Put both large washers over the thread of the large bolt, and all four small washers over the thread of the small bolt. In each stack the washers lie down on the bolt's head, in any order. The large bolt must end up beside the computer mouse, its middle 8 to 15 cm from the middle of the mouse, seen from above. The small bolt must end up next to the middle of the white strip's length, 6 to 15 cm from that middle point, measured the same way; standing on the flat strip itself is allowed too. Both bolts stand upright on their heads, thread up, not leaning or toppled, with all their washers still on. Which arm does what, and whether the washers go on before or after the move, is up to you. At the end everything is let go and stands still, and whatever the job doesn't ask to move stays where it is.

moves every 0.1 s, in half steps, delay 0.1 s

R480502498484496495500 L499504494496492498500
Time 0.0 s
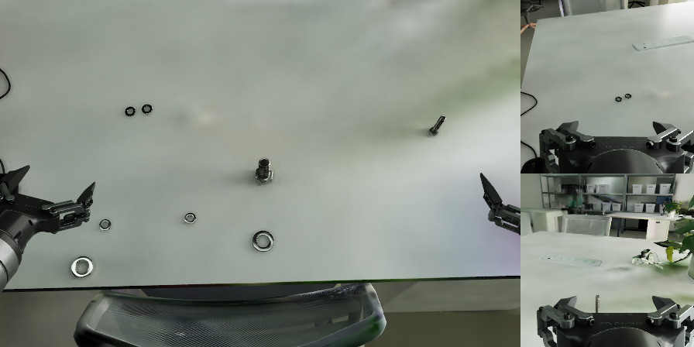C570 R592702329477529593597497525103e587685174 L423707328519561577597502474104e394659178

R457504496467492491500 L499510490490484497500
R415490495467490489500 L508514481488480495500e500504504
R387492494469490489500e569490536 L508516477486476495500e483482509
R361494492471488488500e729384577 L509528463481472494460
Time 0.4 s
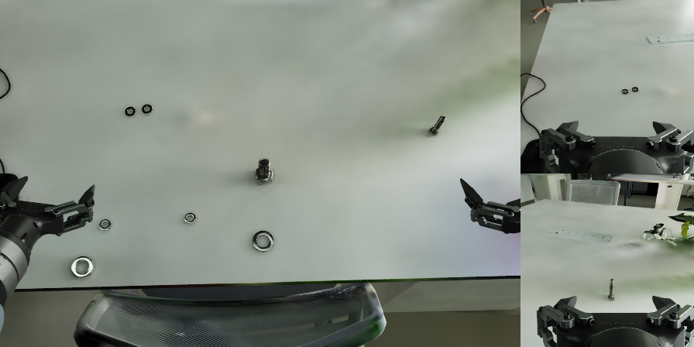C570 R582705328476551583596498529103e598683179 L422710325510566574599498488104e395661179

R354498488471486488500 L509532459481470494460
R343526469460486483460e751326738 L510538453479466492460e495506514
R332540456454486478460e671364795 L510542449477464492479e503520516
R339550449451486472460e585408818 L510542449477464492490
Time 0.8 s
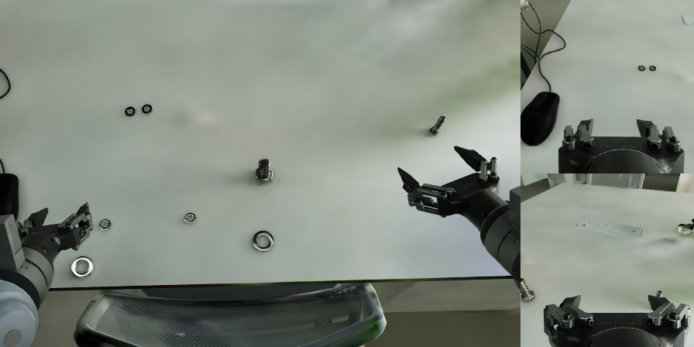C570 R555701330471561574593501536084e629668201 L421718314496577563599493515059e394662181

R351554450453486468461e516430826 L510538453477464492500
R356554456457486464473e450470805 L509534459477464492500e504532542
R352552464461486463485e396498784 L509530465479462492500e486518553
R343546473469482466500e358516743 L501526468479466494500
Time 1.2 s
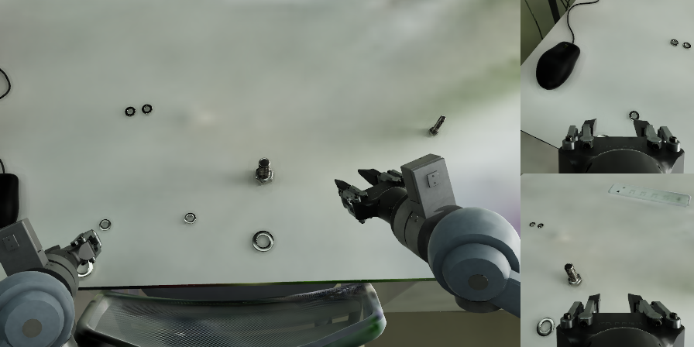C570 R527709323473580554591503540037e631663244 L422727303485588546590492543053e397670187

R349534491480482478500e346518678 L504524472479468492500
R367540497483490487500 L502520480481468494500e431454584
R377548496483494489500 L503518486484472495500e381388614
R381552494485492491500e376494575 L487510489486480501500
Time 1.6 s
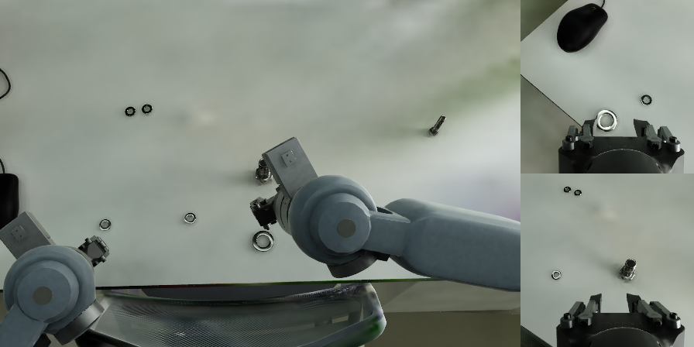C570 R496717319480591537587498550035e602667279 L424732296482594528576495565053e391669201

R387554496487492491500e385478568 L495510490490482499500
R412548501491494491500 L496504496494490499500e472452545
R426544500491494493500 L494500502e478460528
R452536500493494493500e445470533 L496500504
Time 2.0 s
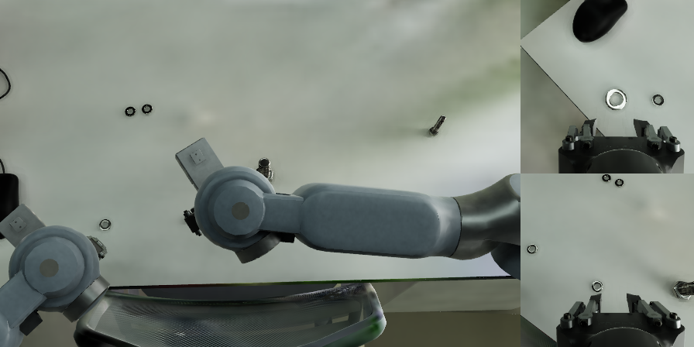C570 R473727317483595527583499556035e580666291 L424733294481596519569499573053e380655214

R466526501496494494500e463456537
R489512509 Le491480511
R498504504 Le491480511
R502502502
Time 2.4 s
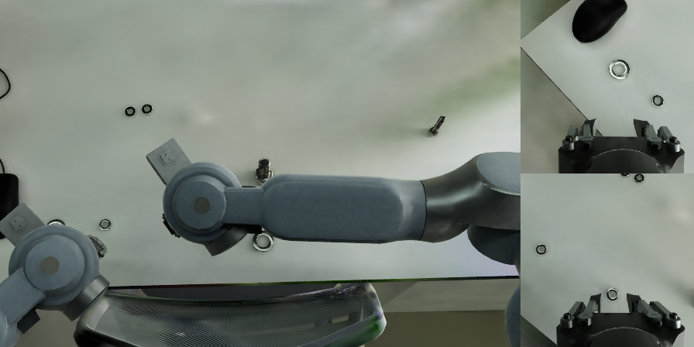C570 R467731317485596524581498559035e572662295 L423733294481596519569499573053e378651216

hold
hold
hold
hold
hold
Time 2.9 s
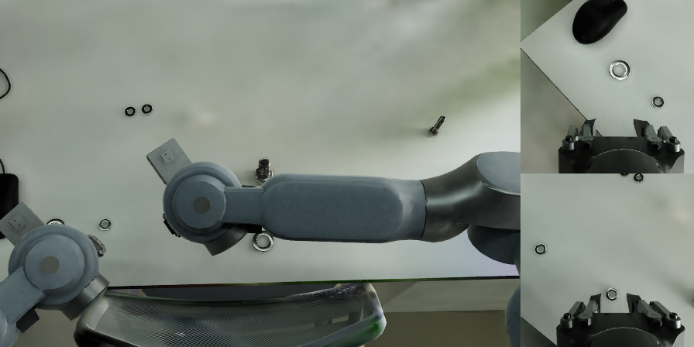C570 R467731317485596524581498559035e572662295 L423733295481596520569499572053e378651217

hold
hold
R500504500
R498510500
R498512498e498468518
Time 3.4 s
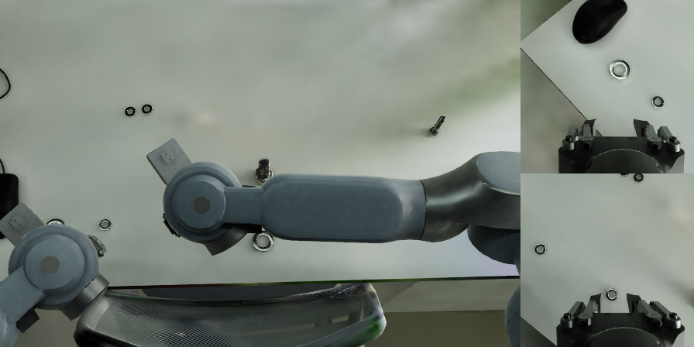C570 R467732318485596524581498558035e572660296 L423733295481596519569499573053e378651217

R498514496e498456526
R501508506
R500512502
R498512498500500500494e493466517
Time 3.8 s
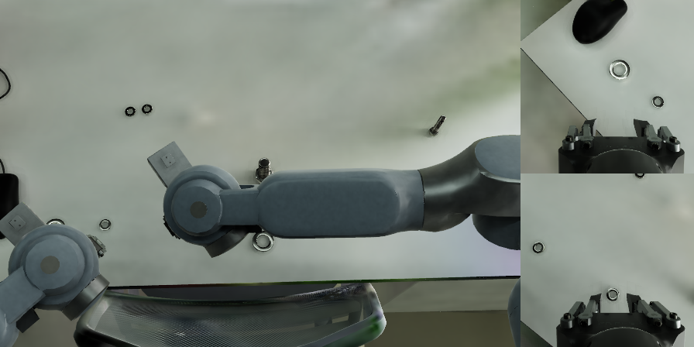C570 R467734317485596524581498558035e572656298 L423733295481596519569499573053e378651217

R498512496500500500494e492456523
R502508506
R502512502
R500510500e493476511
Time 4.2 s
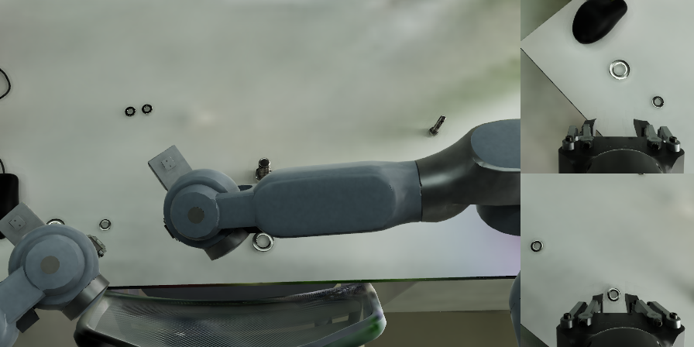C570 R467737317485596524581498558030e571651301 L423733295481596519569499573053e378651217

R500508498e491470513
R500502504
R500504500
R498506498
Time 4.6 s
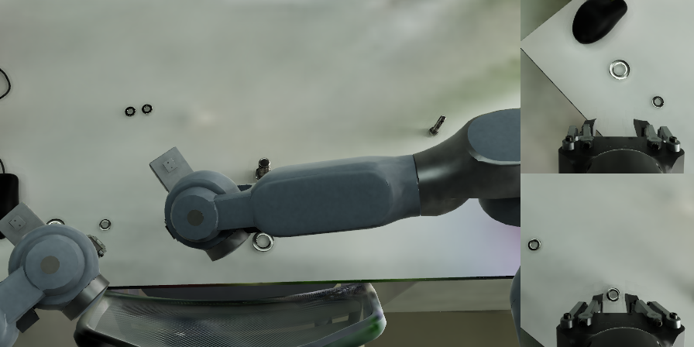C570 R467738317485596524581498558029e570647302 L423733295481596519569499573053e378651217

R498506498
R500508498e494486504
R500506498e495486506
R500500500
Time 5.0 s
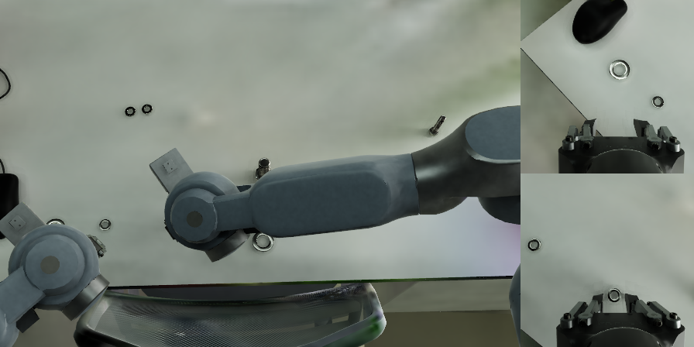C570 R466739317485596525581498558029e569647303 L423733295481596519569499573053e378651217

hold
hold
hold
R500500500 L491500511
R498500500 L480502522
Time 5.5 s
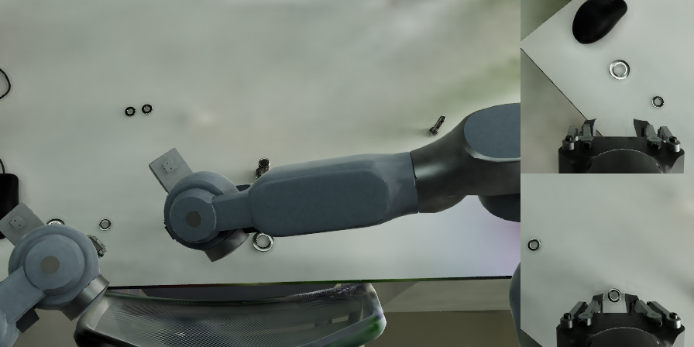C570 R466739317485596524581498558029e569646303 L423734295481596519569499572053e378650217

R498500502500498500482 L460504546
R498502502500498500483 L447506561e494484525
R500502502500500500488 L445508561e492482529
R500502502500500500494 L448508553
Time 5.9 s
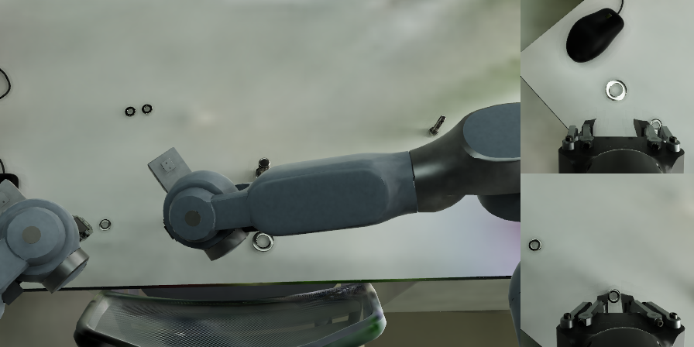C570 R466739317485596524581498559018e569646303 L416735304481596520569499572053e377649220

R500502500500500500494 L465506537
R500502500500500500494 L478504524
R500502500500500500504e498490504 L491502511e497490510
Re498490504 L498500504e497490508
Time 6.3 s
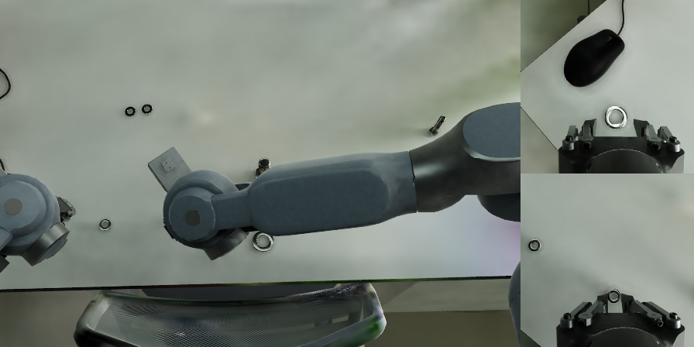C570 R466739318484596524581498559018e569645303 L409736311481596519569499573053e377649223

hold
hold
hold
L500504502
L500508502
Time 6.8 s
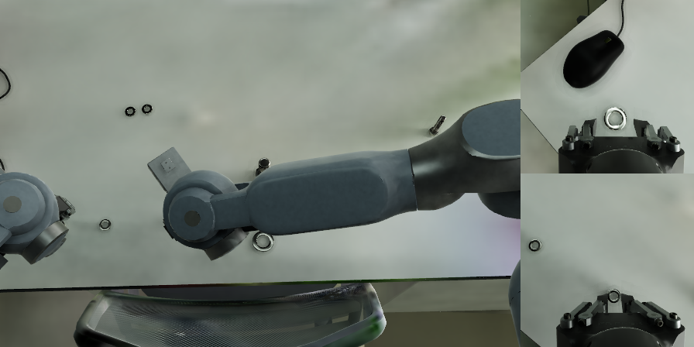C570 R466739318484596524581498559018e568644304 L409736311481596520569499573053e377648223

L498512502
L498512502
L498512500500500500494e497488508
L500512500500500500494e495484510
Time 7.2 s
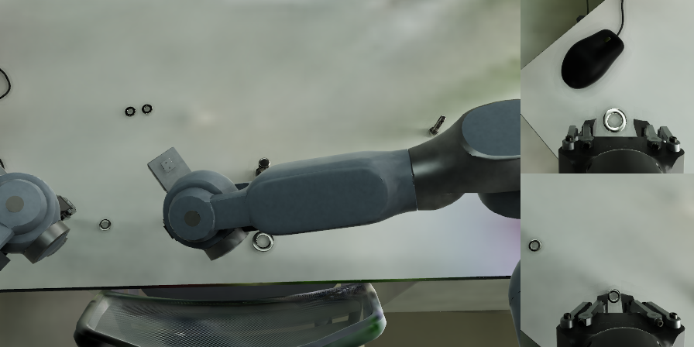C570 R466739318484596524581498559018e568644304 L409738311481596520569499573052e377648224

L498508502
L500510502
L500508502
L500506500
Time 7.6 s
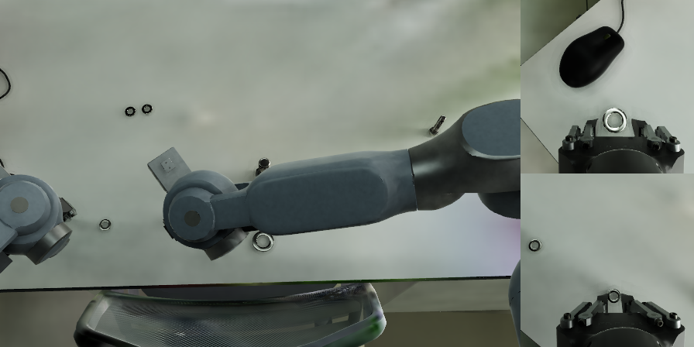C570 R466739318484596524581498559018e568644304 L409740312481596519569499573048e377647225

L500506500
L500508498e497488508
L500508498e497486508
L500500500
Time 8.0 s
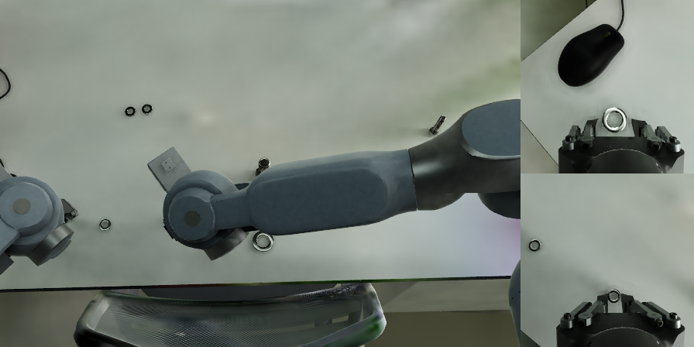C570 R466739318485596524581498559018e568644304 L409741312481596520569499573048e376646226

L500500500
hold
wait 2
R516490503500502500500 L500500500
R529478508500506500500 L498498500
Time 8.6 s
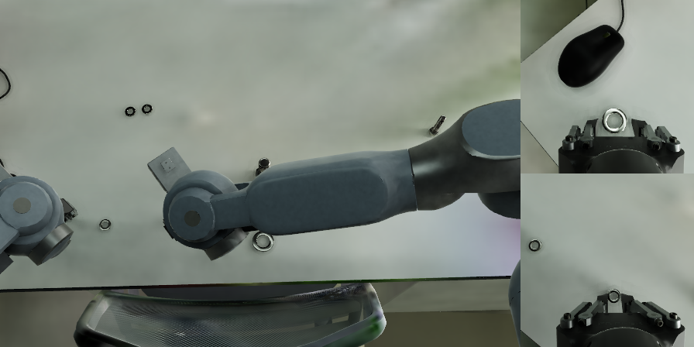C570 R467739317485596524581498559018e571644304 L409741312481596520569499573048e376646226

R564468523500508502500 L498500500500500500480
R589464531500506502500 L496502502500500500480
R620470538500508500500 L498502502500500500487
R621470534500508502500 L500502502500500500493
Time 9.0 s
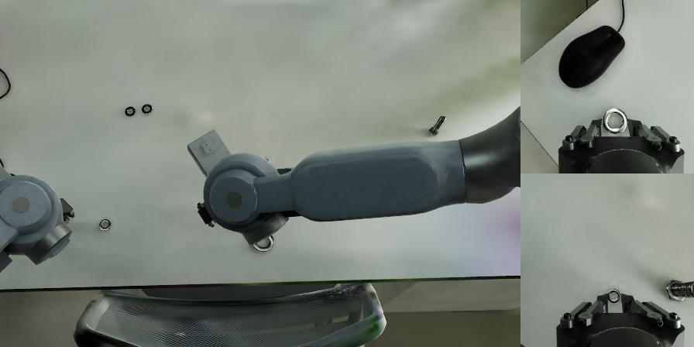C570 R483735323487596525584498554018e584640302 L409741312481596519569499573036e376645226

R628472537502510502500 L500502500500500500493e497488506
R628474537500510502500 L500502500500500500493e497486506
R627478535500510500500
R630480539502512500500
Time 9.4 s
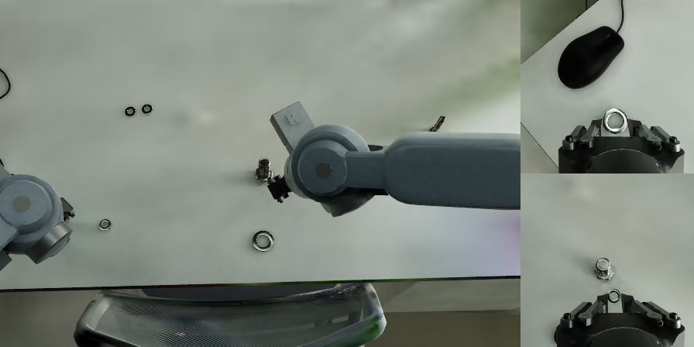C570 R510730331488596526588498547018e607632294 L409741312481596520569499573036e376644227

R628480537500512502500e586446445
R630480539500512502500e577444443
R632478545502512500500
R634482541500512500500
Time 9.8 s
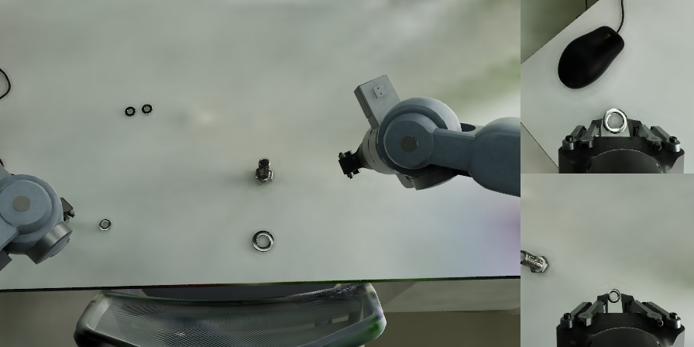C570 R541727340490596527592498539018e626623281 L409741312481596520569499573036e376644227

R630480543500512500500 Le497486506
R628480543502512500500e542462446 Le495484508
R608480539502510500500e529456461
R595482532502510500500
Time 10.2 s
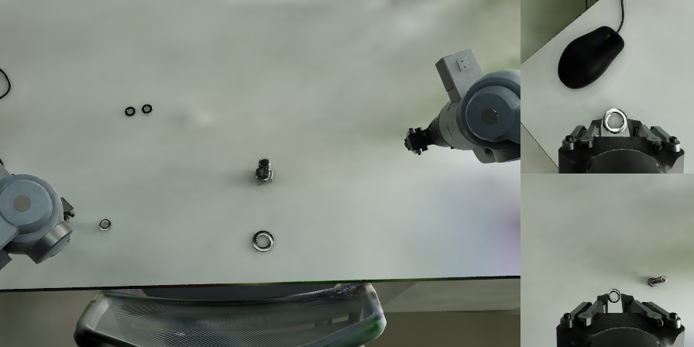C570 R564724347492596527594498533018e635618271 L409741312480596520569499573036e376643228

R566484526502508500500
R550488518500508500500e503468492
R521490510
R505492508
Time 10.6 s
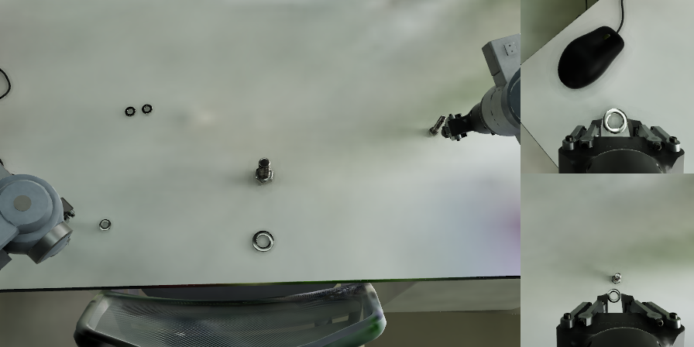C570 R578722351494596528596498528018e638612267 L409741312480596520569499573036e376643228

R494496504
R494496504
R494496502
R494496502
R496496500
hold
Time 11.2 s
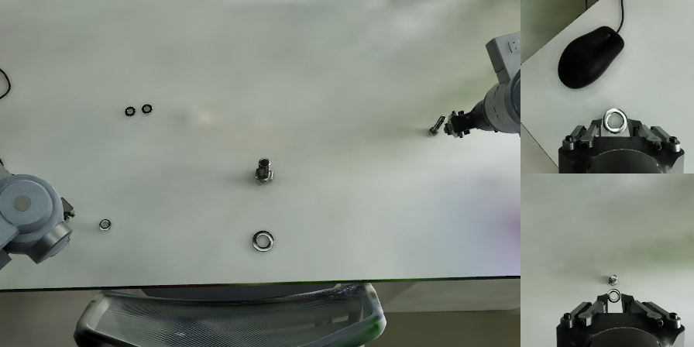C570 R578722352494596528596498527018e637611267 L409741312480596520569499573036e376643228

hold
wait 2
R497500512 L510490501500508500490
R496502522 L520480502500516500490
R497504530 L555468509502524500490
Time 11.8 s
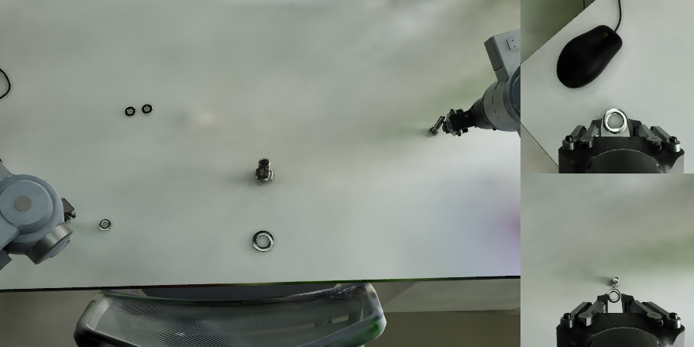C570 R577722353494596528596498527018e637610268 L410740312481596520571500570036e376643228

R499504530e475472534 L584464515502528500490
R498504522e474464530 L616468518502532498490
R505502516 L622468520502534500490
R505502508 L630472519500538500490
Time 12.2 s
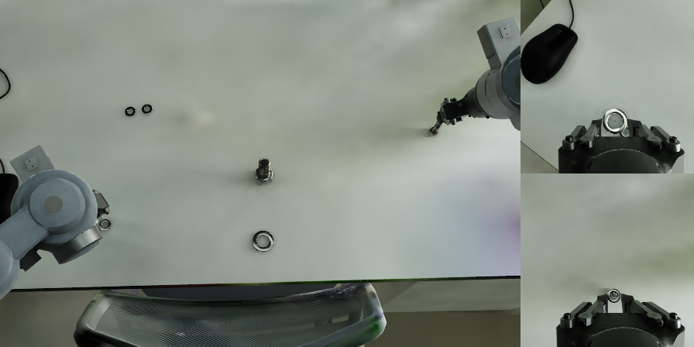C570 R576723358493596528596499527018e632606274 L427734315485596523584500554036e379649234

R502500504e485472513 L628472521502540500490
Re481464516 L628474521502540498490e537522579
R506498503 L626474519500542500490e540508589
R504500502 L622474524502542502490
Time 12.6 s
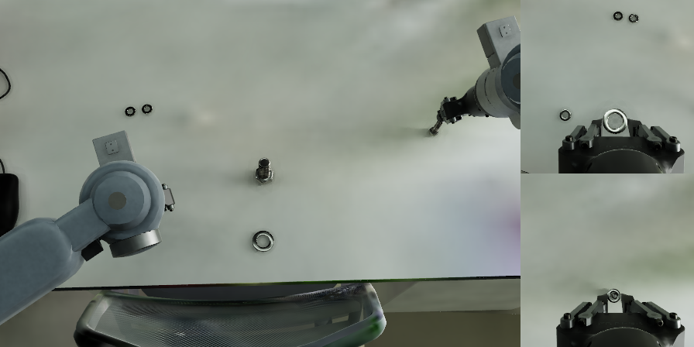C570 R576723358493596528596499527018e630602276 L454730319494596526596499528036e388659248

Re485474511 L622476522502540500490
Re479464516 L614478518500538502490e546474598
R504498502 L606478521500536502490e550472594
L586480519502532502490
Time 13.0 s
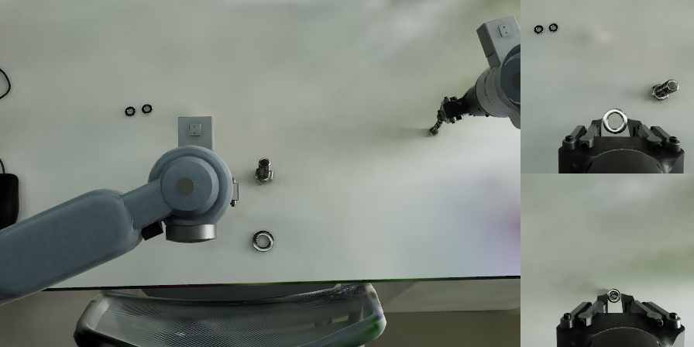C570 R576723358494596528596498527018e628599277 L480725324502596527600498499036e398659266

Re479468512 L570484516502528502490
Re473462516 L549488510500524502490e522460548
R504498502 L535490509500518502490e510446543
L509492509502510502490
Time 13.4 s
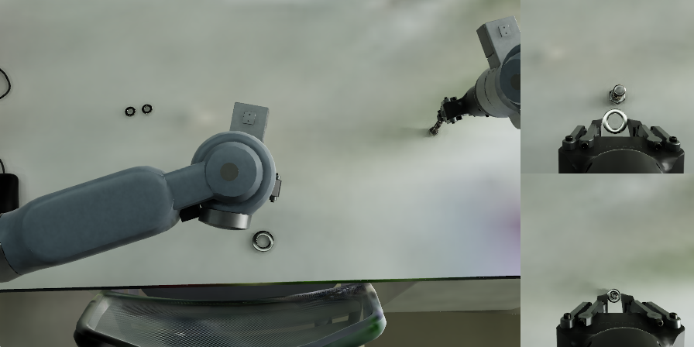C570 R576723358494596528596498527018e626596279 L496722327507596527598499478036e406655278

hold
L492502501
L494500501
L494500501
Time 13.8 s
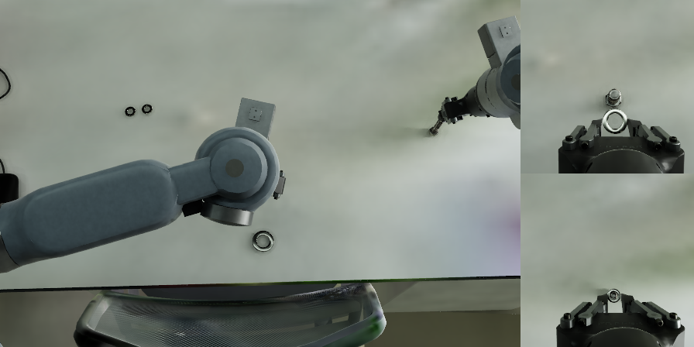C570 R577723358494596528596498527018e625595279 L497722327508596527597498476036e406653279

L496500500
hold
hold
hold
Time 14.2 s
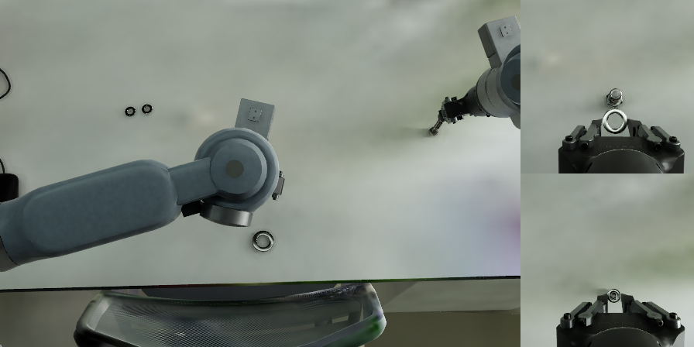C570 R577723358494596528596498527018e625595279 L496722327508596527597499476036e406652280

R498502500 L505500516
R498504500 L511500533
R500508500 L512502545e519468533
R500510498e481484514 L510504547e519458537
R500508498e477476514 L503504538
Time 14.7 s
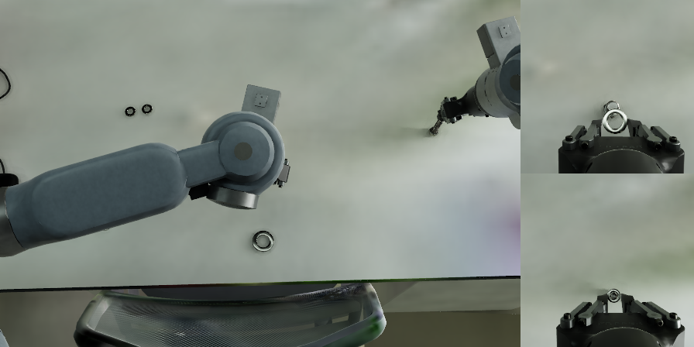C570 R576724358493596528596499527018e624594280 L499722333508596527597498476036e408649283

L502506522
L501504508e505478514
Le503476512
L498498504
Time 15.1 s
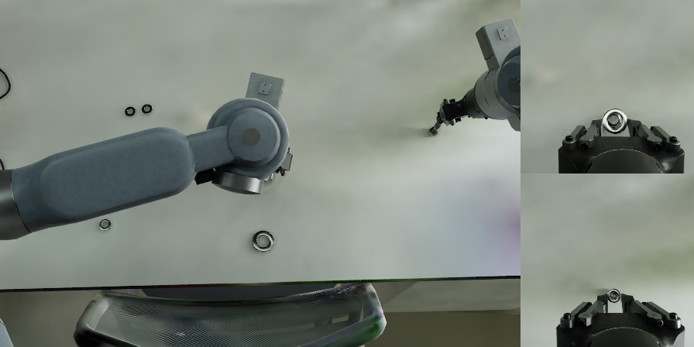C570 R576724358494596528596498527018e622592282 L499723337508596527597499476036e409644286

hold
hold
R500510500 L500506500
R500520500 L500510500
R500538498 L500512500e503470514
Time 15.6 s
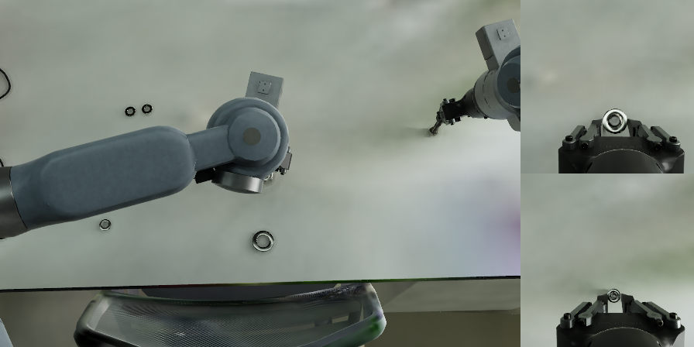C570 R576725359494596528596498527018e621593282 L499723337508596527597499476036e409643287

R500548498 L500512500e506460518
R500544498e482516522 L496504504
R500536500e484512519
R504522500500500498514 Le505474512
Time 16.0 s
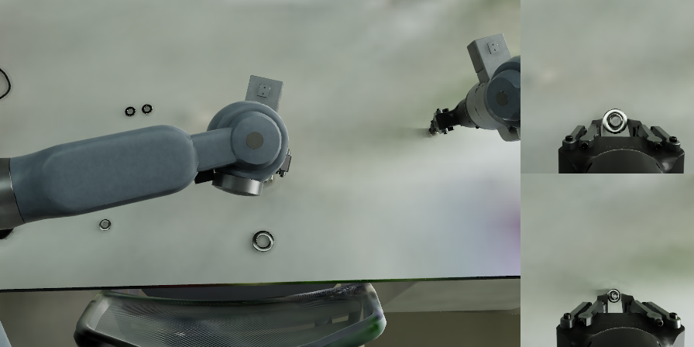C570 R576734359493596528596499527018e619596285 L499725337508596527597499476036e410638289

R504514496500500498514 Le507466513
R500498500512498503500 L498498504
R498490502525498508493
R499486494533500511491
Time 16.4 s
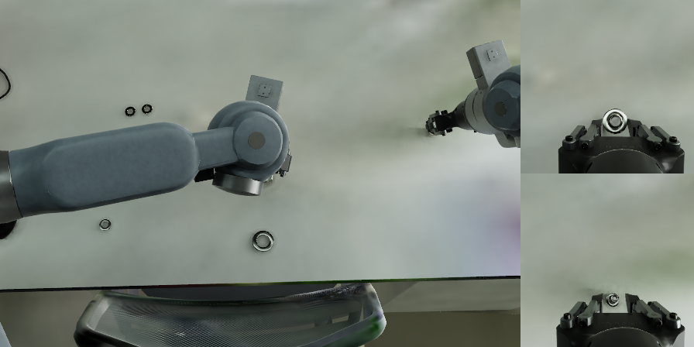C570 R576734360492593535596498528030e620598284 L499725337508596527597499476036e410635290

R493482493539500513493 Le507470511
R493488489533500511500 Le507466511
R493496485527500510500
R495500490515500507500
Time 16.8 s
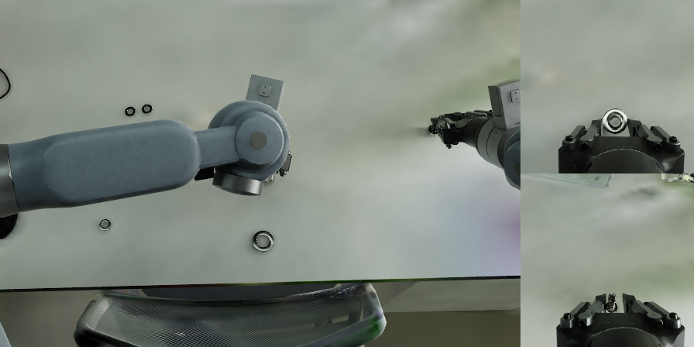C570 R576729361485579560596498527022e629601276 L499725337508596527597499476036e410632291

R499508486e511512489
R498502498498500500484
R500504498498500500484 Le507478507
R498502500500500500490 Le507480507
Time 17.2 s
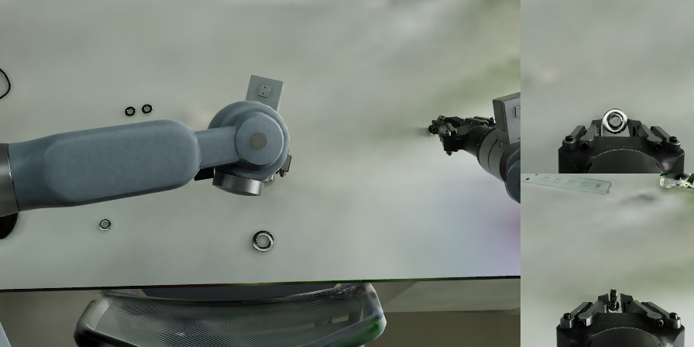C570 R576730360484577562596499527013e631603274 L499725337508596527597499476036e411631291

hold
hold
hold
hold
hold
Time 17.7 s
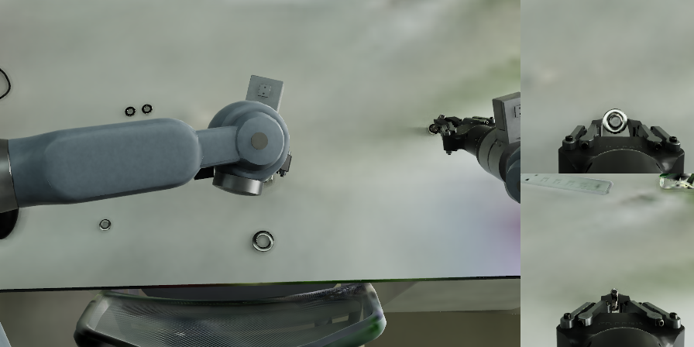C570 R576730360484577562596499526009e631603274 L499725337508596527597499476036e411629292

hold
hold
L500510500
L500522500
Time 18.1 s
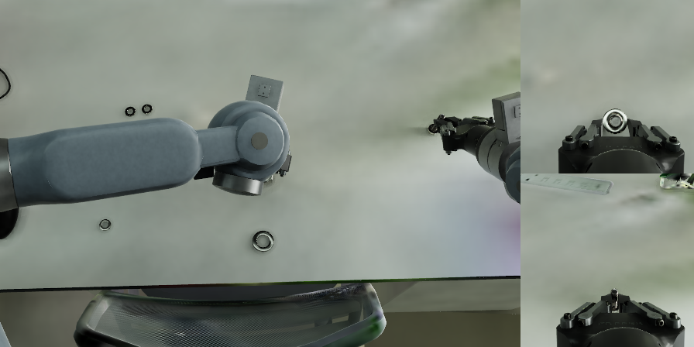C570 R576730360484577562596499526009e631603274 L499725337508596527597499476036e411629292

L498538498
L498546498
L498542498
L498534500
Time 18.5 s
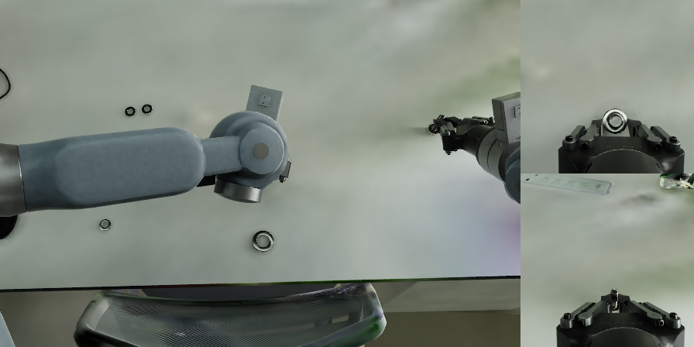C570 R576730360484577562596499526009e631603274 L499732337508596527597499476036e412632292

L498520500500498502515
L498512498500498502515
L498504480500500500512
L497502462
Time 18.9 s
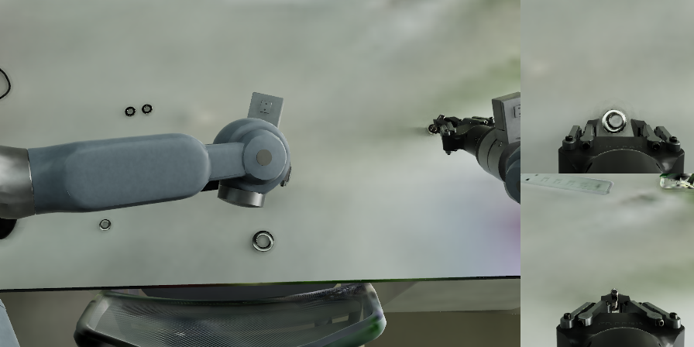C570 R576730360484577562596499526009e631603274 L499736337507596527597499477047e413634292

L497500422
L497500394
L501502390e480524480
L502500403e487524483
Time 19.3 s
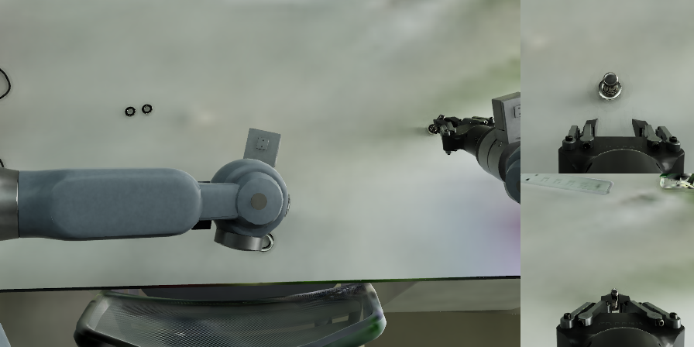C570 R576730360484577562596499526009e631603274 L498736319507596527597500477049e409636289

L502498432
L500498452
L498500478
L499500492
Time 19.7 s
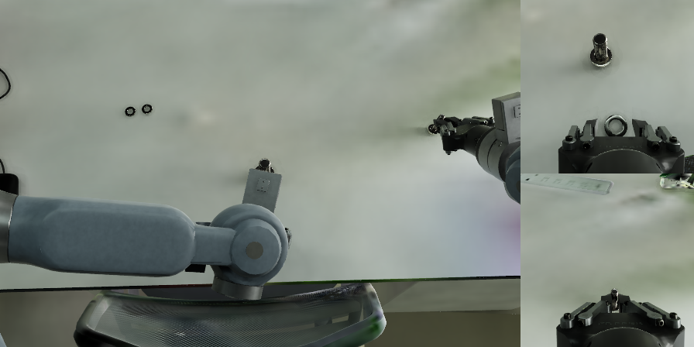C570 R576730360484577562596499526009e631603274 L498736309507596527597499477049e408639287

hold
hold
L498508498
L498518496
L499524494
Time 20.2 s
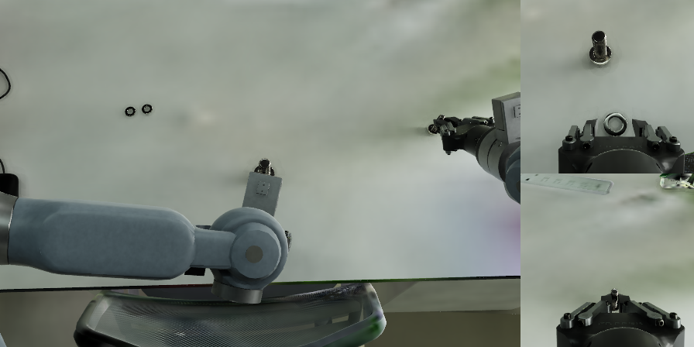C570 R576730360484577562596499526009e631603274 L498737309507596527597499477049e408639287

L502522496
L500516498e509494509
L500512498e509488509
L498504502
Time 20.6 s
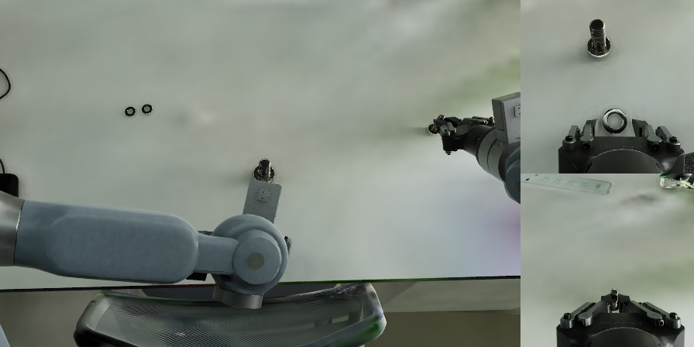C570 R576730360484577562596499526009e631603274 L498741308507596527597499477049e409640288

hold
L500502500500500500478
L500502500500500500478
L500502500500500500485e504490506
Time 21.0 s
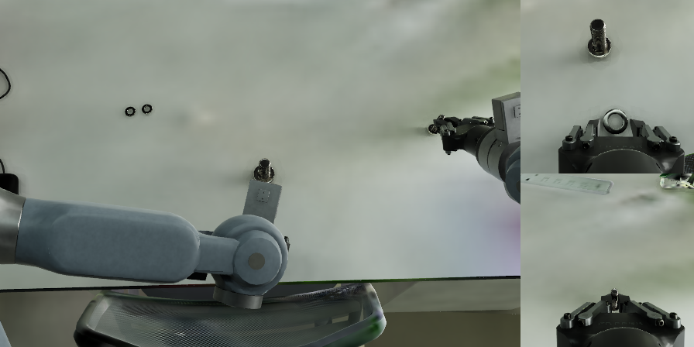C570 R576730360484577562596499526009e631603274 L498741308507596527597499477036e410639288

L500502500500500500493e504490506
L500502498498500500493
L500502498498500500493
hold
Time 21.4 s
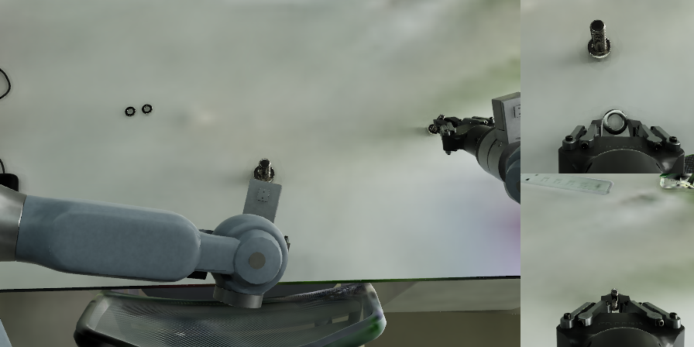C570 R576730360484577562596499526009e631603274 L498741308507596527597499477036e410638289

L499488512
L498474526
L497446556
L494428575
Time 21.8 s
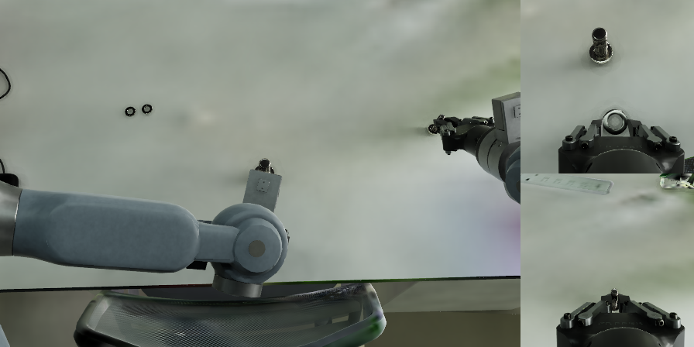C570 R576730360484577562596499526009e631603274 L498738311507596525597499476036e409635289

L495426579
L496436569
L496456549
L497468538
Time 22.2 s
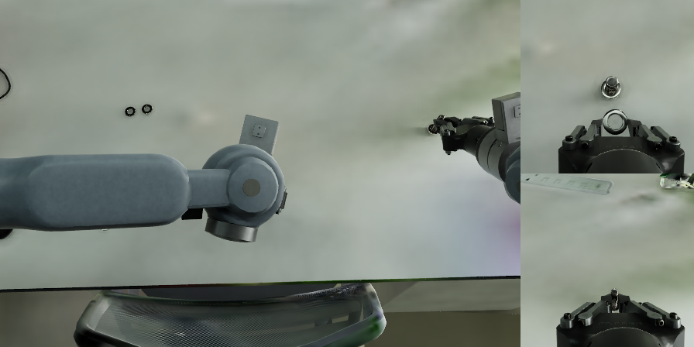C570 R576730360484577562596499526009e631603274 L497724325507596526597499476036e408627290

L499484516
L501492508
hold
hold
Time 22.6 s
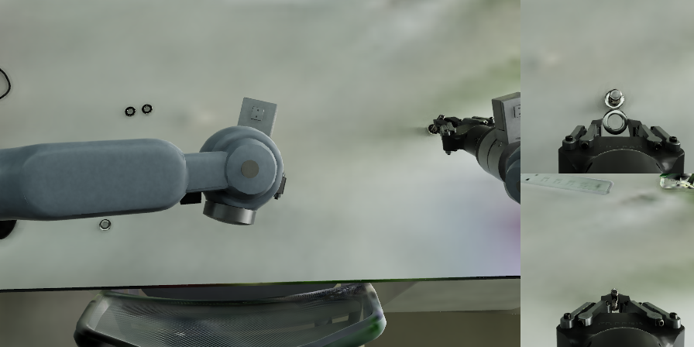C570 R576730360484577562596499526009e631603274 L497722327507596526597499477036e408625290

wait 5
L506500518
L509500533
L510500547
L510502549
L507504536
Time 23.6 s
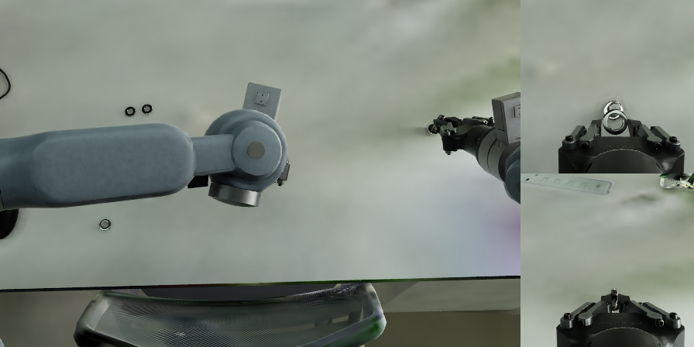C570 R576730360484577562596499526009e631603274 L499722335507596526597499476036e410625292

L504504522
L503502510
L502502504
L502500502
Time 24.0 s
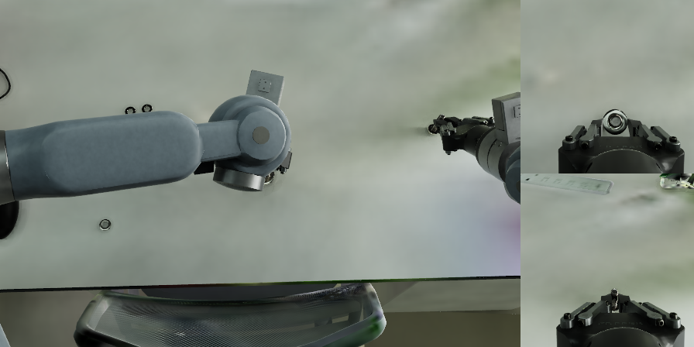C570 R576730360484577562596499526009e631603274 L499723337507596526597499477036e411625293

hold
L502504502
L502508502
L500512502
L498512500
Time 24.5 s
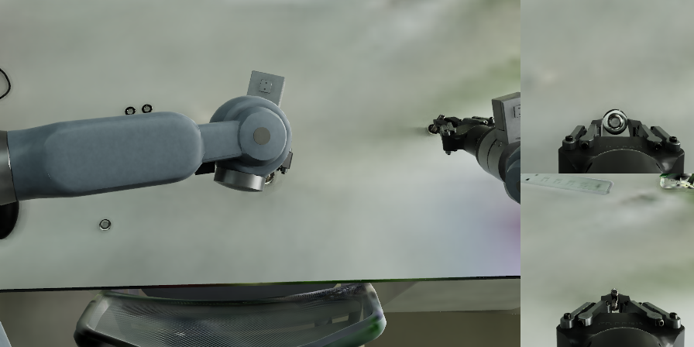C570 R576730360484577562596499526009e631603274 L499724337507596527597499477036e412626293

L498510498
L500506500
L500502500
hold
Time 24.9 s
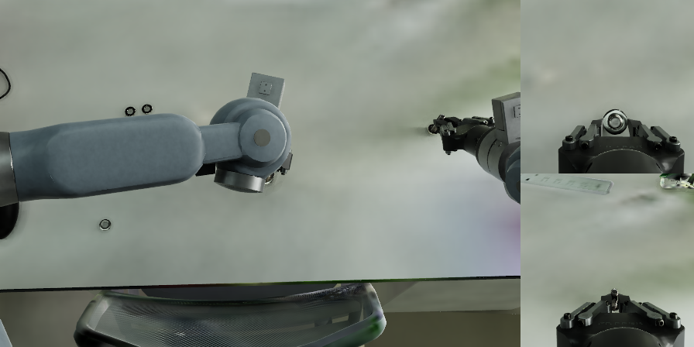C570 R576730360484577562596499526009e631603274 L499725337507596526597499477036e412627293

hold
L498512500
L498522500
L498536498
L500542500
L498540498
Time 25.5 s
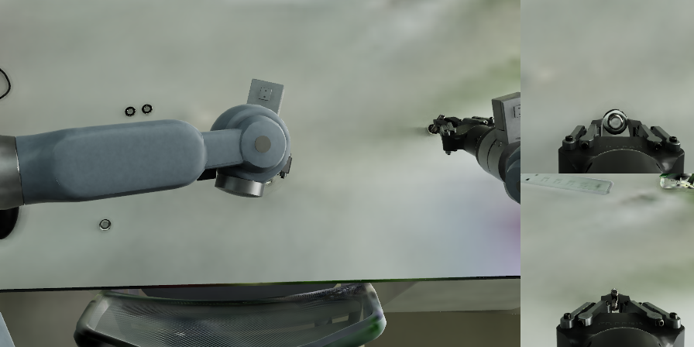C570 R576730360484577562596499526009e631603274 L499731337507596527597499476036e413629293

L498532500
L500518500500500500515
L500508500500500500515
L500496502500500500493
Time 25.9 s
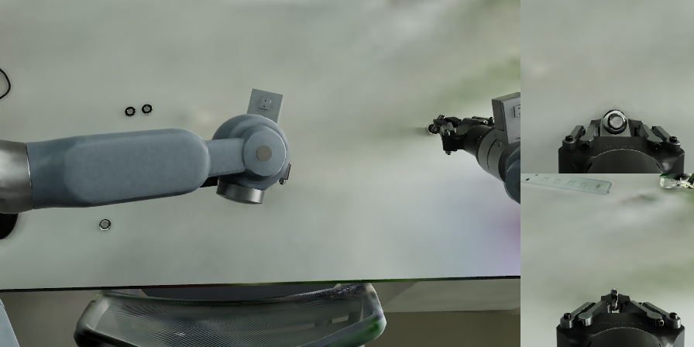C570 R576730360484577562596499526009e631603274 L499735337507596527597499477046e413631293

L500490504500500500485
L500486504500500500488
L500484504e498502498
L500492504502500500478e498506498
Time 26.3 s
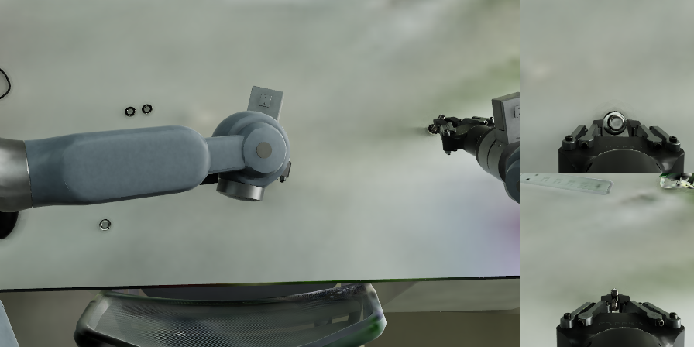C570 R576730360484577562596499526009e631603274 L499733338507596526597499477033e413631293

L500500500500500500479
L500502498500500500486
L500500498500500500492
L500500498500500500492
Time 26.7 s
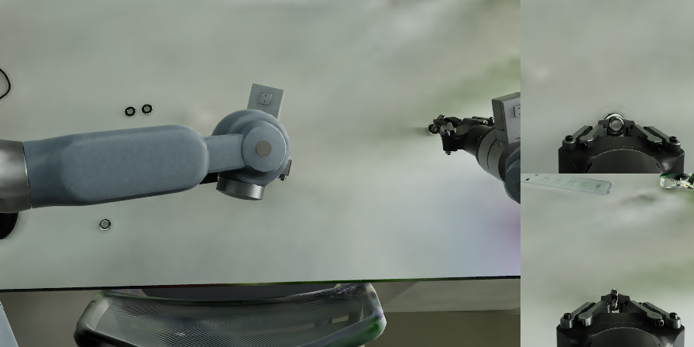C570 R576730360484577562596499526009e631603275 L499733338508596527597499477019e413631293

L500500498500500500492
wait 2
R492490501 L490492501
R484482501 L482482500
R455474508 L458474502
R431464518 L440472501
R400462523 L412472503
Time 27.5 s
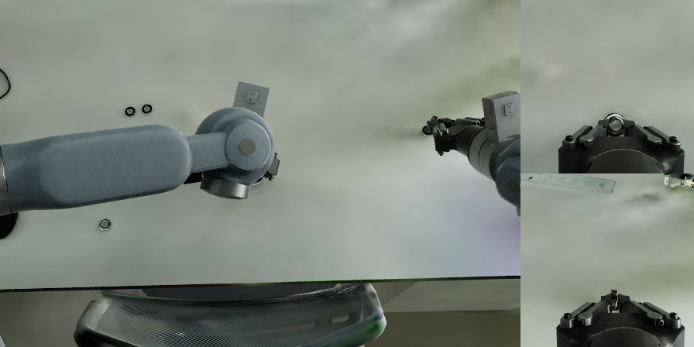C570 R568727359485578561596499526009e628602278 L491729338507596527597499477019e405628287

R387468522e462512543 L400474500
R375472521e454522548 L388480499
R375478519 L387482498
R373480523 L383486498
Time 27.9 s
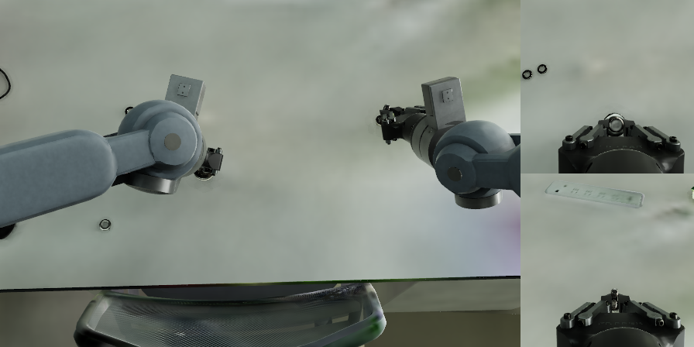C570 R548724362485578561596498526009e620604286 L471725338507596527597499477019e392624275

R376482527 L384488500
R378486528e430536548 L382494500
R378488526e429544544 L382496500
R380496524 L380502502e473454440
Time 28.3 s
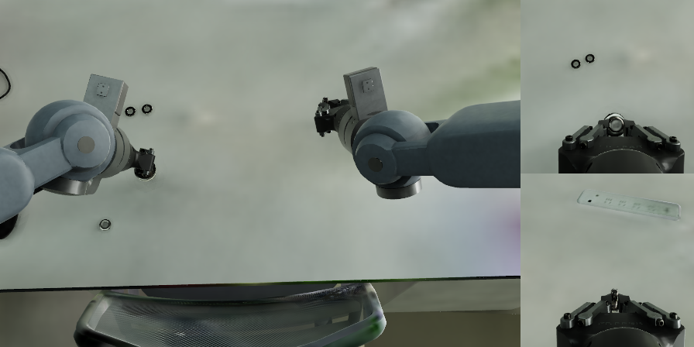C570 R519722365484578561596498527009e602610299 L443724337508596527597499476019e379618256

R378500526 L380506502
R390506527 L384510506
R402508528e429554520 L394514505e491470471
R426514526e449560510 L416520503e497480484
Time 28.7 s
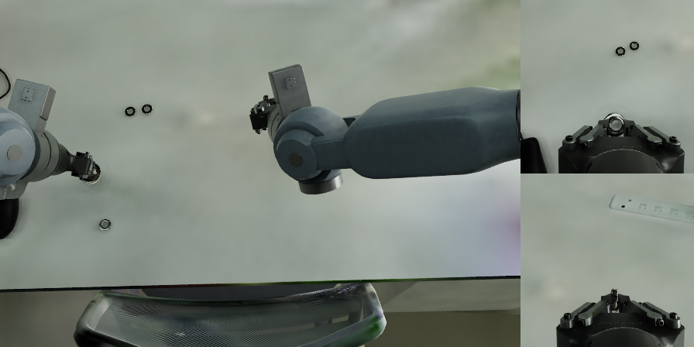C570 R497724367484578561596498528009e586617305 L423727337508596527597499476019e376612247

R440520521 L430522506
R463518519 L456522506
R475512518 L470520503
R491506517e500532496 L488514501
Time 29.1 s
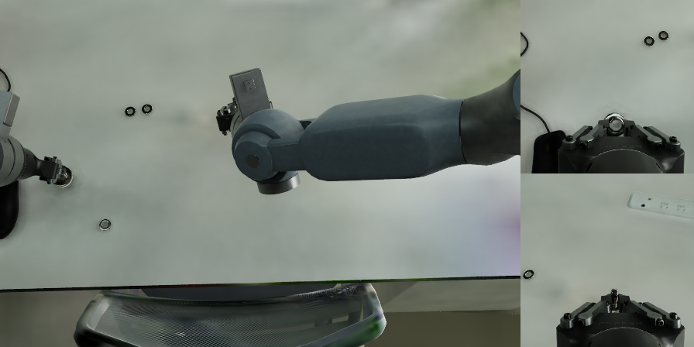C570 R486730369484578561596498527009e577627307 L411732337508596527597499476019e375609245

R497502512e511532493 L496508502e508478521
R505500510 L500504504e508478519
R507500507
R506500505
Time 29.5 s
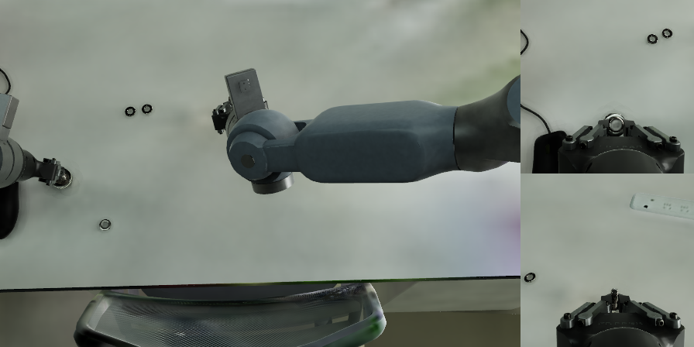C570 R484730369483577562596499527009e577630306 L411733337508596527597499476019e376608247

R506500505
R506500505
R506500505
R506500505
R506500505
R506500505
R506500505500500500525 L500500498500500500525
R506498505500500500525 L500500498500500500525
R502496506502502500519 L500498500500500500518e507480513
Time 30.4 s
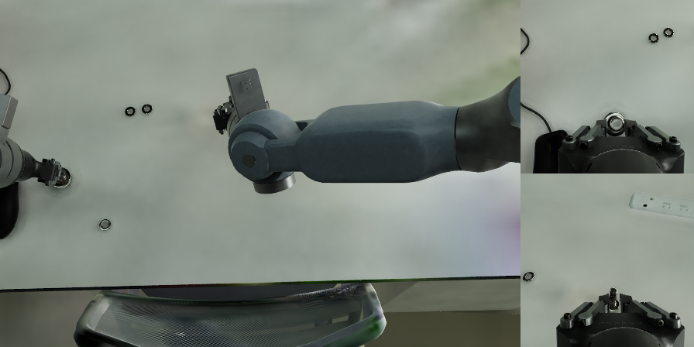C570 R485731370484577561596499527029e578631306 L410733337507596527597499477038e376607247

R498494504502500500505e506514496 L502496502500500500505e509474517
R496476502e516510495 L502474504500498500500
R500460500 L502458500500496500500
R509432489 L506424499502494500500
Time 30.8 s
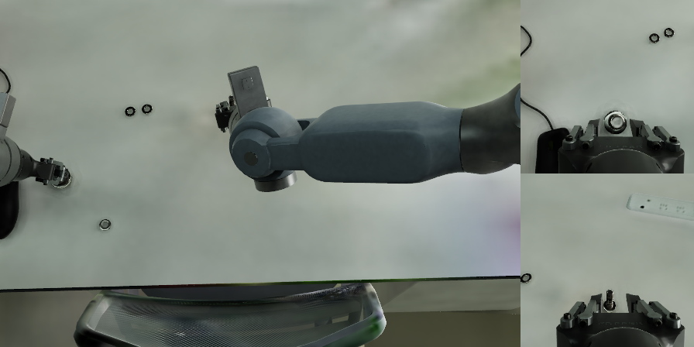C570 R486728370484577562596498527033e581631305 L410730337507596526598499478043e377604247

R522414474 L514402495502492500500e499450468
R552436445e584488477 L546458470502492498500e505458486
R573468418e603510463 L567524436502492500500
R582502405 L573570412496492498492
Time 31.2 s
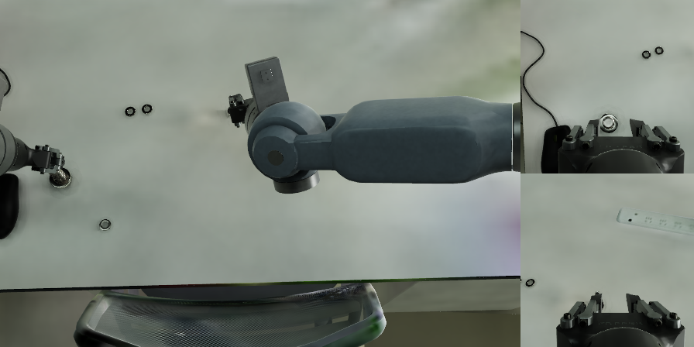C570 R498716361485577562597498526033e594626302 L416721331504596529599500485043e376600243

R571504410 L568574422496492498492
R560504427 L551562439496492500495
R549500440e561516461 L542550446496492500500
R533494459e545516468 L529530463498492500500
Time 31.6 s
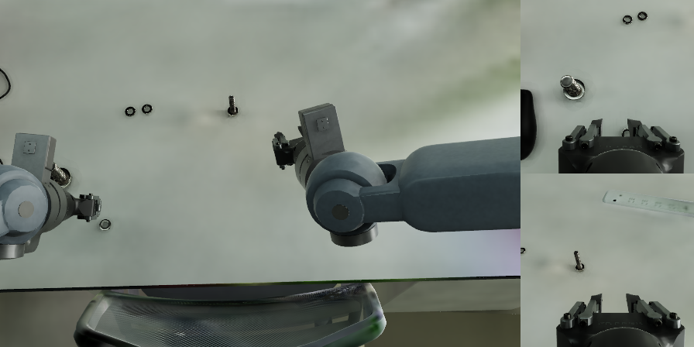C570 R510716348484577562596498527033e608627295 L426732320503596528600499491036e377602246

R524494470 L520520470498494500500
R509492487 L509510487
R504496496 L501504492
R498494502 L498500496
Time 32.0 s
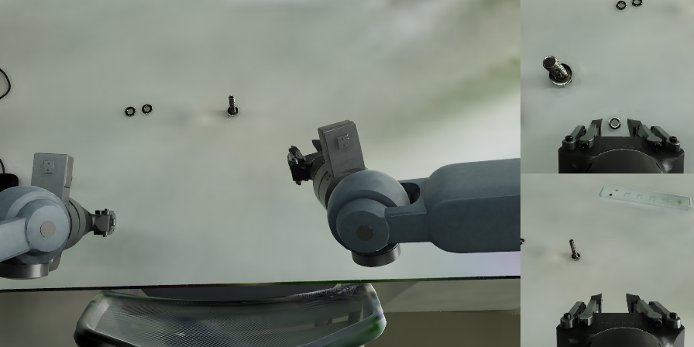C570 R514716342484577561596499527033e614628291 L430736316503596528600499493036e378603250

R498496502 L496500498
R500496502 L496500498
R498496502 L496500498
L498500496
hold
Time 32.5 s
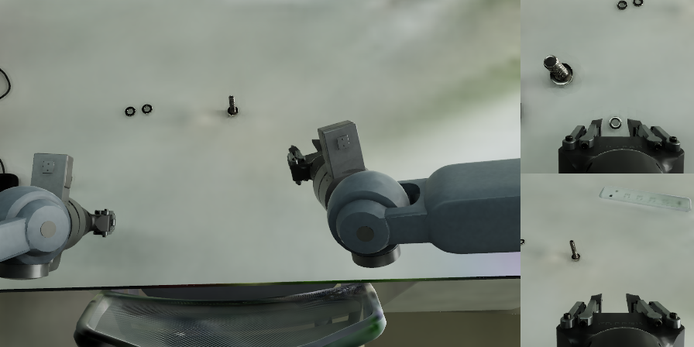C570 R514716342484577562596498527033e614628291 L430736316502596528600500494036e378603250

hold
hold
hold
L500508500
L502518500
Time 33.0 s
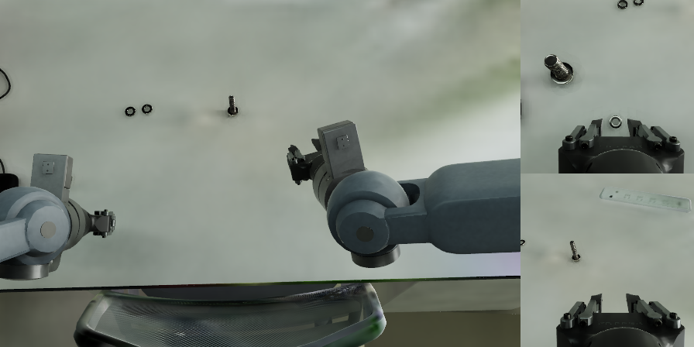C570 R514716343484577562596498527033e614629291 L430736316502596528600499494036e378603251

L500522498500500500493
L500522500500500500493
L500516502500500500495
L498508504
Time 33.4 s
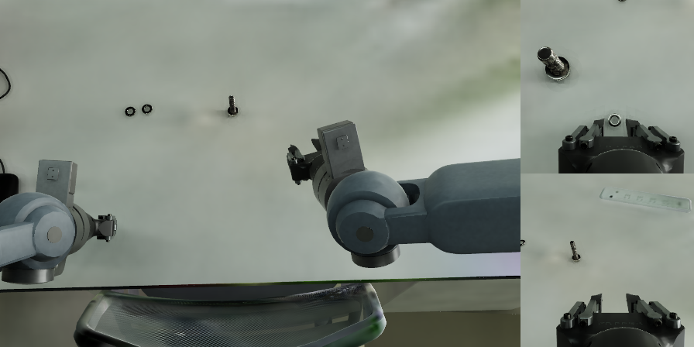C570 R514716343484577562596498527033e614629291 L430740315502596527600499494030e379604254

L498504504
L498502504
L498502502500500500483
L498502502500500500483
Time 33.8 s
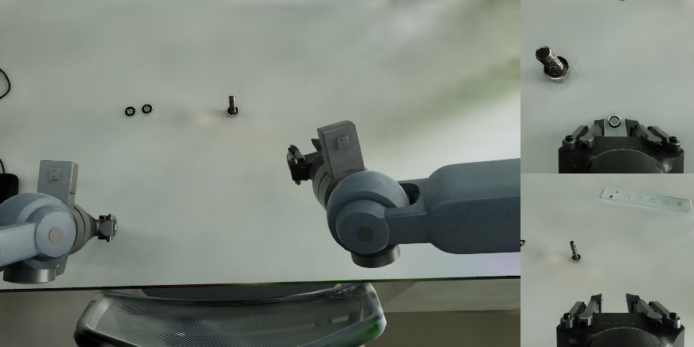C570 R514716343484577562596498527033e614629291 L430741315502596527600499494027e379604254

L500502500500500500488
L500502500500500500494
L500500500500500500494
L500500500500500500494
L511488507500502500504
L519474516
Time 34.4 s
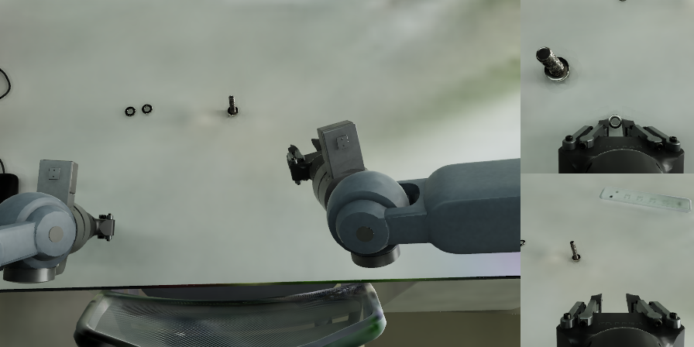C570 R514716343484577562596498527033e614629291 L430741315502596527600499494019e380604256

L550462548502506500500
L576460570502508500500
L594462588502510500500e551498584
L598468594502508502500e555510584
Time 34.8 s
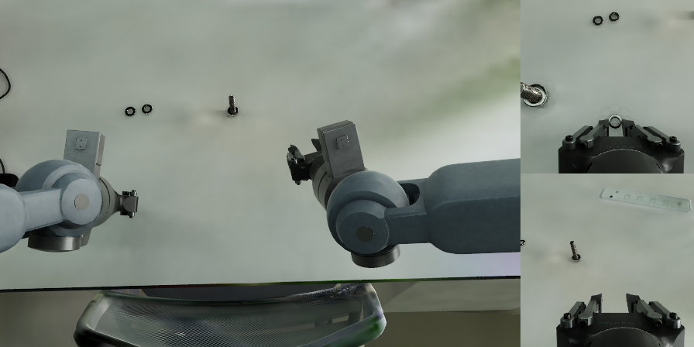C570 R514716343484577562596498527033e614629291 L443734325504596527599499490019e386601266

L601472598502508502500
L603472598502508500500
L595472598502508500500
L592474597502508500500e570520562
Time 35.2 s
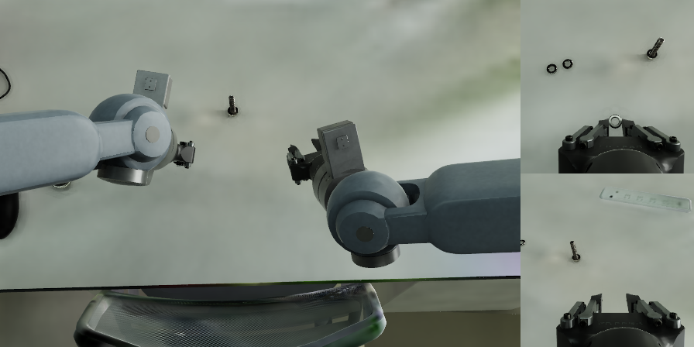C570 R514716343484577562596498527033e614629291 L467728346506596526598499482019e402602284

L577476584502506500500e556524547
L564480569502504500500
L545482552
L531486537502502500500
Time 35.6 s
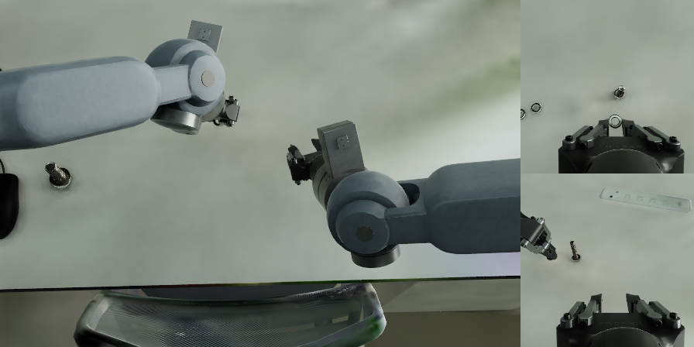C570 R514716343484577562596498527033e614629291 L482724359507596527597499478019e413604293

L512492521
L503496508
hold
hold
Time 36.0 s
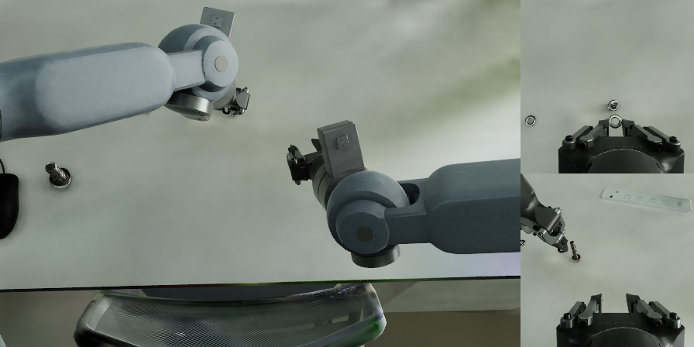C570 R514716343484577562596498527033e614629291 L484724362507596527597499477019e416604295

hold
L501498514
L504500526
L505500534
L505502536
L502504526
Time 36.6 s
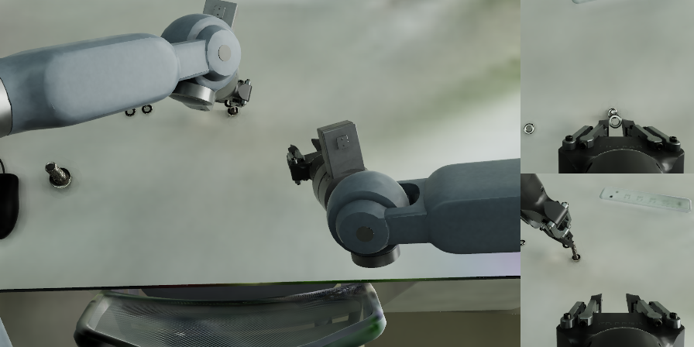C570 R514716343484577562596498527033e614629291 L485724367508596527597499477019e419605297

L499504516
L501502506e514490505
Le512488505
L496498504
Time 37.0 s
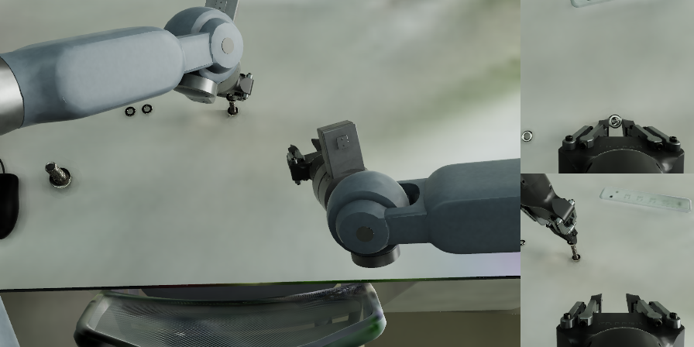C570 R514716343484577562596498527033e614629291 L485725369508596527597499477019e421605298

L496500502
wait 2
L498502500
L498506502
L500508502
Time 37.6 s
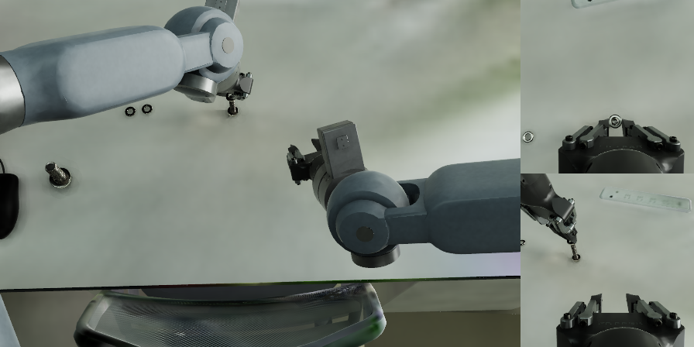C570 R514716343484577562596498527033e614629291 L485725369507596527597499477019e421604298

L500510500
L502506498e510494503
L502506496e508492503
L499506494
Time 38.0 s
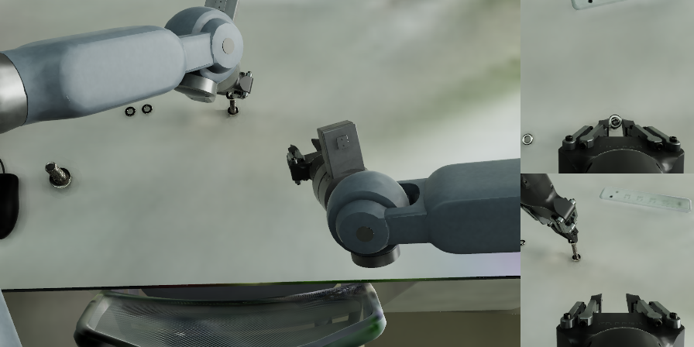C570 R514716343484577562596498527033e614629291 L485725370508596528597499477019e422604298

L498506494
L499506494
L499506494
L500506496
L500504496
L499498494
L499490494
L498488494
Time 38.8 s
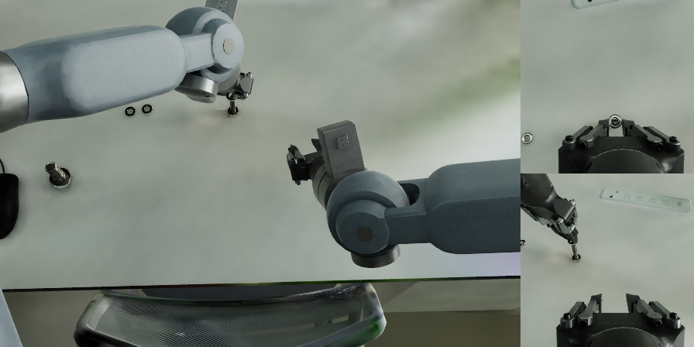C570 R514716343484577562596498527033e614629291 L485725369508596527597499477019e422603298

L498484498
L496490482
L493492466
L495496464
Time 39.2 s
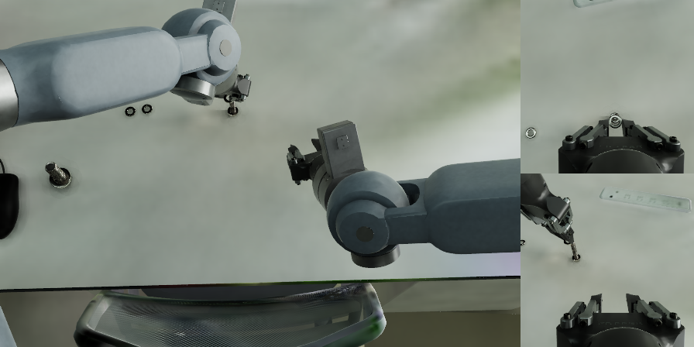C570 R514716343484577562596498527033e614629291 L484724366507596527597499477019e420602297

L497496470
L499496486
L500498496
L500496502
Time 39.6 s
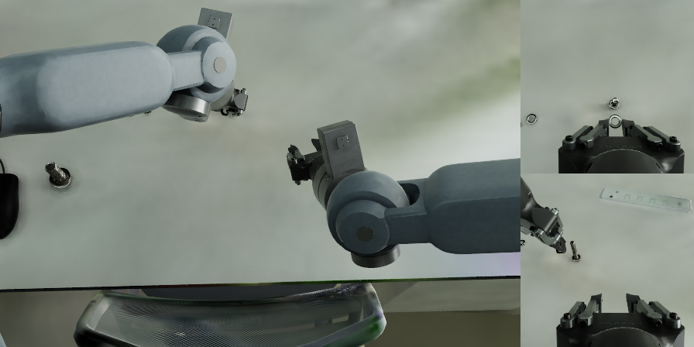C570 R514716343484577562596498527033e614629291 L483724361507596527597499477019e417601295

L500496502
L500496504
L500496504
L500496504
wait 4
L503500514
L506502526
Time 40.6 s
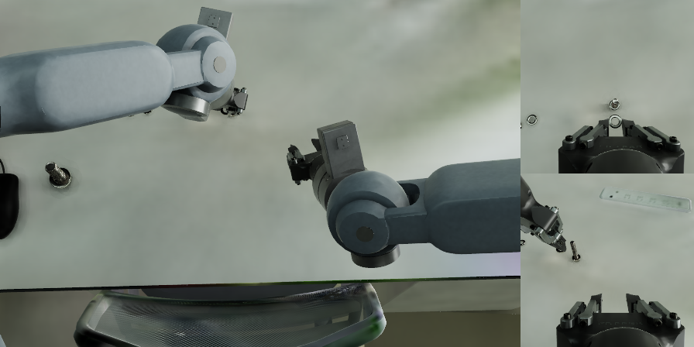C570 R514716343484577562596498527033e614629291 L483723362507596527597499477019e418601295

L511504533
L511506535
L508504525
L503504514
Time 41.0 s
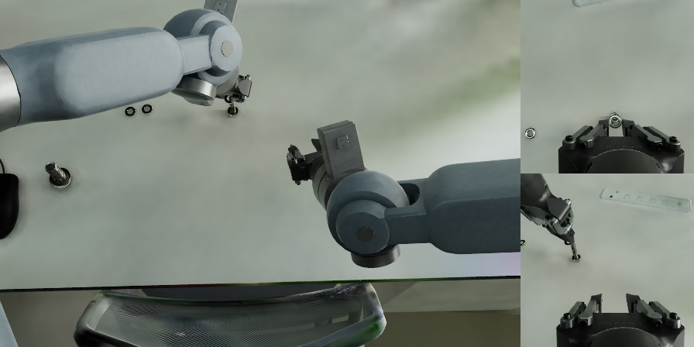C570 R514716343484577562596498527033e614629291 L484724368507596527597499477019e421602297

L502504504
L504502500
L504502500
L504502500
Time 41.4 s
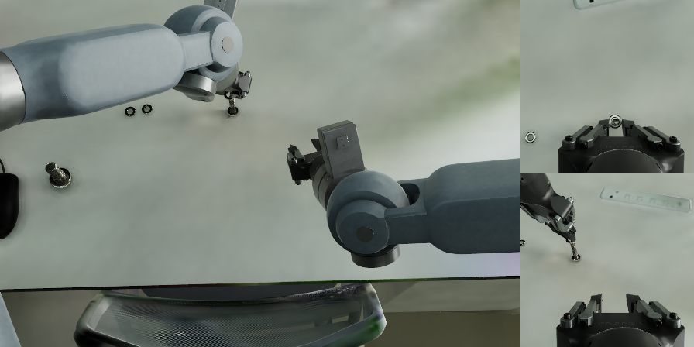C570 R514716343484577562596498527033e614629291 L484724370507596527597499477019e422603298

L504500498
L504500498
L504500498
hold
L502504498
L502508498
L500508500
L498508502
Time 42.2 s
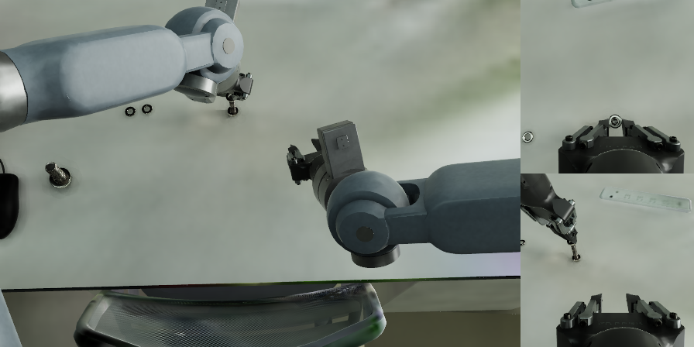C570 R514716343484577562596498527033e614629291 L485725369508596527597499477019e422603298

L498504502
Le508494503
Le508494503
L496500502
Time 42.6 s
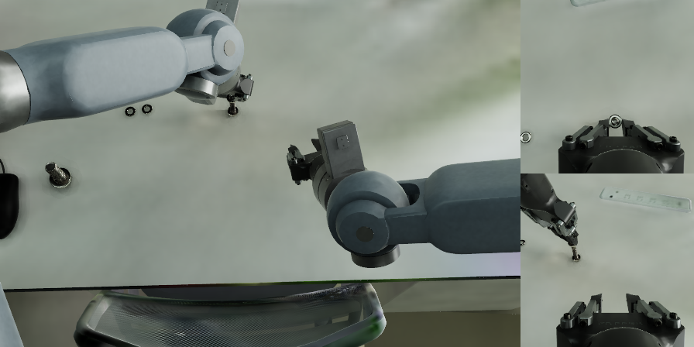C570 R514716343484577562596498527033e614629291 L485726369508596527597499477019e423603298

hold
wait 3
L498510502
L500520502
L500536498
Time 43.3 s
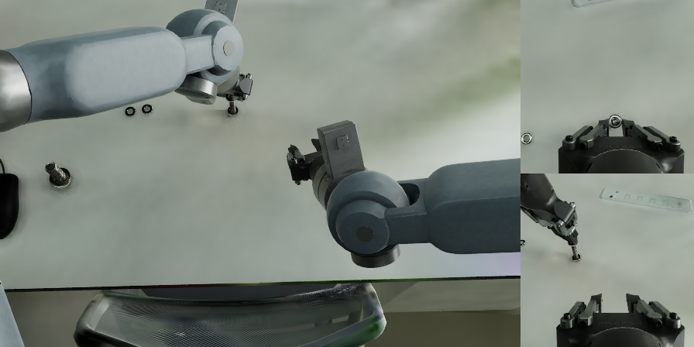C570 R514716343484577562596498527033e614629291 L485727370508596527597499477018e423604299

L500546498
L498542496
L500534498
L500520500500502502514
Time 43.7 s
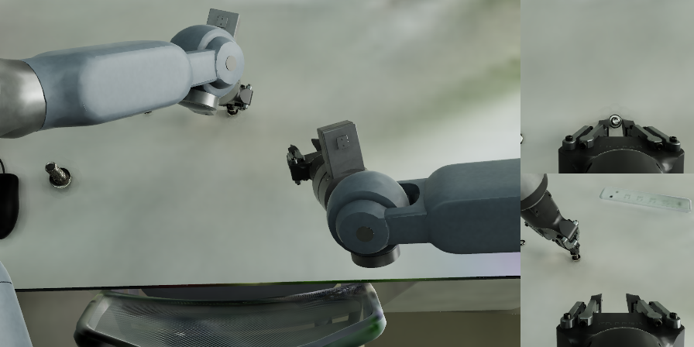C570 R514716343484577562596498527033e614629291 L485735369508596527597499477018e425608300

L500512498498502502514
L500482500498510500511
L502458500500520500500
L494418502502532500500
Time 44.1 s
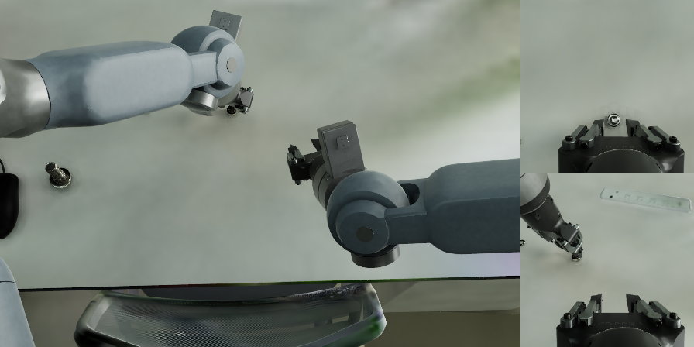C570 R514716343484577562596498527033e614629291 L485734369508596526596499471031e425607299

L492396497500538500500e476416472
L440430503500542500500e459434463
L396476503500548500500
L361534498498544502500
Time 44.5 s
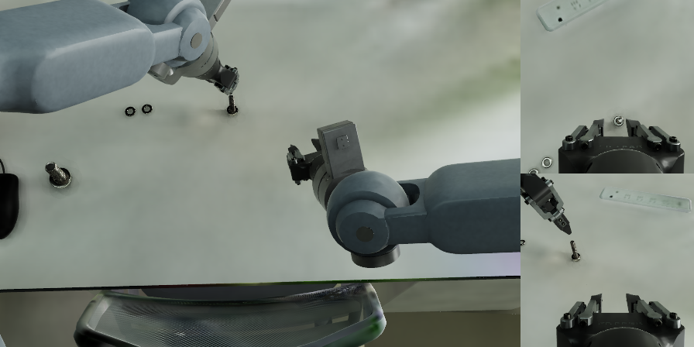C570 R514716343484577562596498527033e614629291 L479719370517596523582499443032e419595294

L376552504500546500500
L384562502498546500500e496516502
L384560506498544502500e505526510
L400546508500542504500
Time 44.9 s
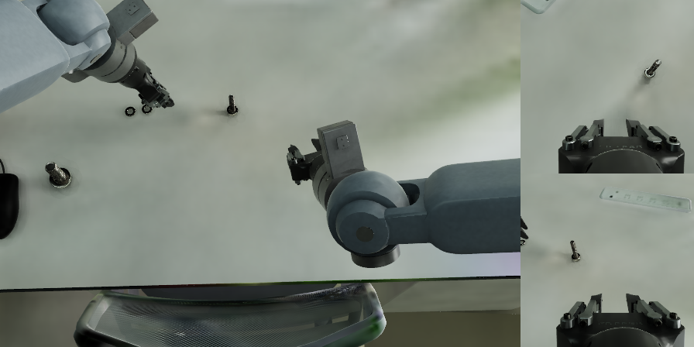C570 R514716343484577562596498527033e614629291 L453730370525596514552499415032e412599291

L414538507500538502500
L438522507500530502500
L455514508500524502500
L480506506502514500500
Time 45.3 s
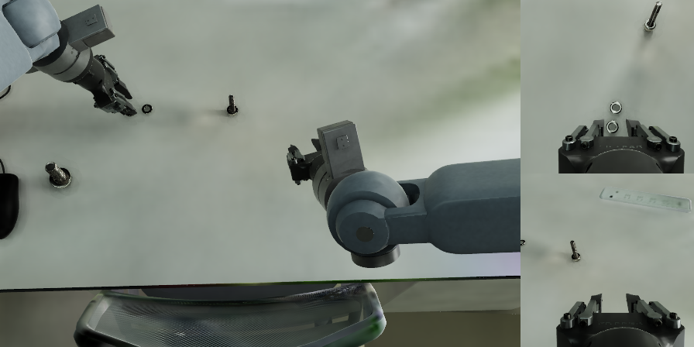C570 R514716343484577562596498527033e614629291 L441735371527596507529499404032e412604293

L488504503
hold
hold
hold
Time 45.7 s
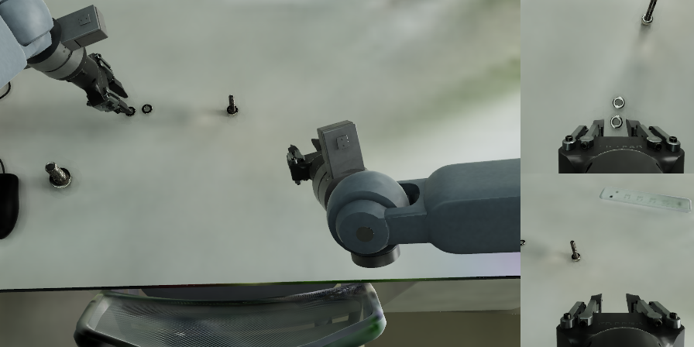C570 R514716343484577562596498527033e614629291 L440736371527596507528499404032e413606293

hold
L500510498
L500518496
L502522496
L502520500
L502514502
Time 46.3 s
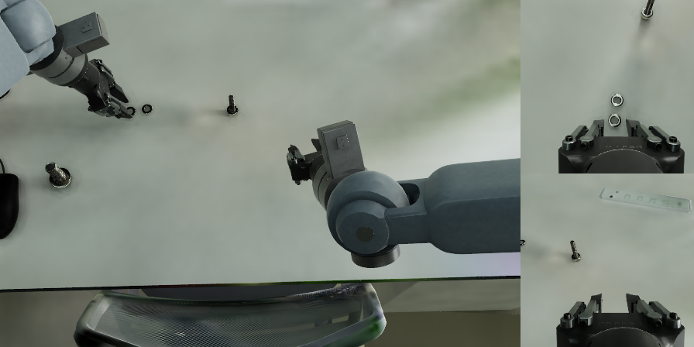C570 R514716343484577562596498527033e614629291 L439739371527596507528499404032e413607294

L502508502
L504504504
L504502504
L504502502500500500480
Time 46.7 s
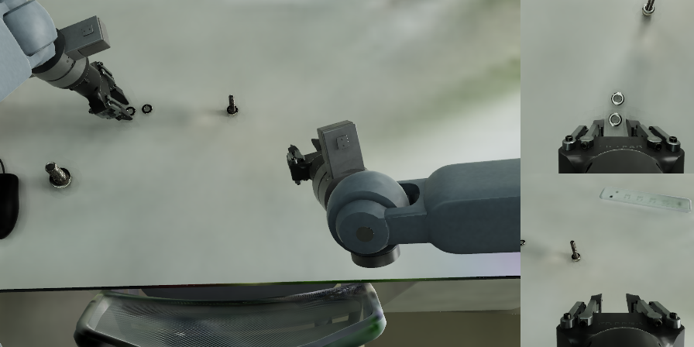C570 R514716343484577562596498527033e614629291 L439741371527596507528500404032e413609294

L504502500500500500480
L504502498498500500486
L504502500498500500494
L504502500500500500494
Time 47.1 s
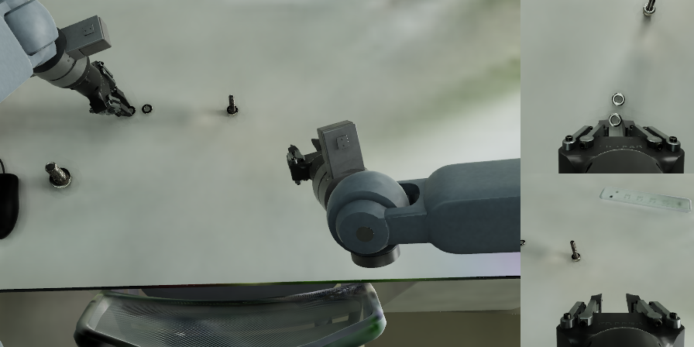C570 R514716343484577562596498527033e614629291 L439741371526596507528499404019e414609294

L502502498500500500494
L502502498500500500504
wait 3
L506484498498486500500
L510466495500472500500
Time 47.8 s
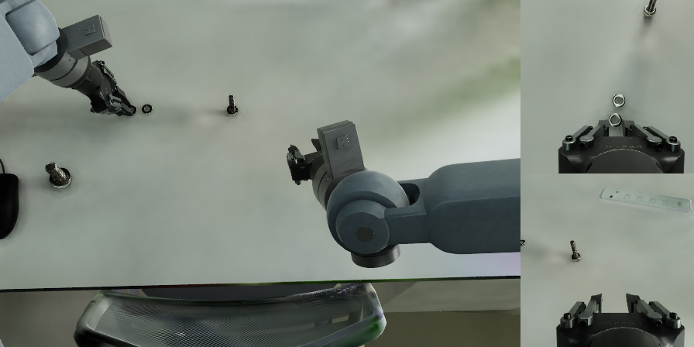C570 R514716343484577562596498527033e614629291 L439741370526596508533499406019e413607293

L546444494502462498500
L579438487500456498500
L621448478500452498500
L632464473500446498500
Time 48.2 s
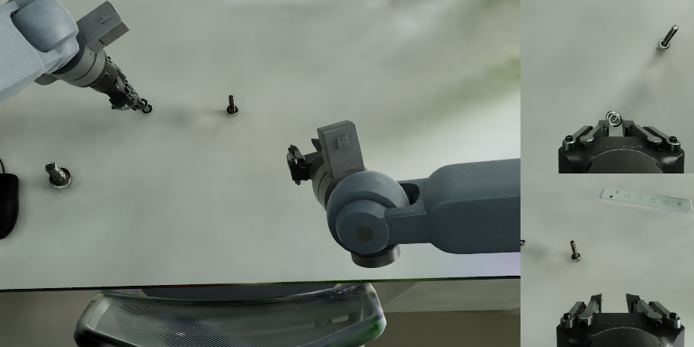C570 R514716343484577562596498527033e614629291 L451730370521596518564500423019e410600290

L635476464500448498500
L626480469500448498500
L606482473498452498500
L585482481500454500500e551488528
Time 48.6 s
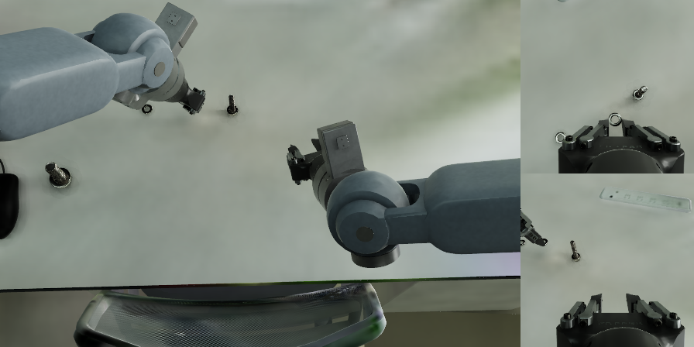C570 R514716343484577562596498527033e614629291 L472726364514596523587499451019e412599291

L555484491502460500500e546484522
L538484493502470502500
L512490501502484502500
L510492503
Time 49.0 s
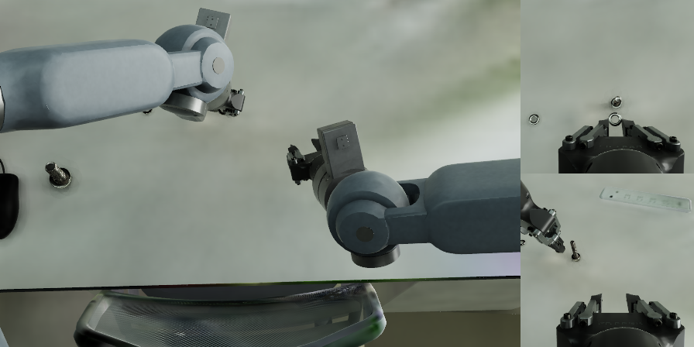C570 R514716343484577562596498527033e614629291 L483724361507596526597499476019e420598296

L497496506
L497496506
L497496506
L499496506
L499496506
L498498504
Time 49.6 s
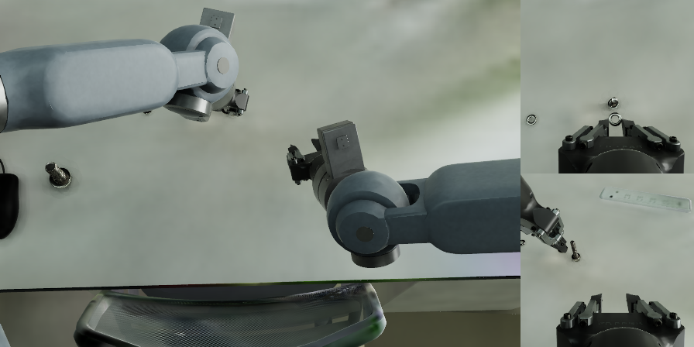C570 R514716343484577562596498527033e614629291 L483724362507596527597500477018e420598296

hold
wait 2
L503500512
L504500524
L509504529
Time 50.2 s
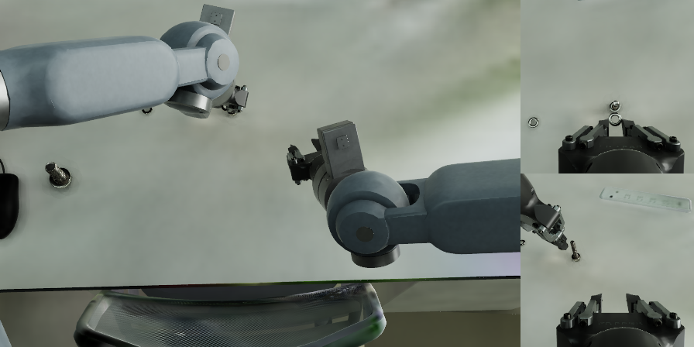C570 R514716343484577562596498527033e614629291 L483723363506596527597500477018e421598296

L509506531
L508506521
L505506514
L504504504
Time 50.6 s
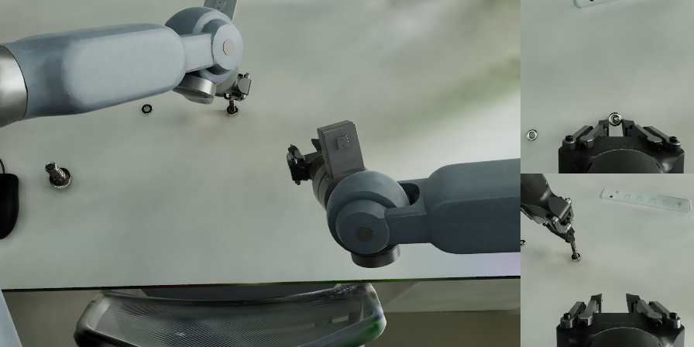C570 R514716343484577562596498527033e614629291 L484724369506596527597500477018e424600298

L504502500
L504500498
L504500498
L504500498
L504502498
L502504498
L502508498
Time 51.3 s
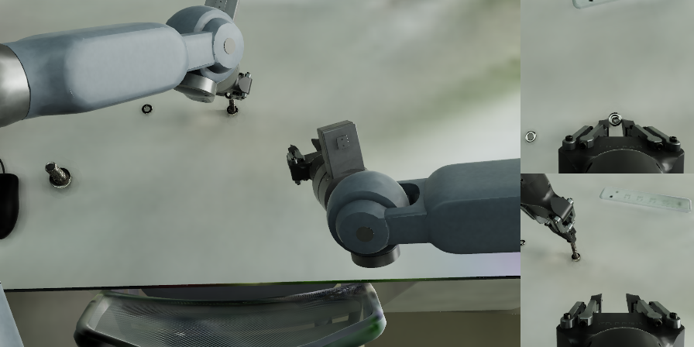C570 R514716343484577562596498527033e614629291 L484725369507596527597500477018e424600298

L502508500
L500508500
L498504502
hold
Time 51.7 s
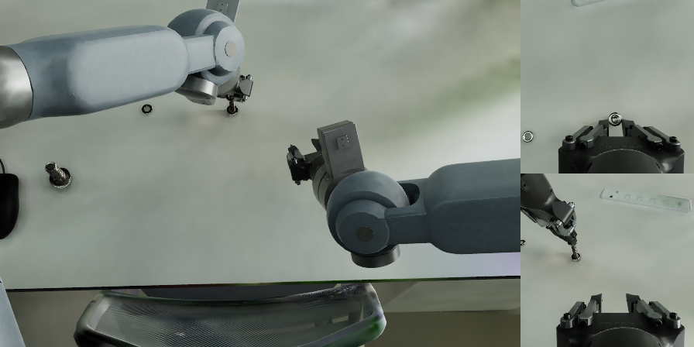C570 R514716343484577562596498527033e614629291 L485726369507596527597500476018e425601299

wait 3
L500512500
L500522500
L498534498
L498540500
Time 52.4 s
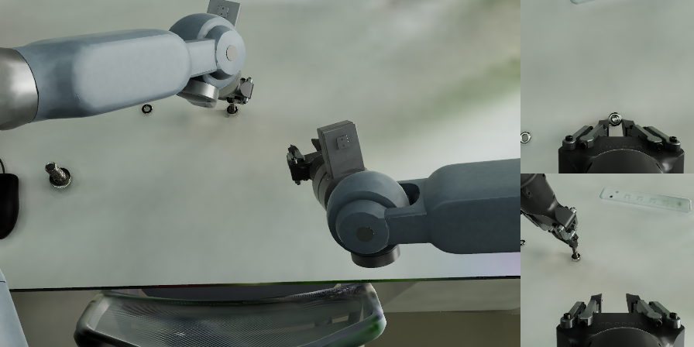C570 R514716343484577562596498527033e614629291 L485729369507596527597500476018e425603299

L498538498
L498532498
L498518500500500500514
L498508500500500500514
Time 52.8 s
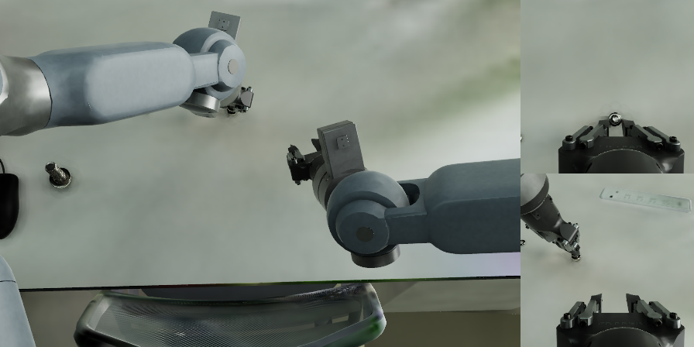C570 R514716343484577562596498527033e614629291 L485736368507596527597500476021e426606300

L498480502500500500511
L500460500
L498426502
L498404500
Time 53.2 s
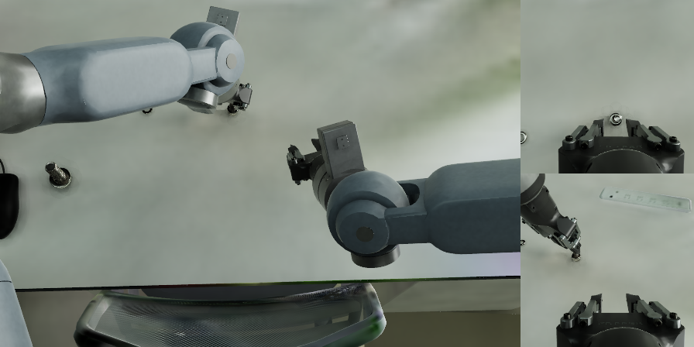C570 R514716343484577562596498527033e614629291 L484731368507596526597500476032e425604299

L458426508e449468468
L418462507e433486462
L394520503
L398550505
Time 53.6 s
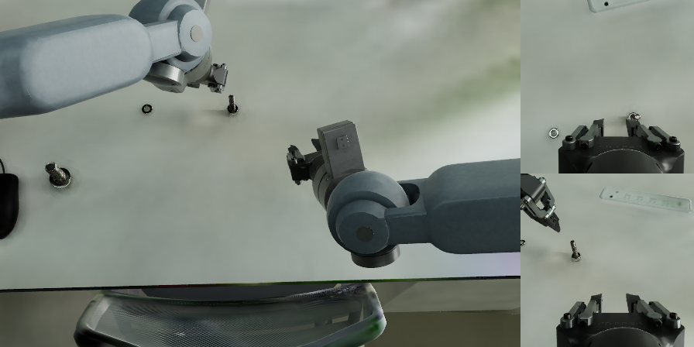C570 R514716343484577562596498527033e614629291 L471720371508596528597499476032e415599293

L400568498
L406564502
L424548504
L432538504e496502496
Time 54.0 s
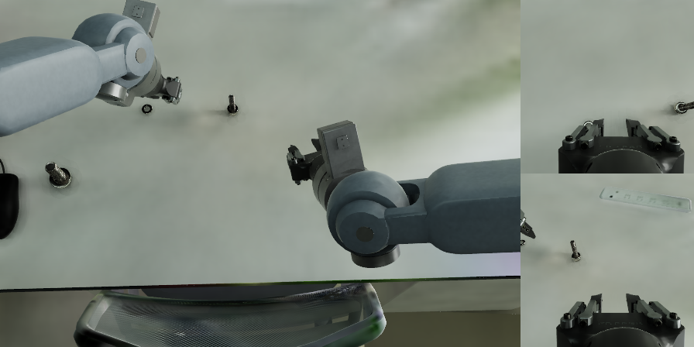C570 R514716343484577562596498527033e614629291 L454732371507596527597499476032e408604290

L452522504e504490502
L462510505
L484502505
L492500503
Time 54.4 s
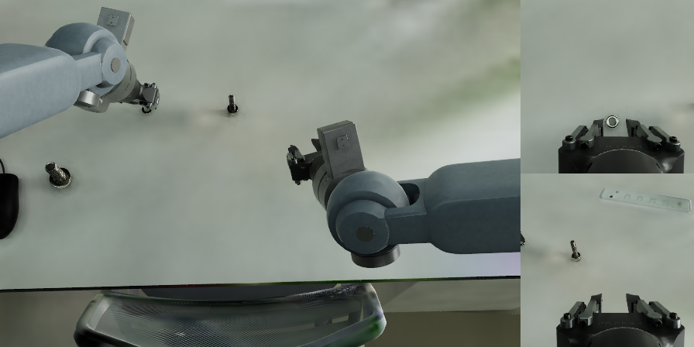C570 R514716343484577562596498527033e614629291 L445736371507596527597500476032e408604289

hold
hold
L498510500
L498518500
L500522498
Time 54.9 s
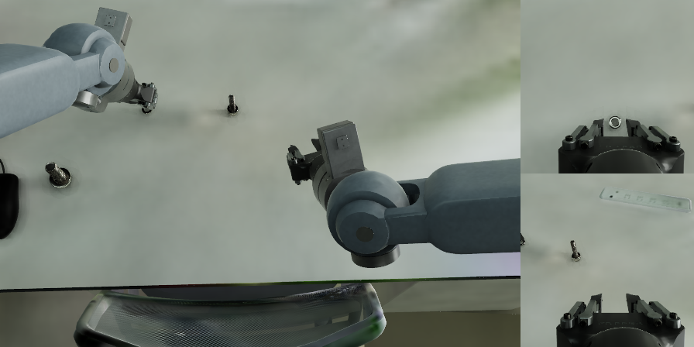C570 R514716343484577562596498527033e614629291 L445737372507596527597499476032e408604290

L500522498e517500513
L500516500e519492512
L498508502
L496502502
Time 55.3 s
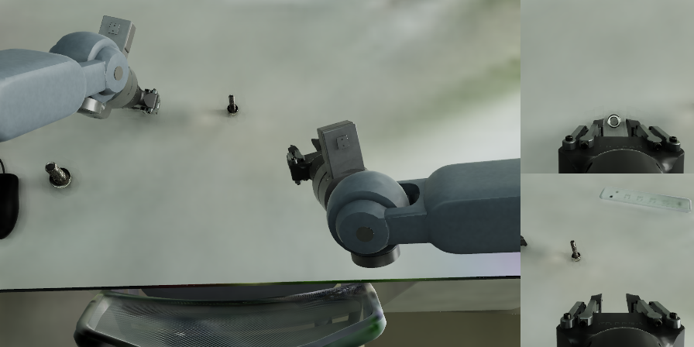C570 R514716343484577562596498527033e614629291 L445741371507596527597499476032e410605292

L498502498
L498504498500498500480e515488507
L498504498500498500480e517486509
L502504496498502500486
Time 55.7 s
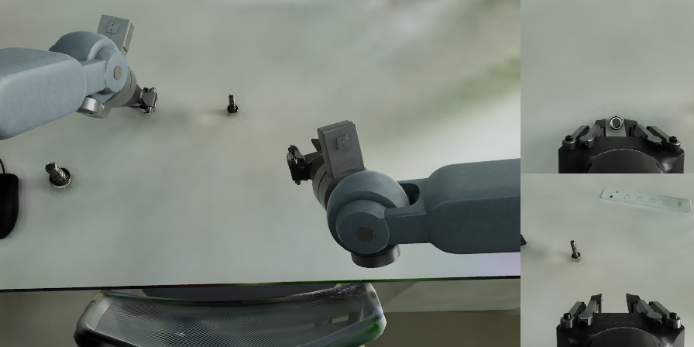C570 R514716343484577562596498527033e614629291 L445741372507596528597500477018e412604292

L504502496498500498494
L502502496500500498494
L502502496500500500494
L500502496498500500504
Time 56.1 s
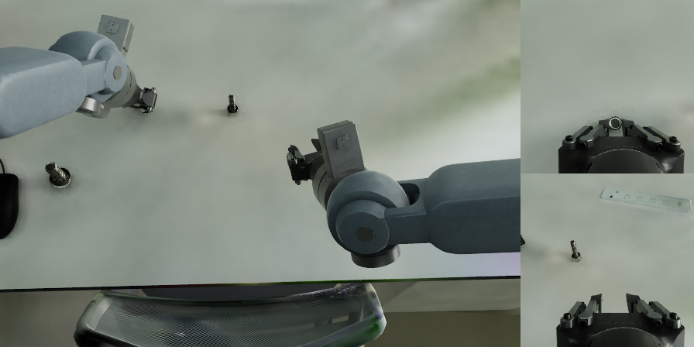C570 R514716343484577562596498527033e614629291 L445741372507596527597499477018e412603292

hold
hold
hold
L517494493
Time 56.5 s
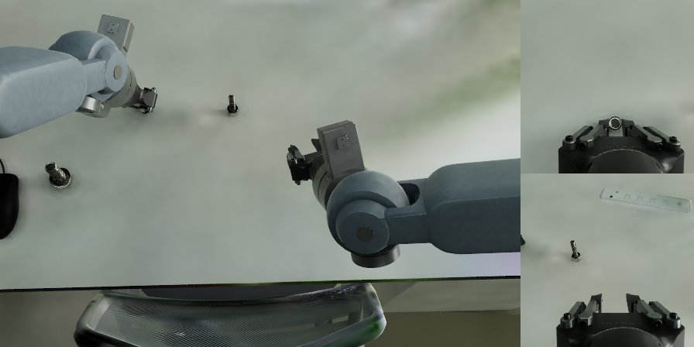C570 R514716343484577562596498527033e614629291 L445741372507596527597499477018e413603293

L535486489
L573466484
L599446484
L619438480
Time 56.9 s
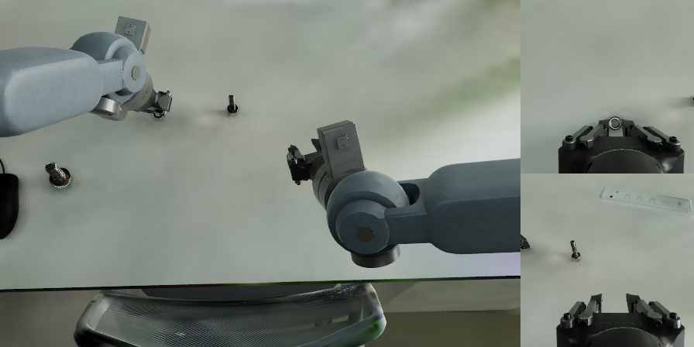C570 R514716343484577562596498527033e614629291 L458736367507596526597499478018e416600294

L616440476
L599450482
L583456487e519490506
L554468493e506500503
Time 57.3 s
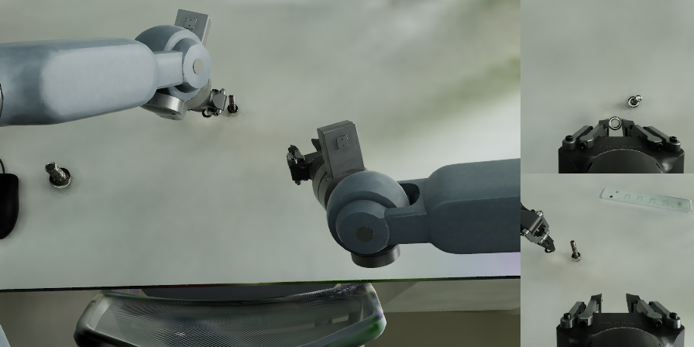C570 R514716343484577562596498527033e614629291 L478726363507596526597499477018e422595296

L540478495
L516490499
L506494503
L499494508
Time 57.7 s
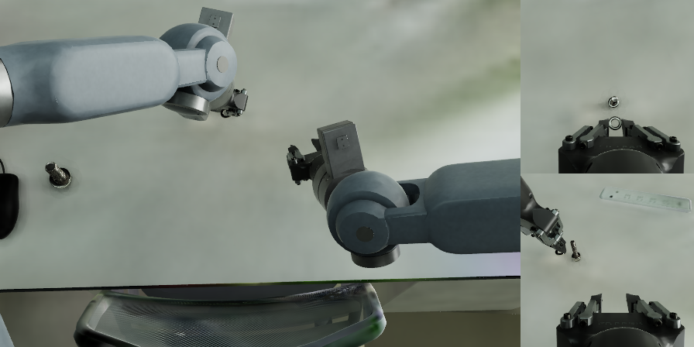C570 R514716343484577562596498527033e614629291 L483724361508596526597499476018e423595296

L499494506
L499494506
L499494508
L499498506
L498498504
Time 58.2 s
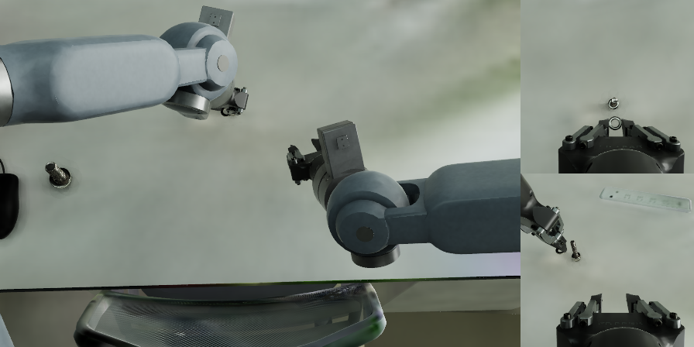C570 R514716343484577562596498527033e614629291 L483723362508596526597499476018e423595296

hold
hold
L501502514
L506502528
L509504535
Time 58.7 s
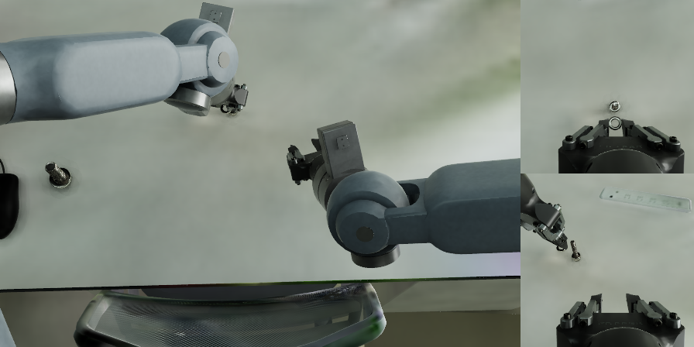C570 R514716343484577562596498527033e614629291 L483724364507596526597499477018e424595297

L513504537
L508504527e505522508
L505504516e496520504
L502504506
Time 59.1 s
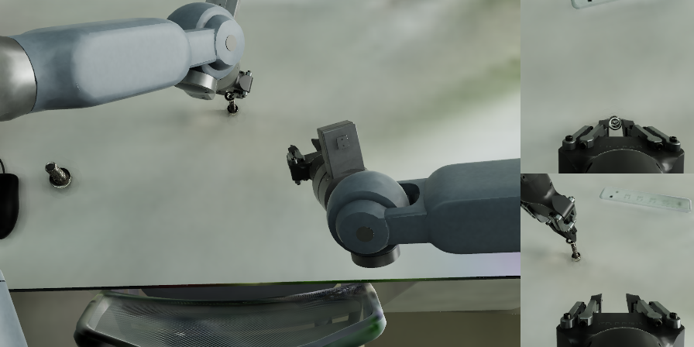C570 R514716343484577562596498527033e614629291 L485725370507596526597499477018e427598299

hold
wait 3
L502502500
L502504500
L500508500
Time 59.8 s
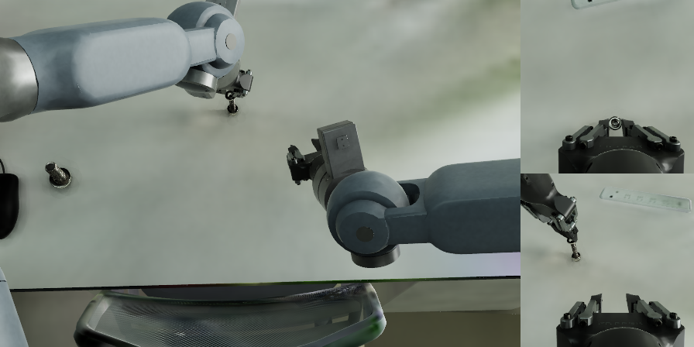C570 R514716343484577562596498527033e614629291 L485725370507596526597499477018e427599299

L500508502
L502504500
L502502500
hold
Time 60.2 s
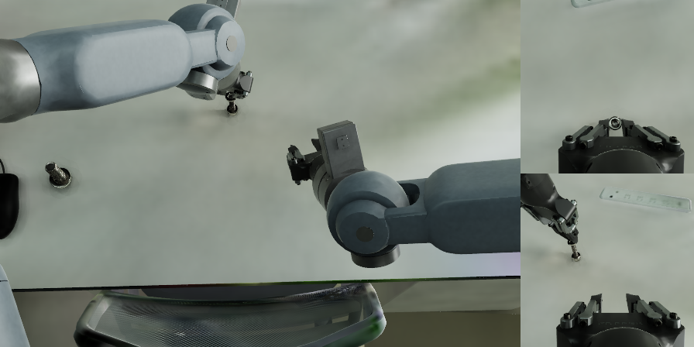C570 R514716343484577562596498527033e614629291 L485726370507596526597499477018e427600299

hold
L500510500
L500518500
L498530498
L498538500
L498538498
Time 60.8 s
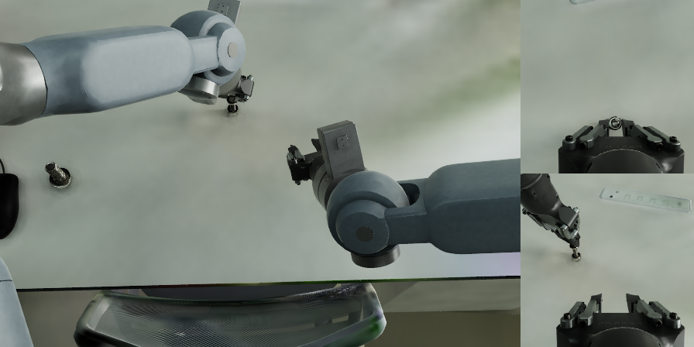C570 R514716343484577562596498527033e614629291 L485730370508596526597499476018e428602300

L496530500
L496516502500500500514
L498508502500500500514
L498502502512500497511
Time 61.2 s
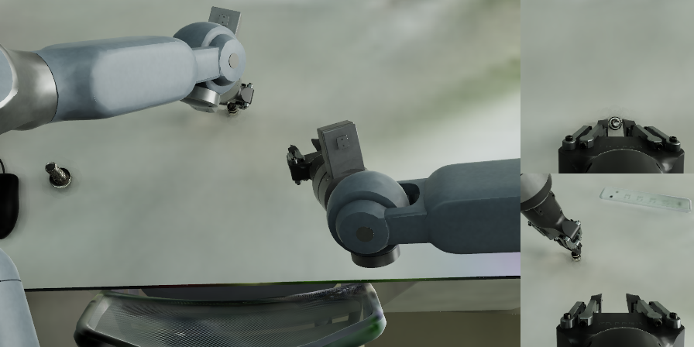C570 R514716343484577562596498527033e614629291 L485735370508596526597499476025e428605301

L498498502522500496500
L497500488530500493491
L503494492537500491491e448524478
L500500482537502491493e448536478
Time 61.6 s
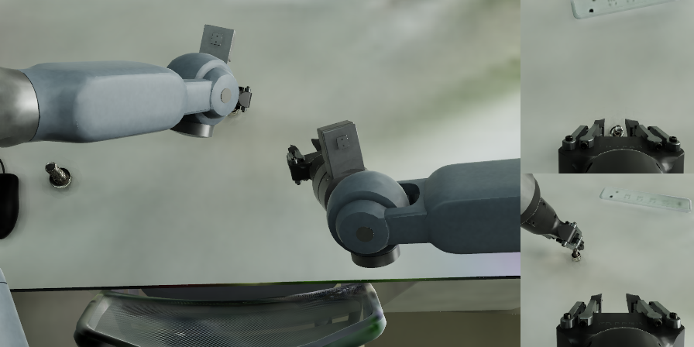C570 R514716343484577562596498527033e614629291 L485733373511588546597500477027e423607299

L507500483539502489500
L505500486539500489500
L499504484535500489500
L499506486529500491500
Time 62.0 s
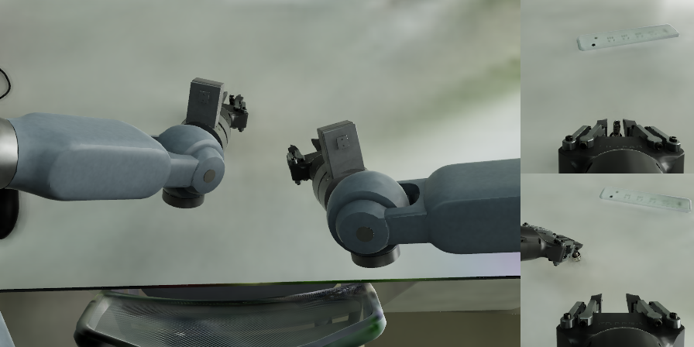C570 R514716343484577562596498527033e614629291 L486731373518568571597499476023e416614296

L495506490524500494500
L499506494512500497500e489532493
L496508494e485522489
L496500500500498500484
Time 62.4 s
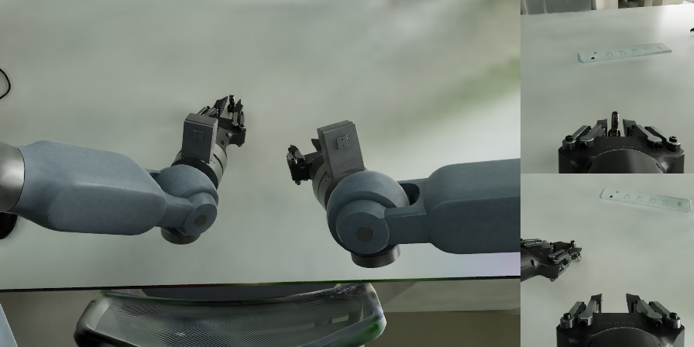C570 R514716343484577562596498527033e614629291 L486731371521557580597499476023e415621295

L498500502500500502484
L500500500500500500490
Le494506497
hold
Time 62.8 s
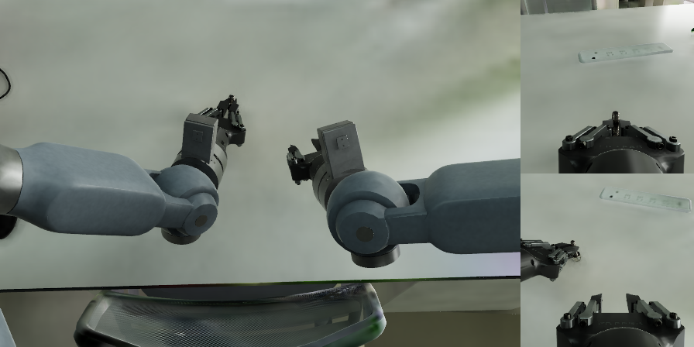C570 R514716343484577562596498527033e614629291 L486731372520557580597499476009e414622295

hold
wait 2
R519500506 L502490506
R535500511 L507482513
R558500517 L519474539
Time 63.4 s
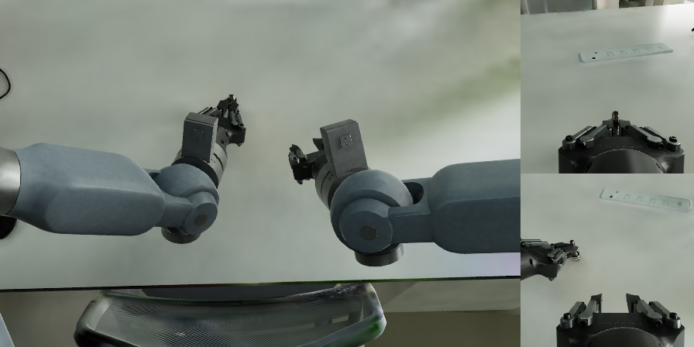C570 R517716344484577562596499527033e617628289 L486730372520557580597499476009e415622295

R566500519 L531474558
R558500517 L543474585e527516514
R539500511e530500471 L547482600e536528517
R518500504e515506483 L549492608
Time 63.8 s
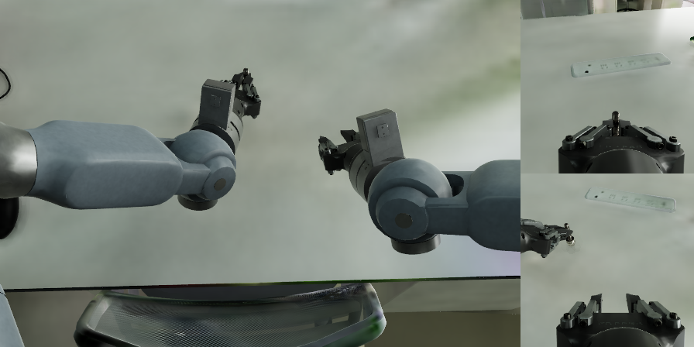C570 R528716347484577562596498527033e624625283 L495726387521558579597499475009e421623298

R506500501 L548496612
L541502603
L532508596e557550511
L525516576e547554506
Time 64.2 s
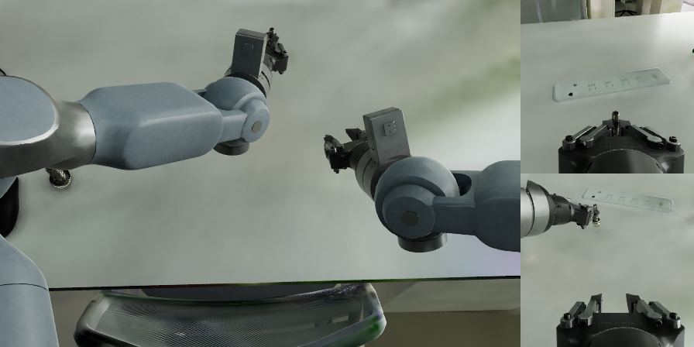C570 R529716347484577562596498527033e626626282 L505726404521557579597499475009e432629302

L517518561
L510516541
L504514528
L497514514
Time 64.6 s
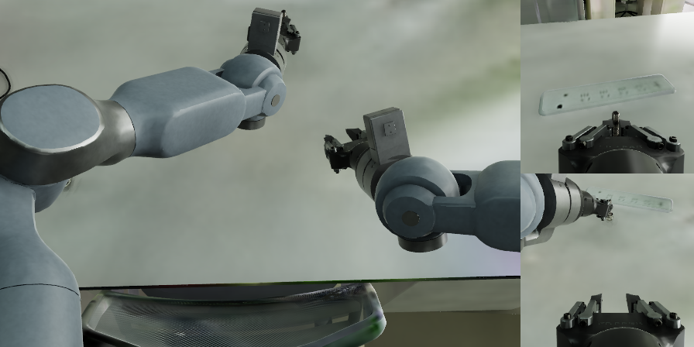C570 R529716347484577562596498527033e626626282 L509730415520557580597499476009e440637303

L498510504e499522494
L498506502e496518494
L496504500
L496500502
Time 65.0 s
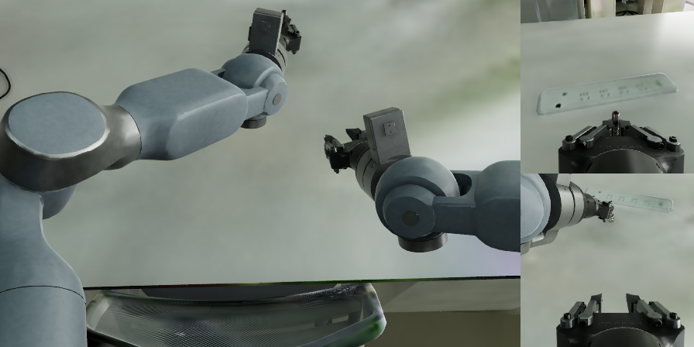C570 R529716347484577562596498527033e626626282 L509731416520557580597499476009e441639302

hold
L498502500
L498504500
L498504500500500500525
L500502500500500500525
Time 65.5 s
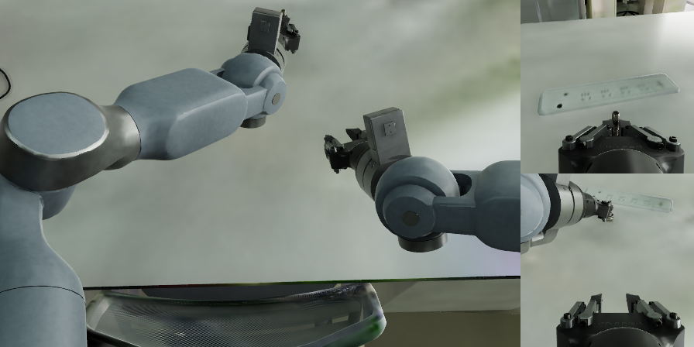C570 R529716347484577562596498527033e626626281 L509731416520557580597499476014e441640302

L502502498500500500519
L502500500500500500506
L499486488
L496474476e463494493
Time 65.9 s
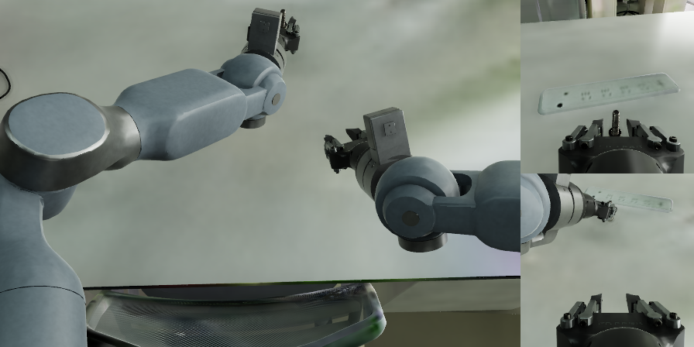C570 R529716347484577562596498527033e626626281 L509731415520557580597499477034e438639302

L492448458e439480489
L493436438
L501432438
L505438443
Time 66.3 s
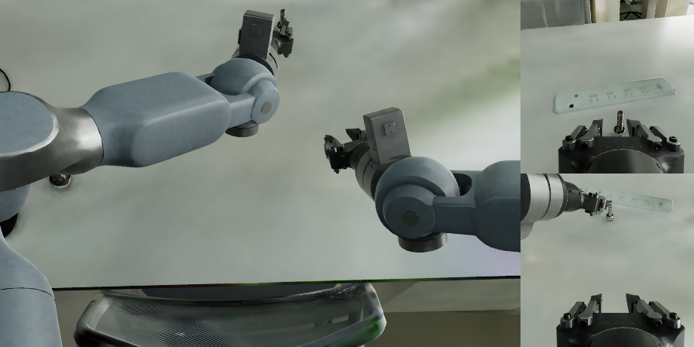C570 R529716347484577562596498527033e626626281 L505721407519557580597500478034e429635300

L505456459
L504470472e473494490
L503486486e485504493
L501496494
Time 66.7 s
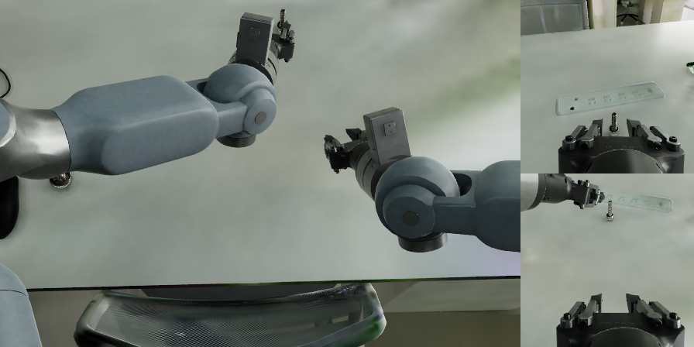C570 R529716347484577562596498527033e626626281 L505713400520557580597499476034e422630298

hold
hold
hold
hold
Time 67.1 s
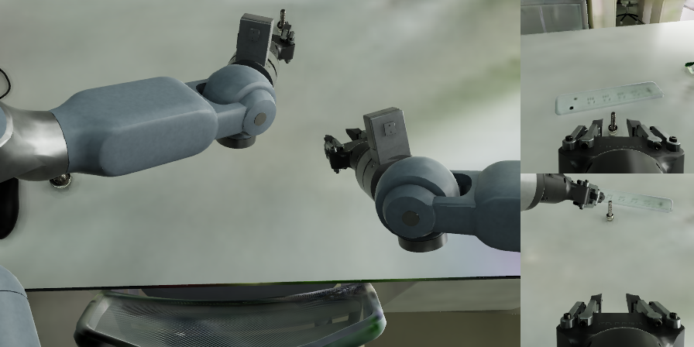C570 R529716347484577562596498527033e626626281 L505713400520557580597499476034e422630298

hold
hold
hold
hold
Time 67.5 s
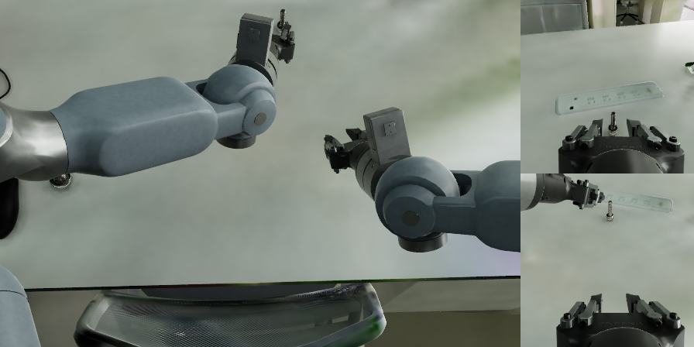C570 R529716347484577562596498527033e626626281 L505713400520557580597499476034e422630298

hold
hold
hold
hold
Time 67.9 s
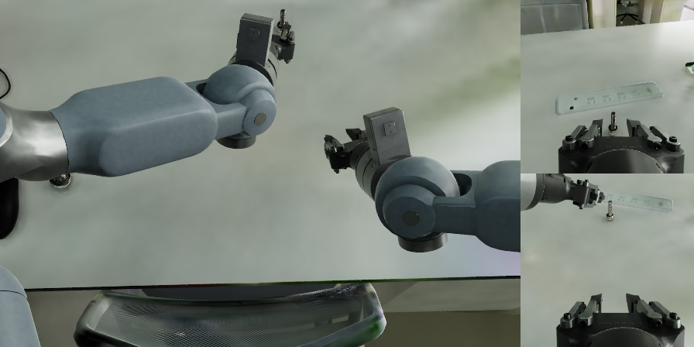C570 R529716347484577562596498527033e626626281 L505713400520557580597499476034e422630298

hold
hold
hold
hold
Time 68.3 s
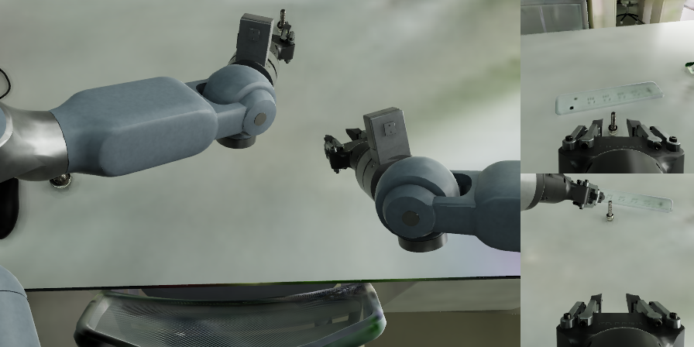C570 R529716347484577562596498527033e626626281 L505713400520557580597499476034e422630298

done
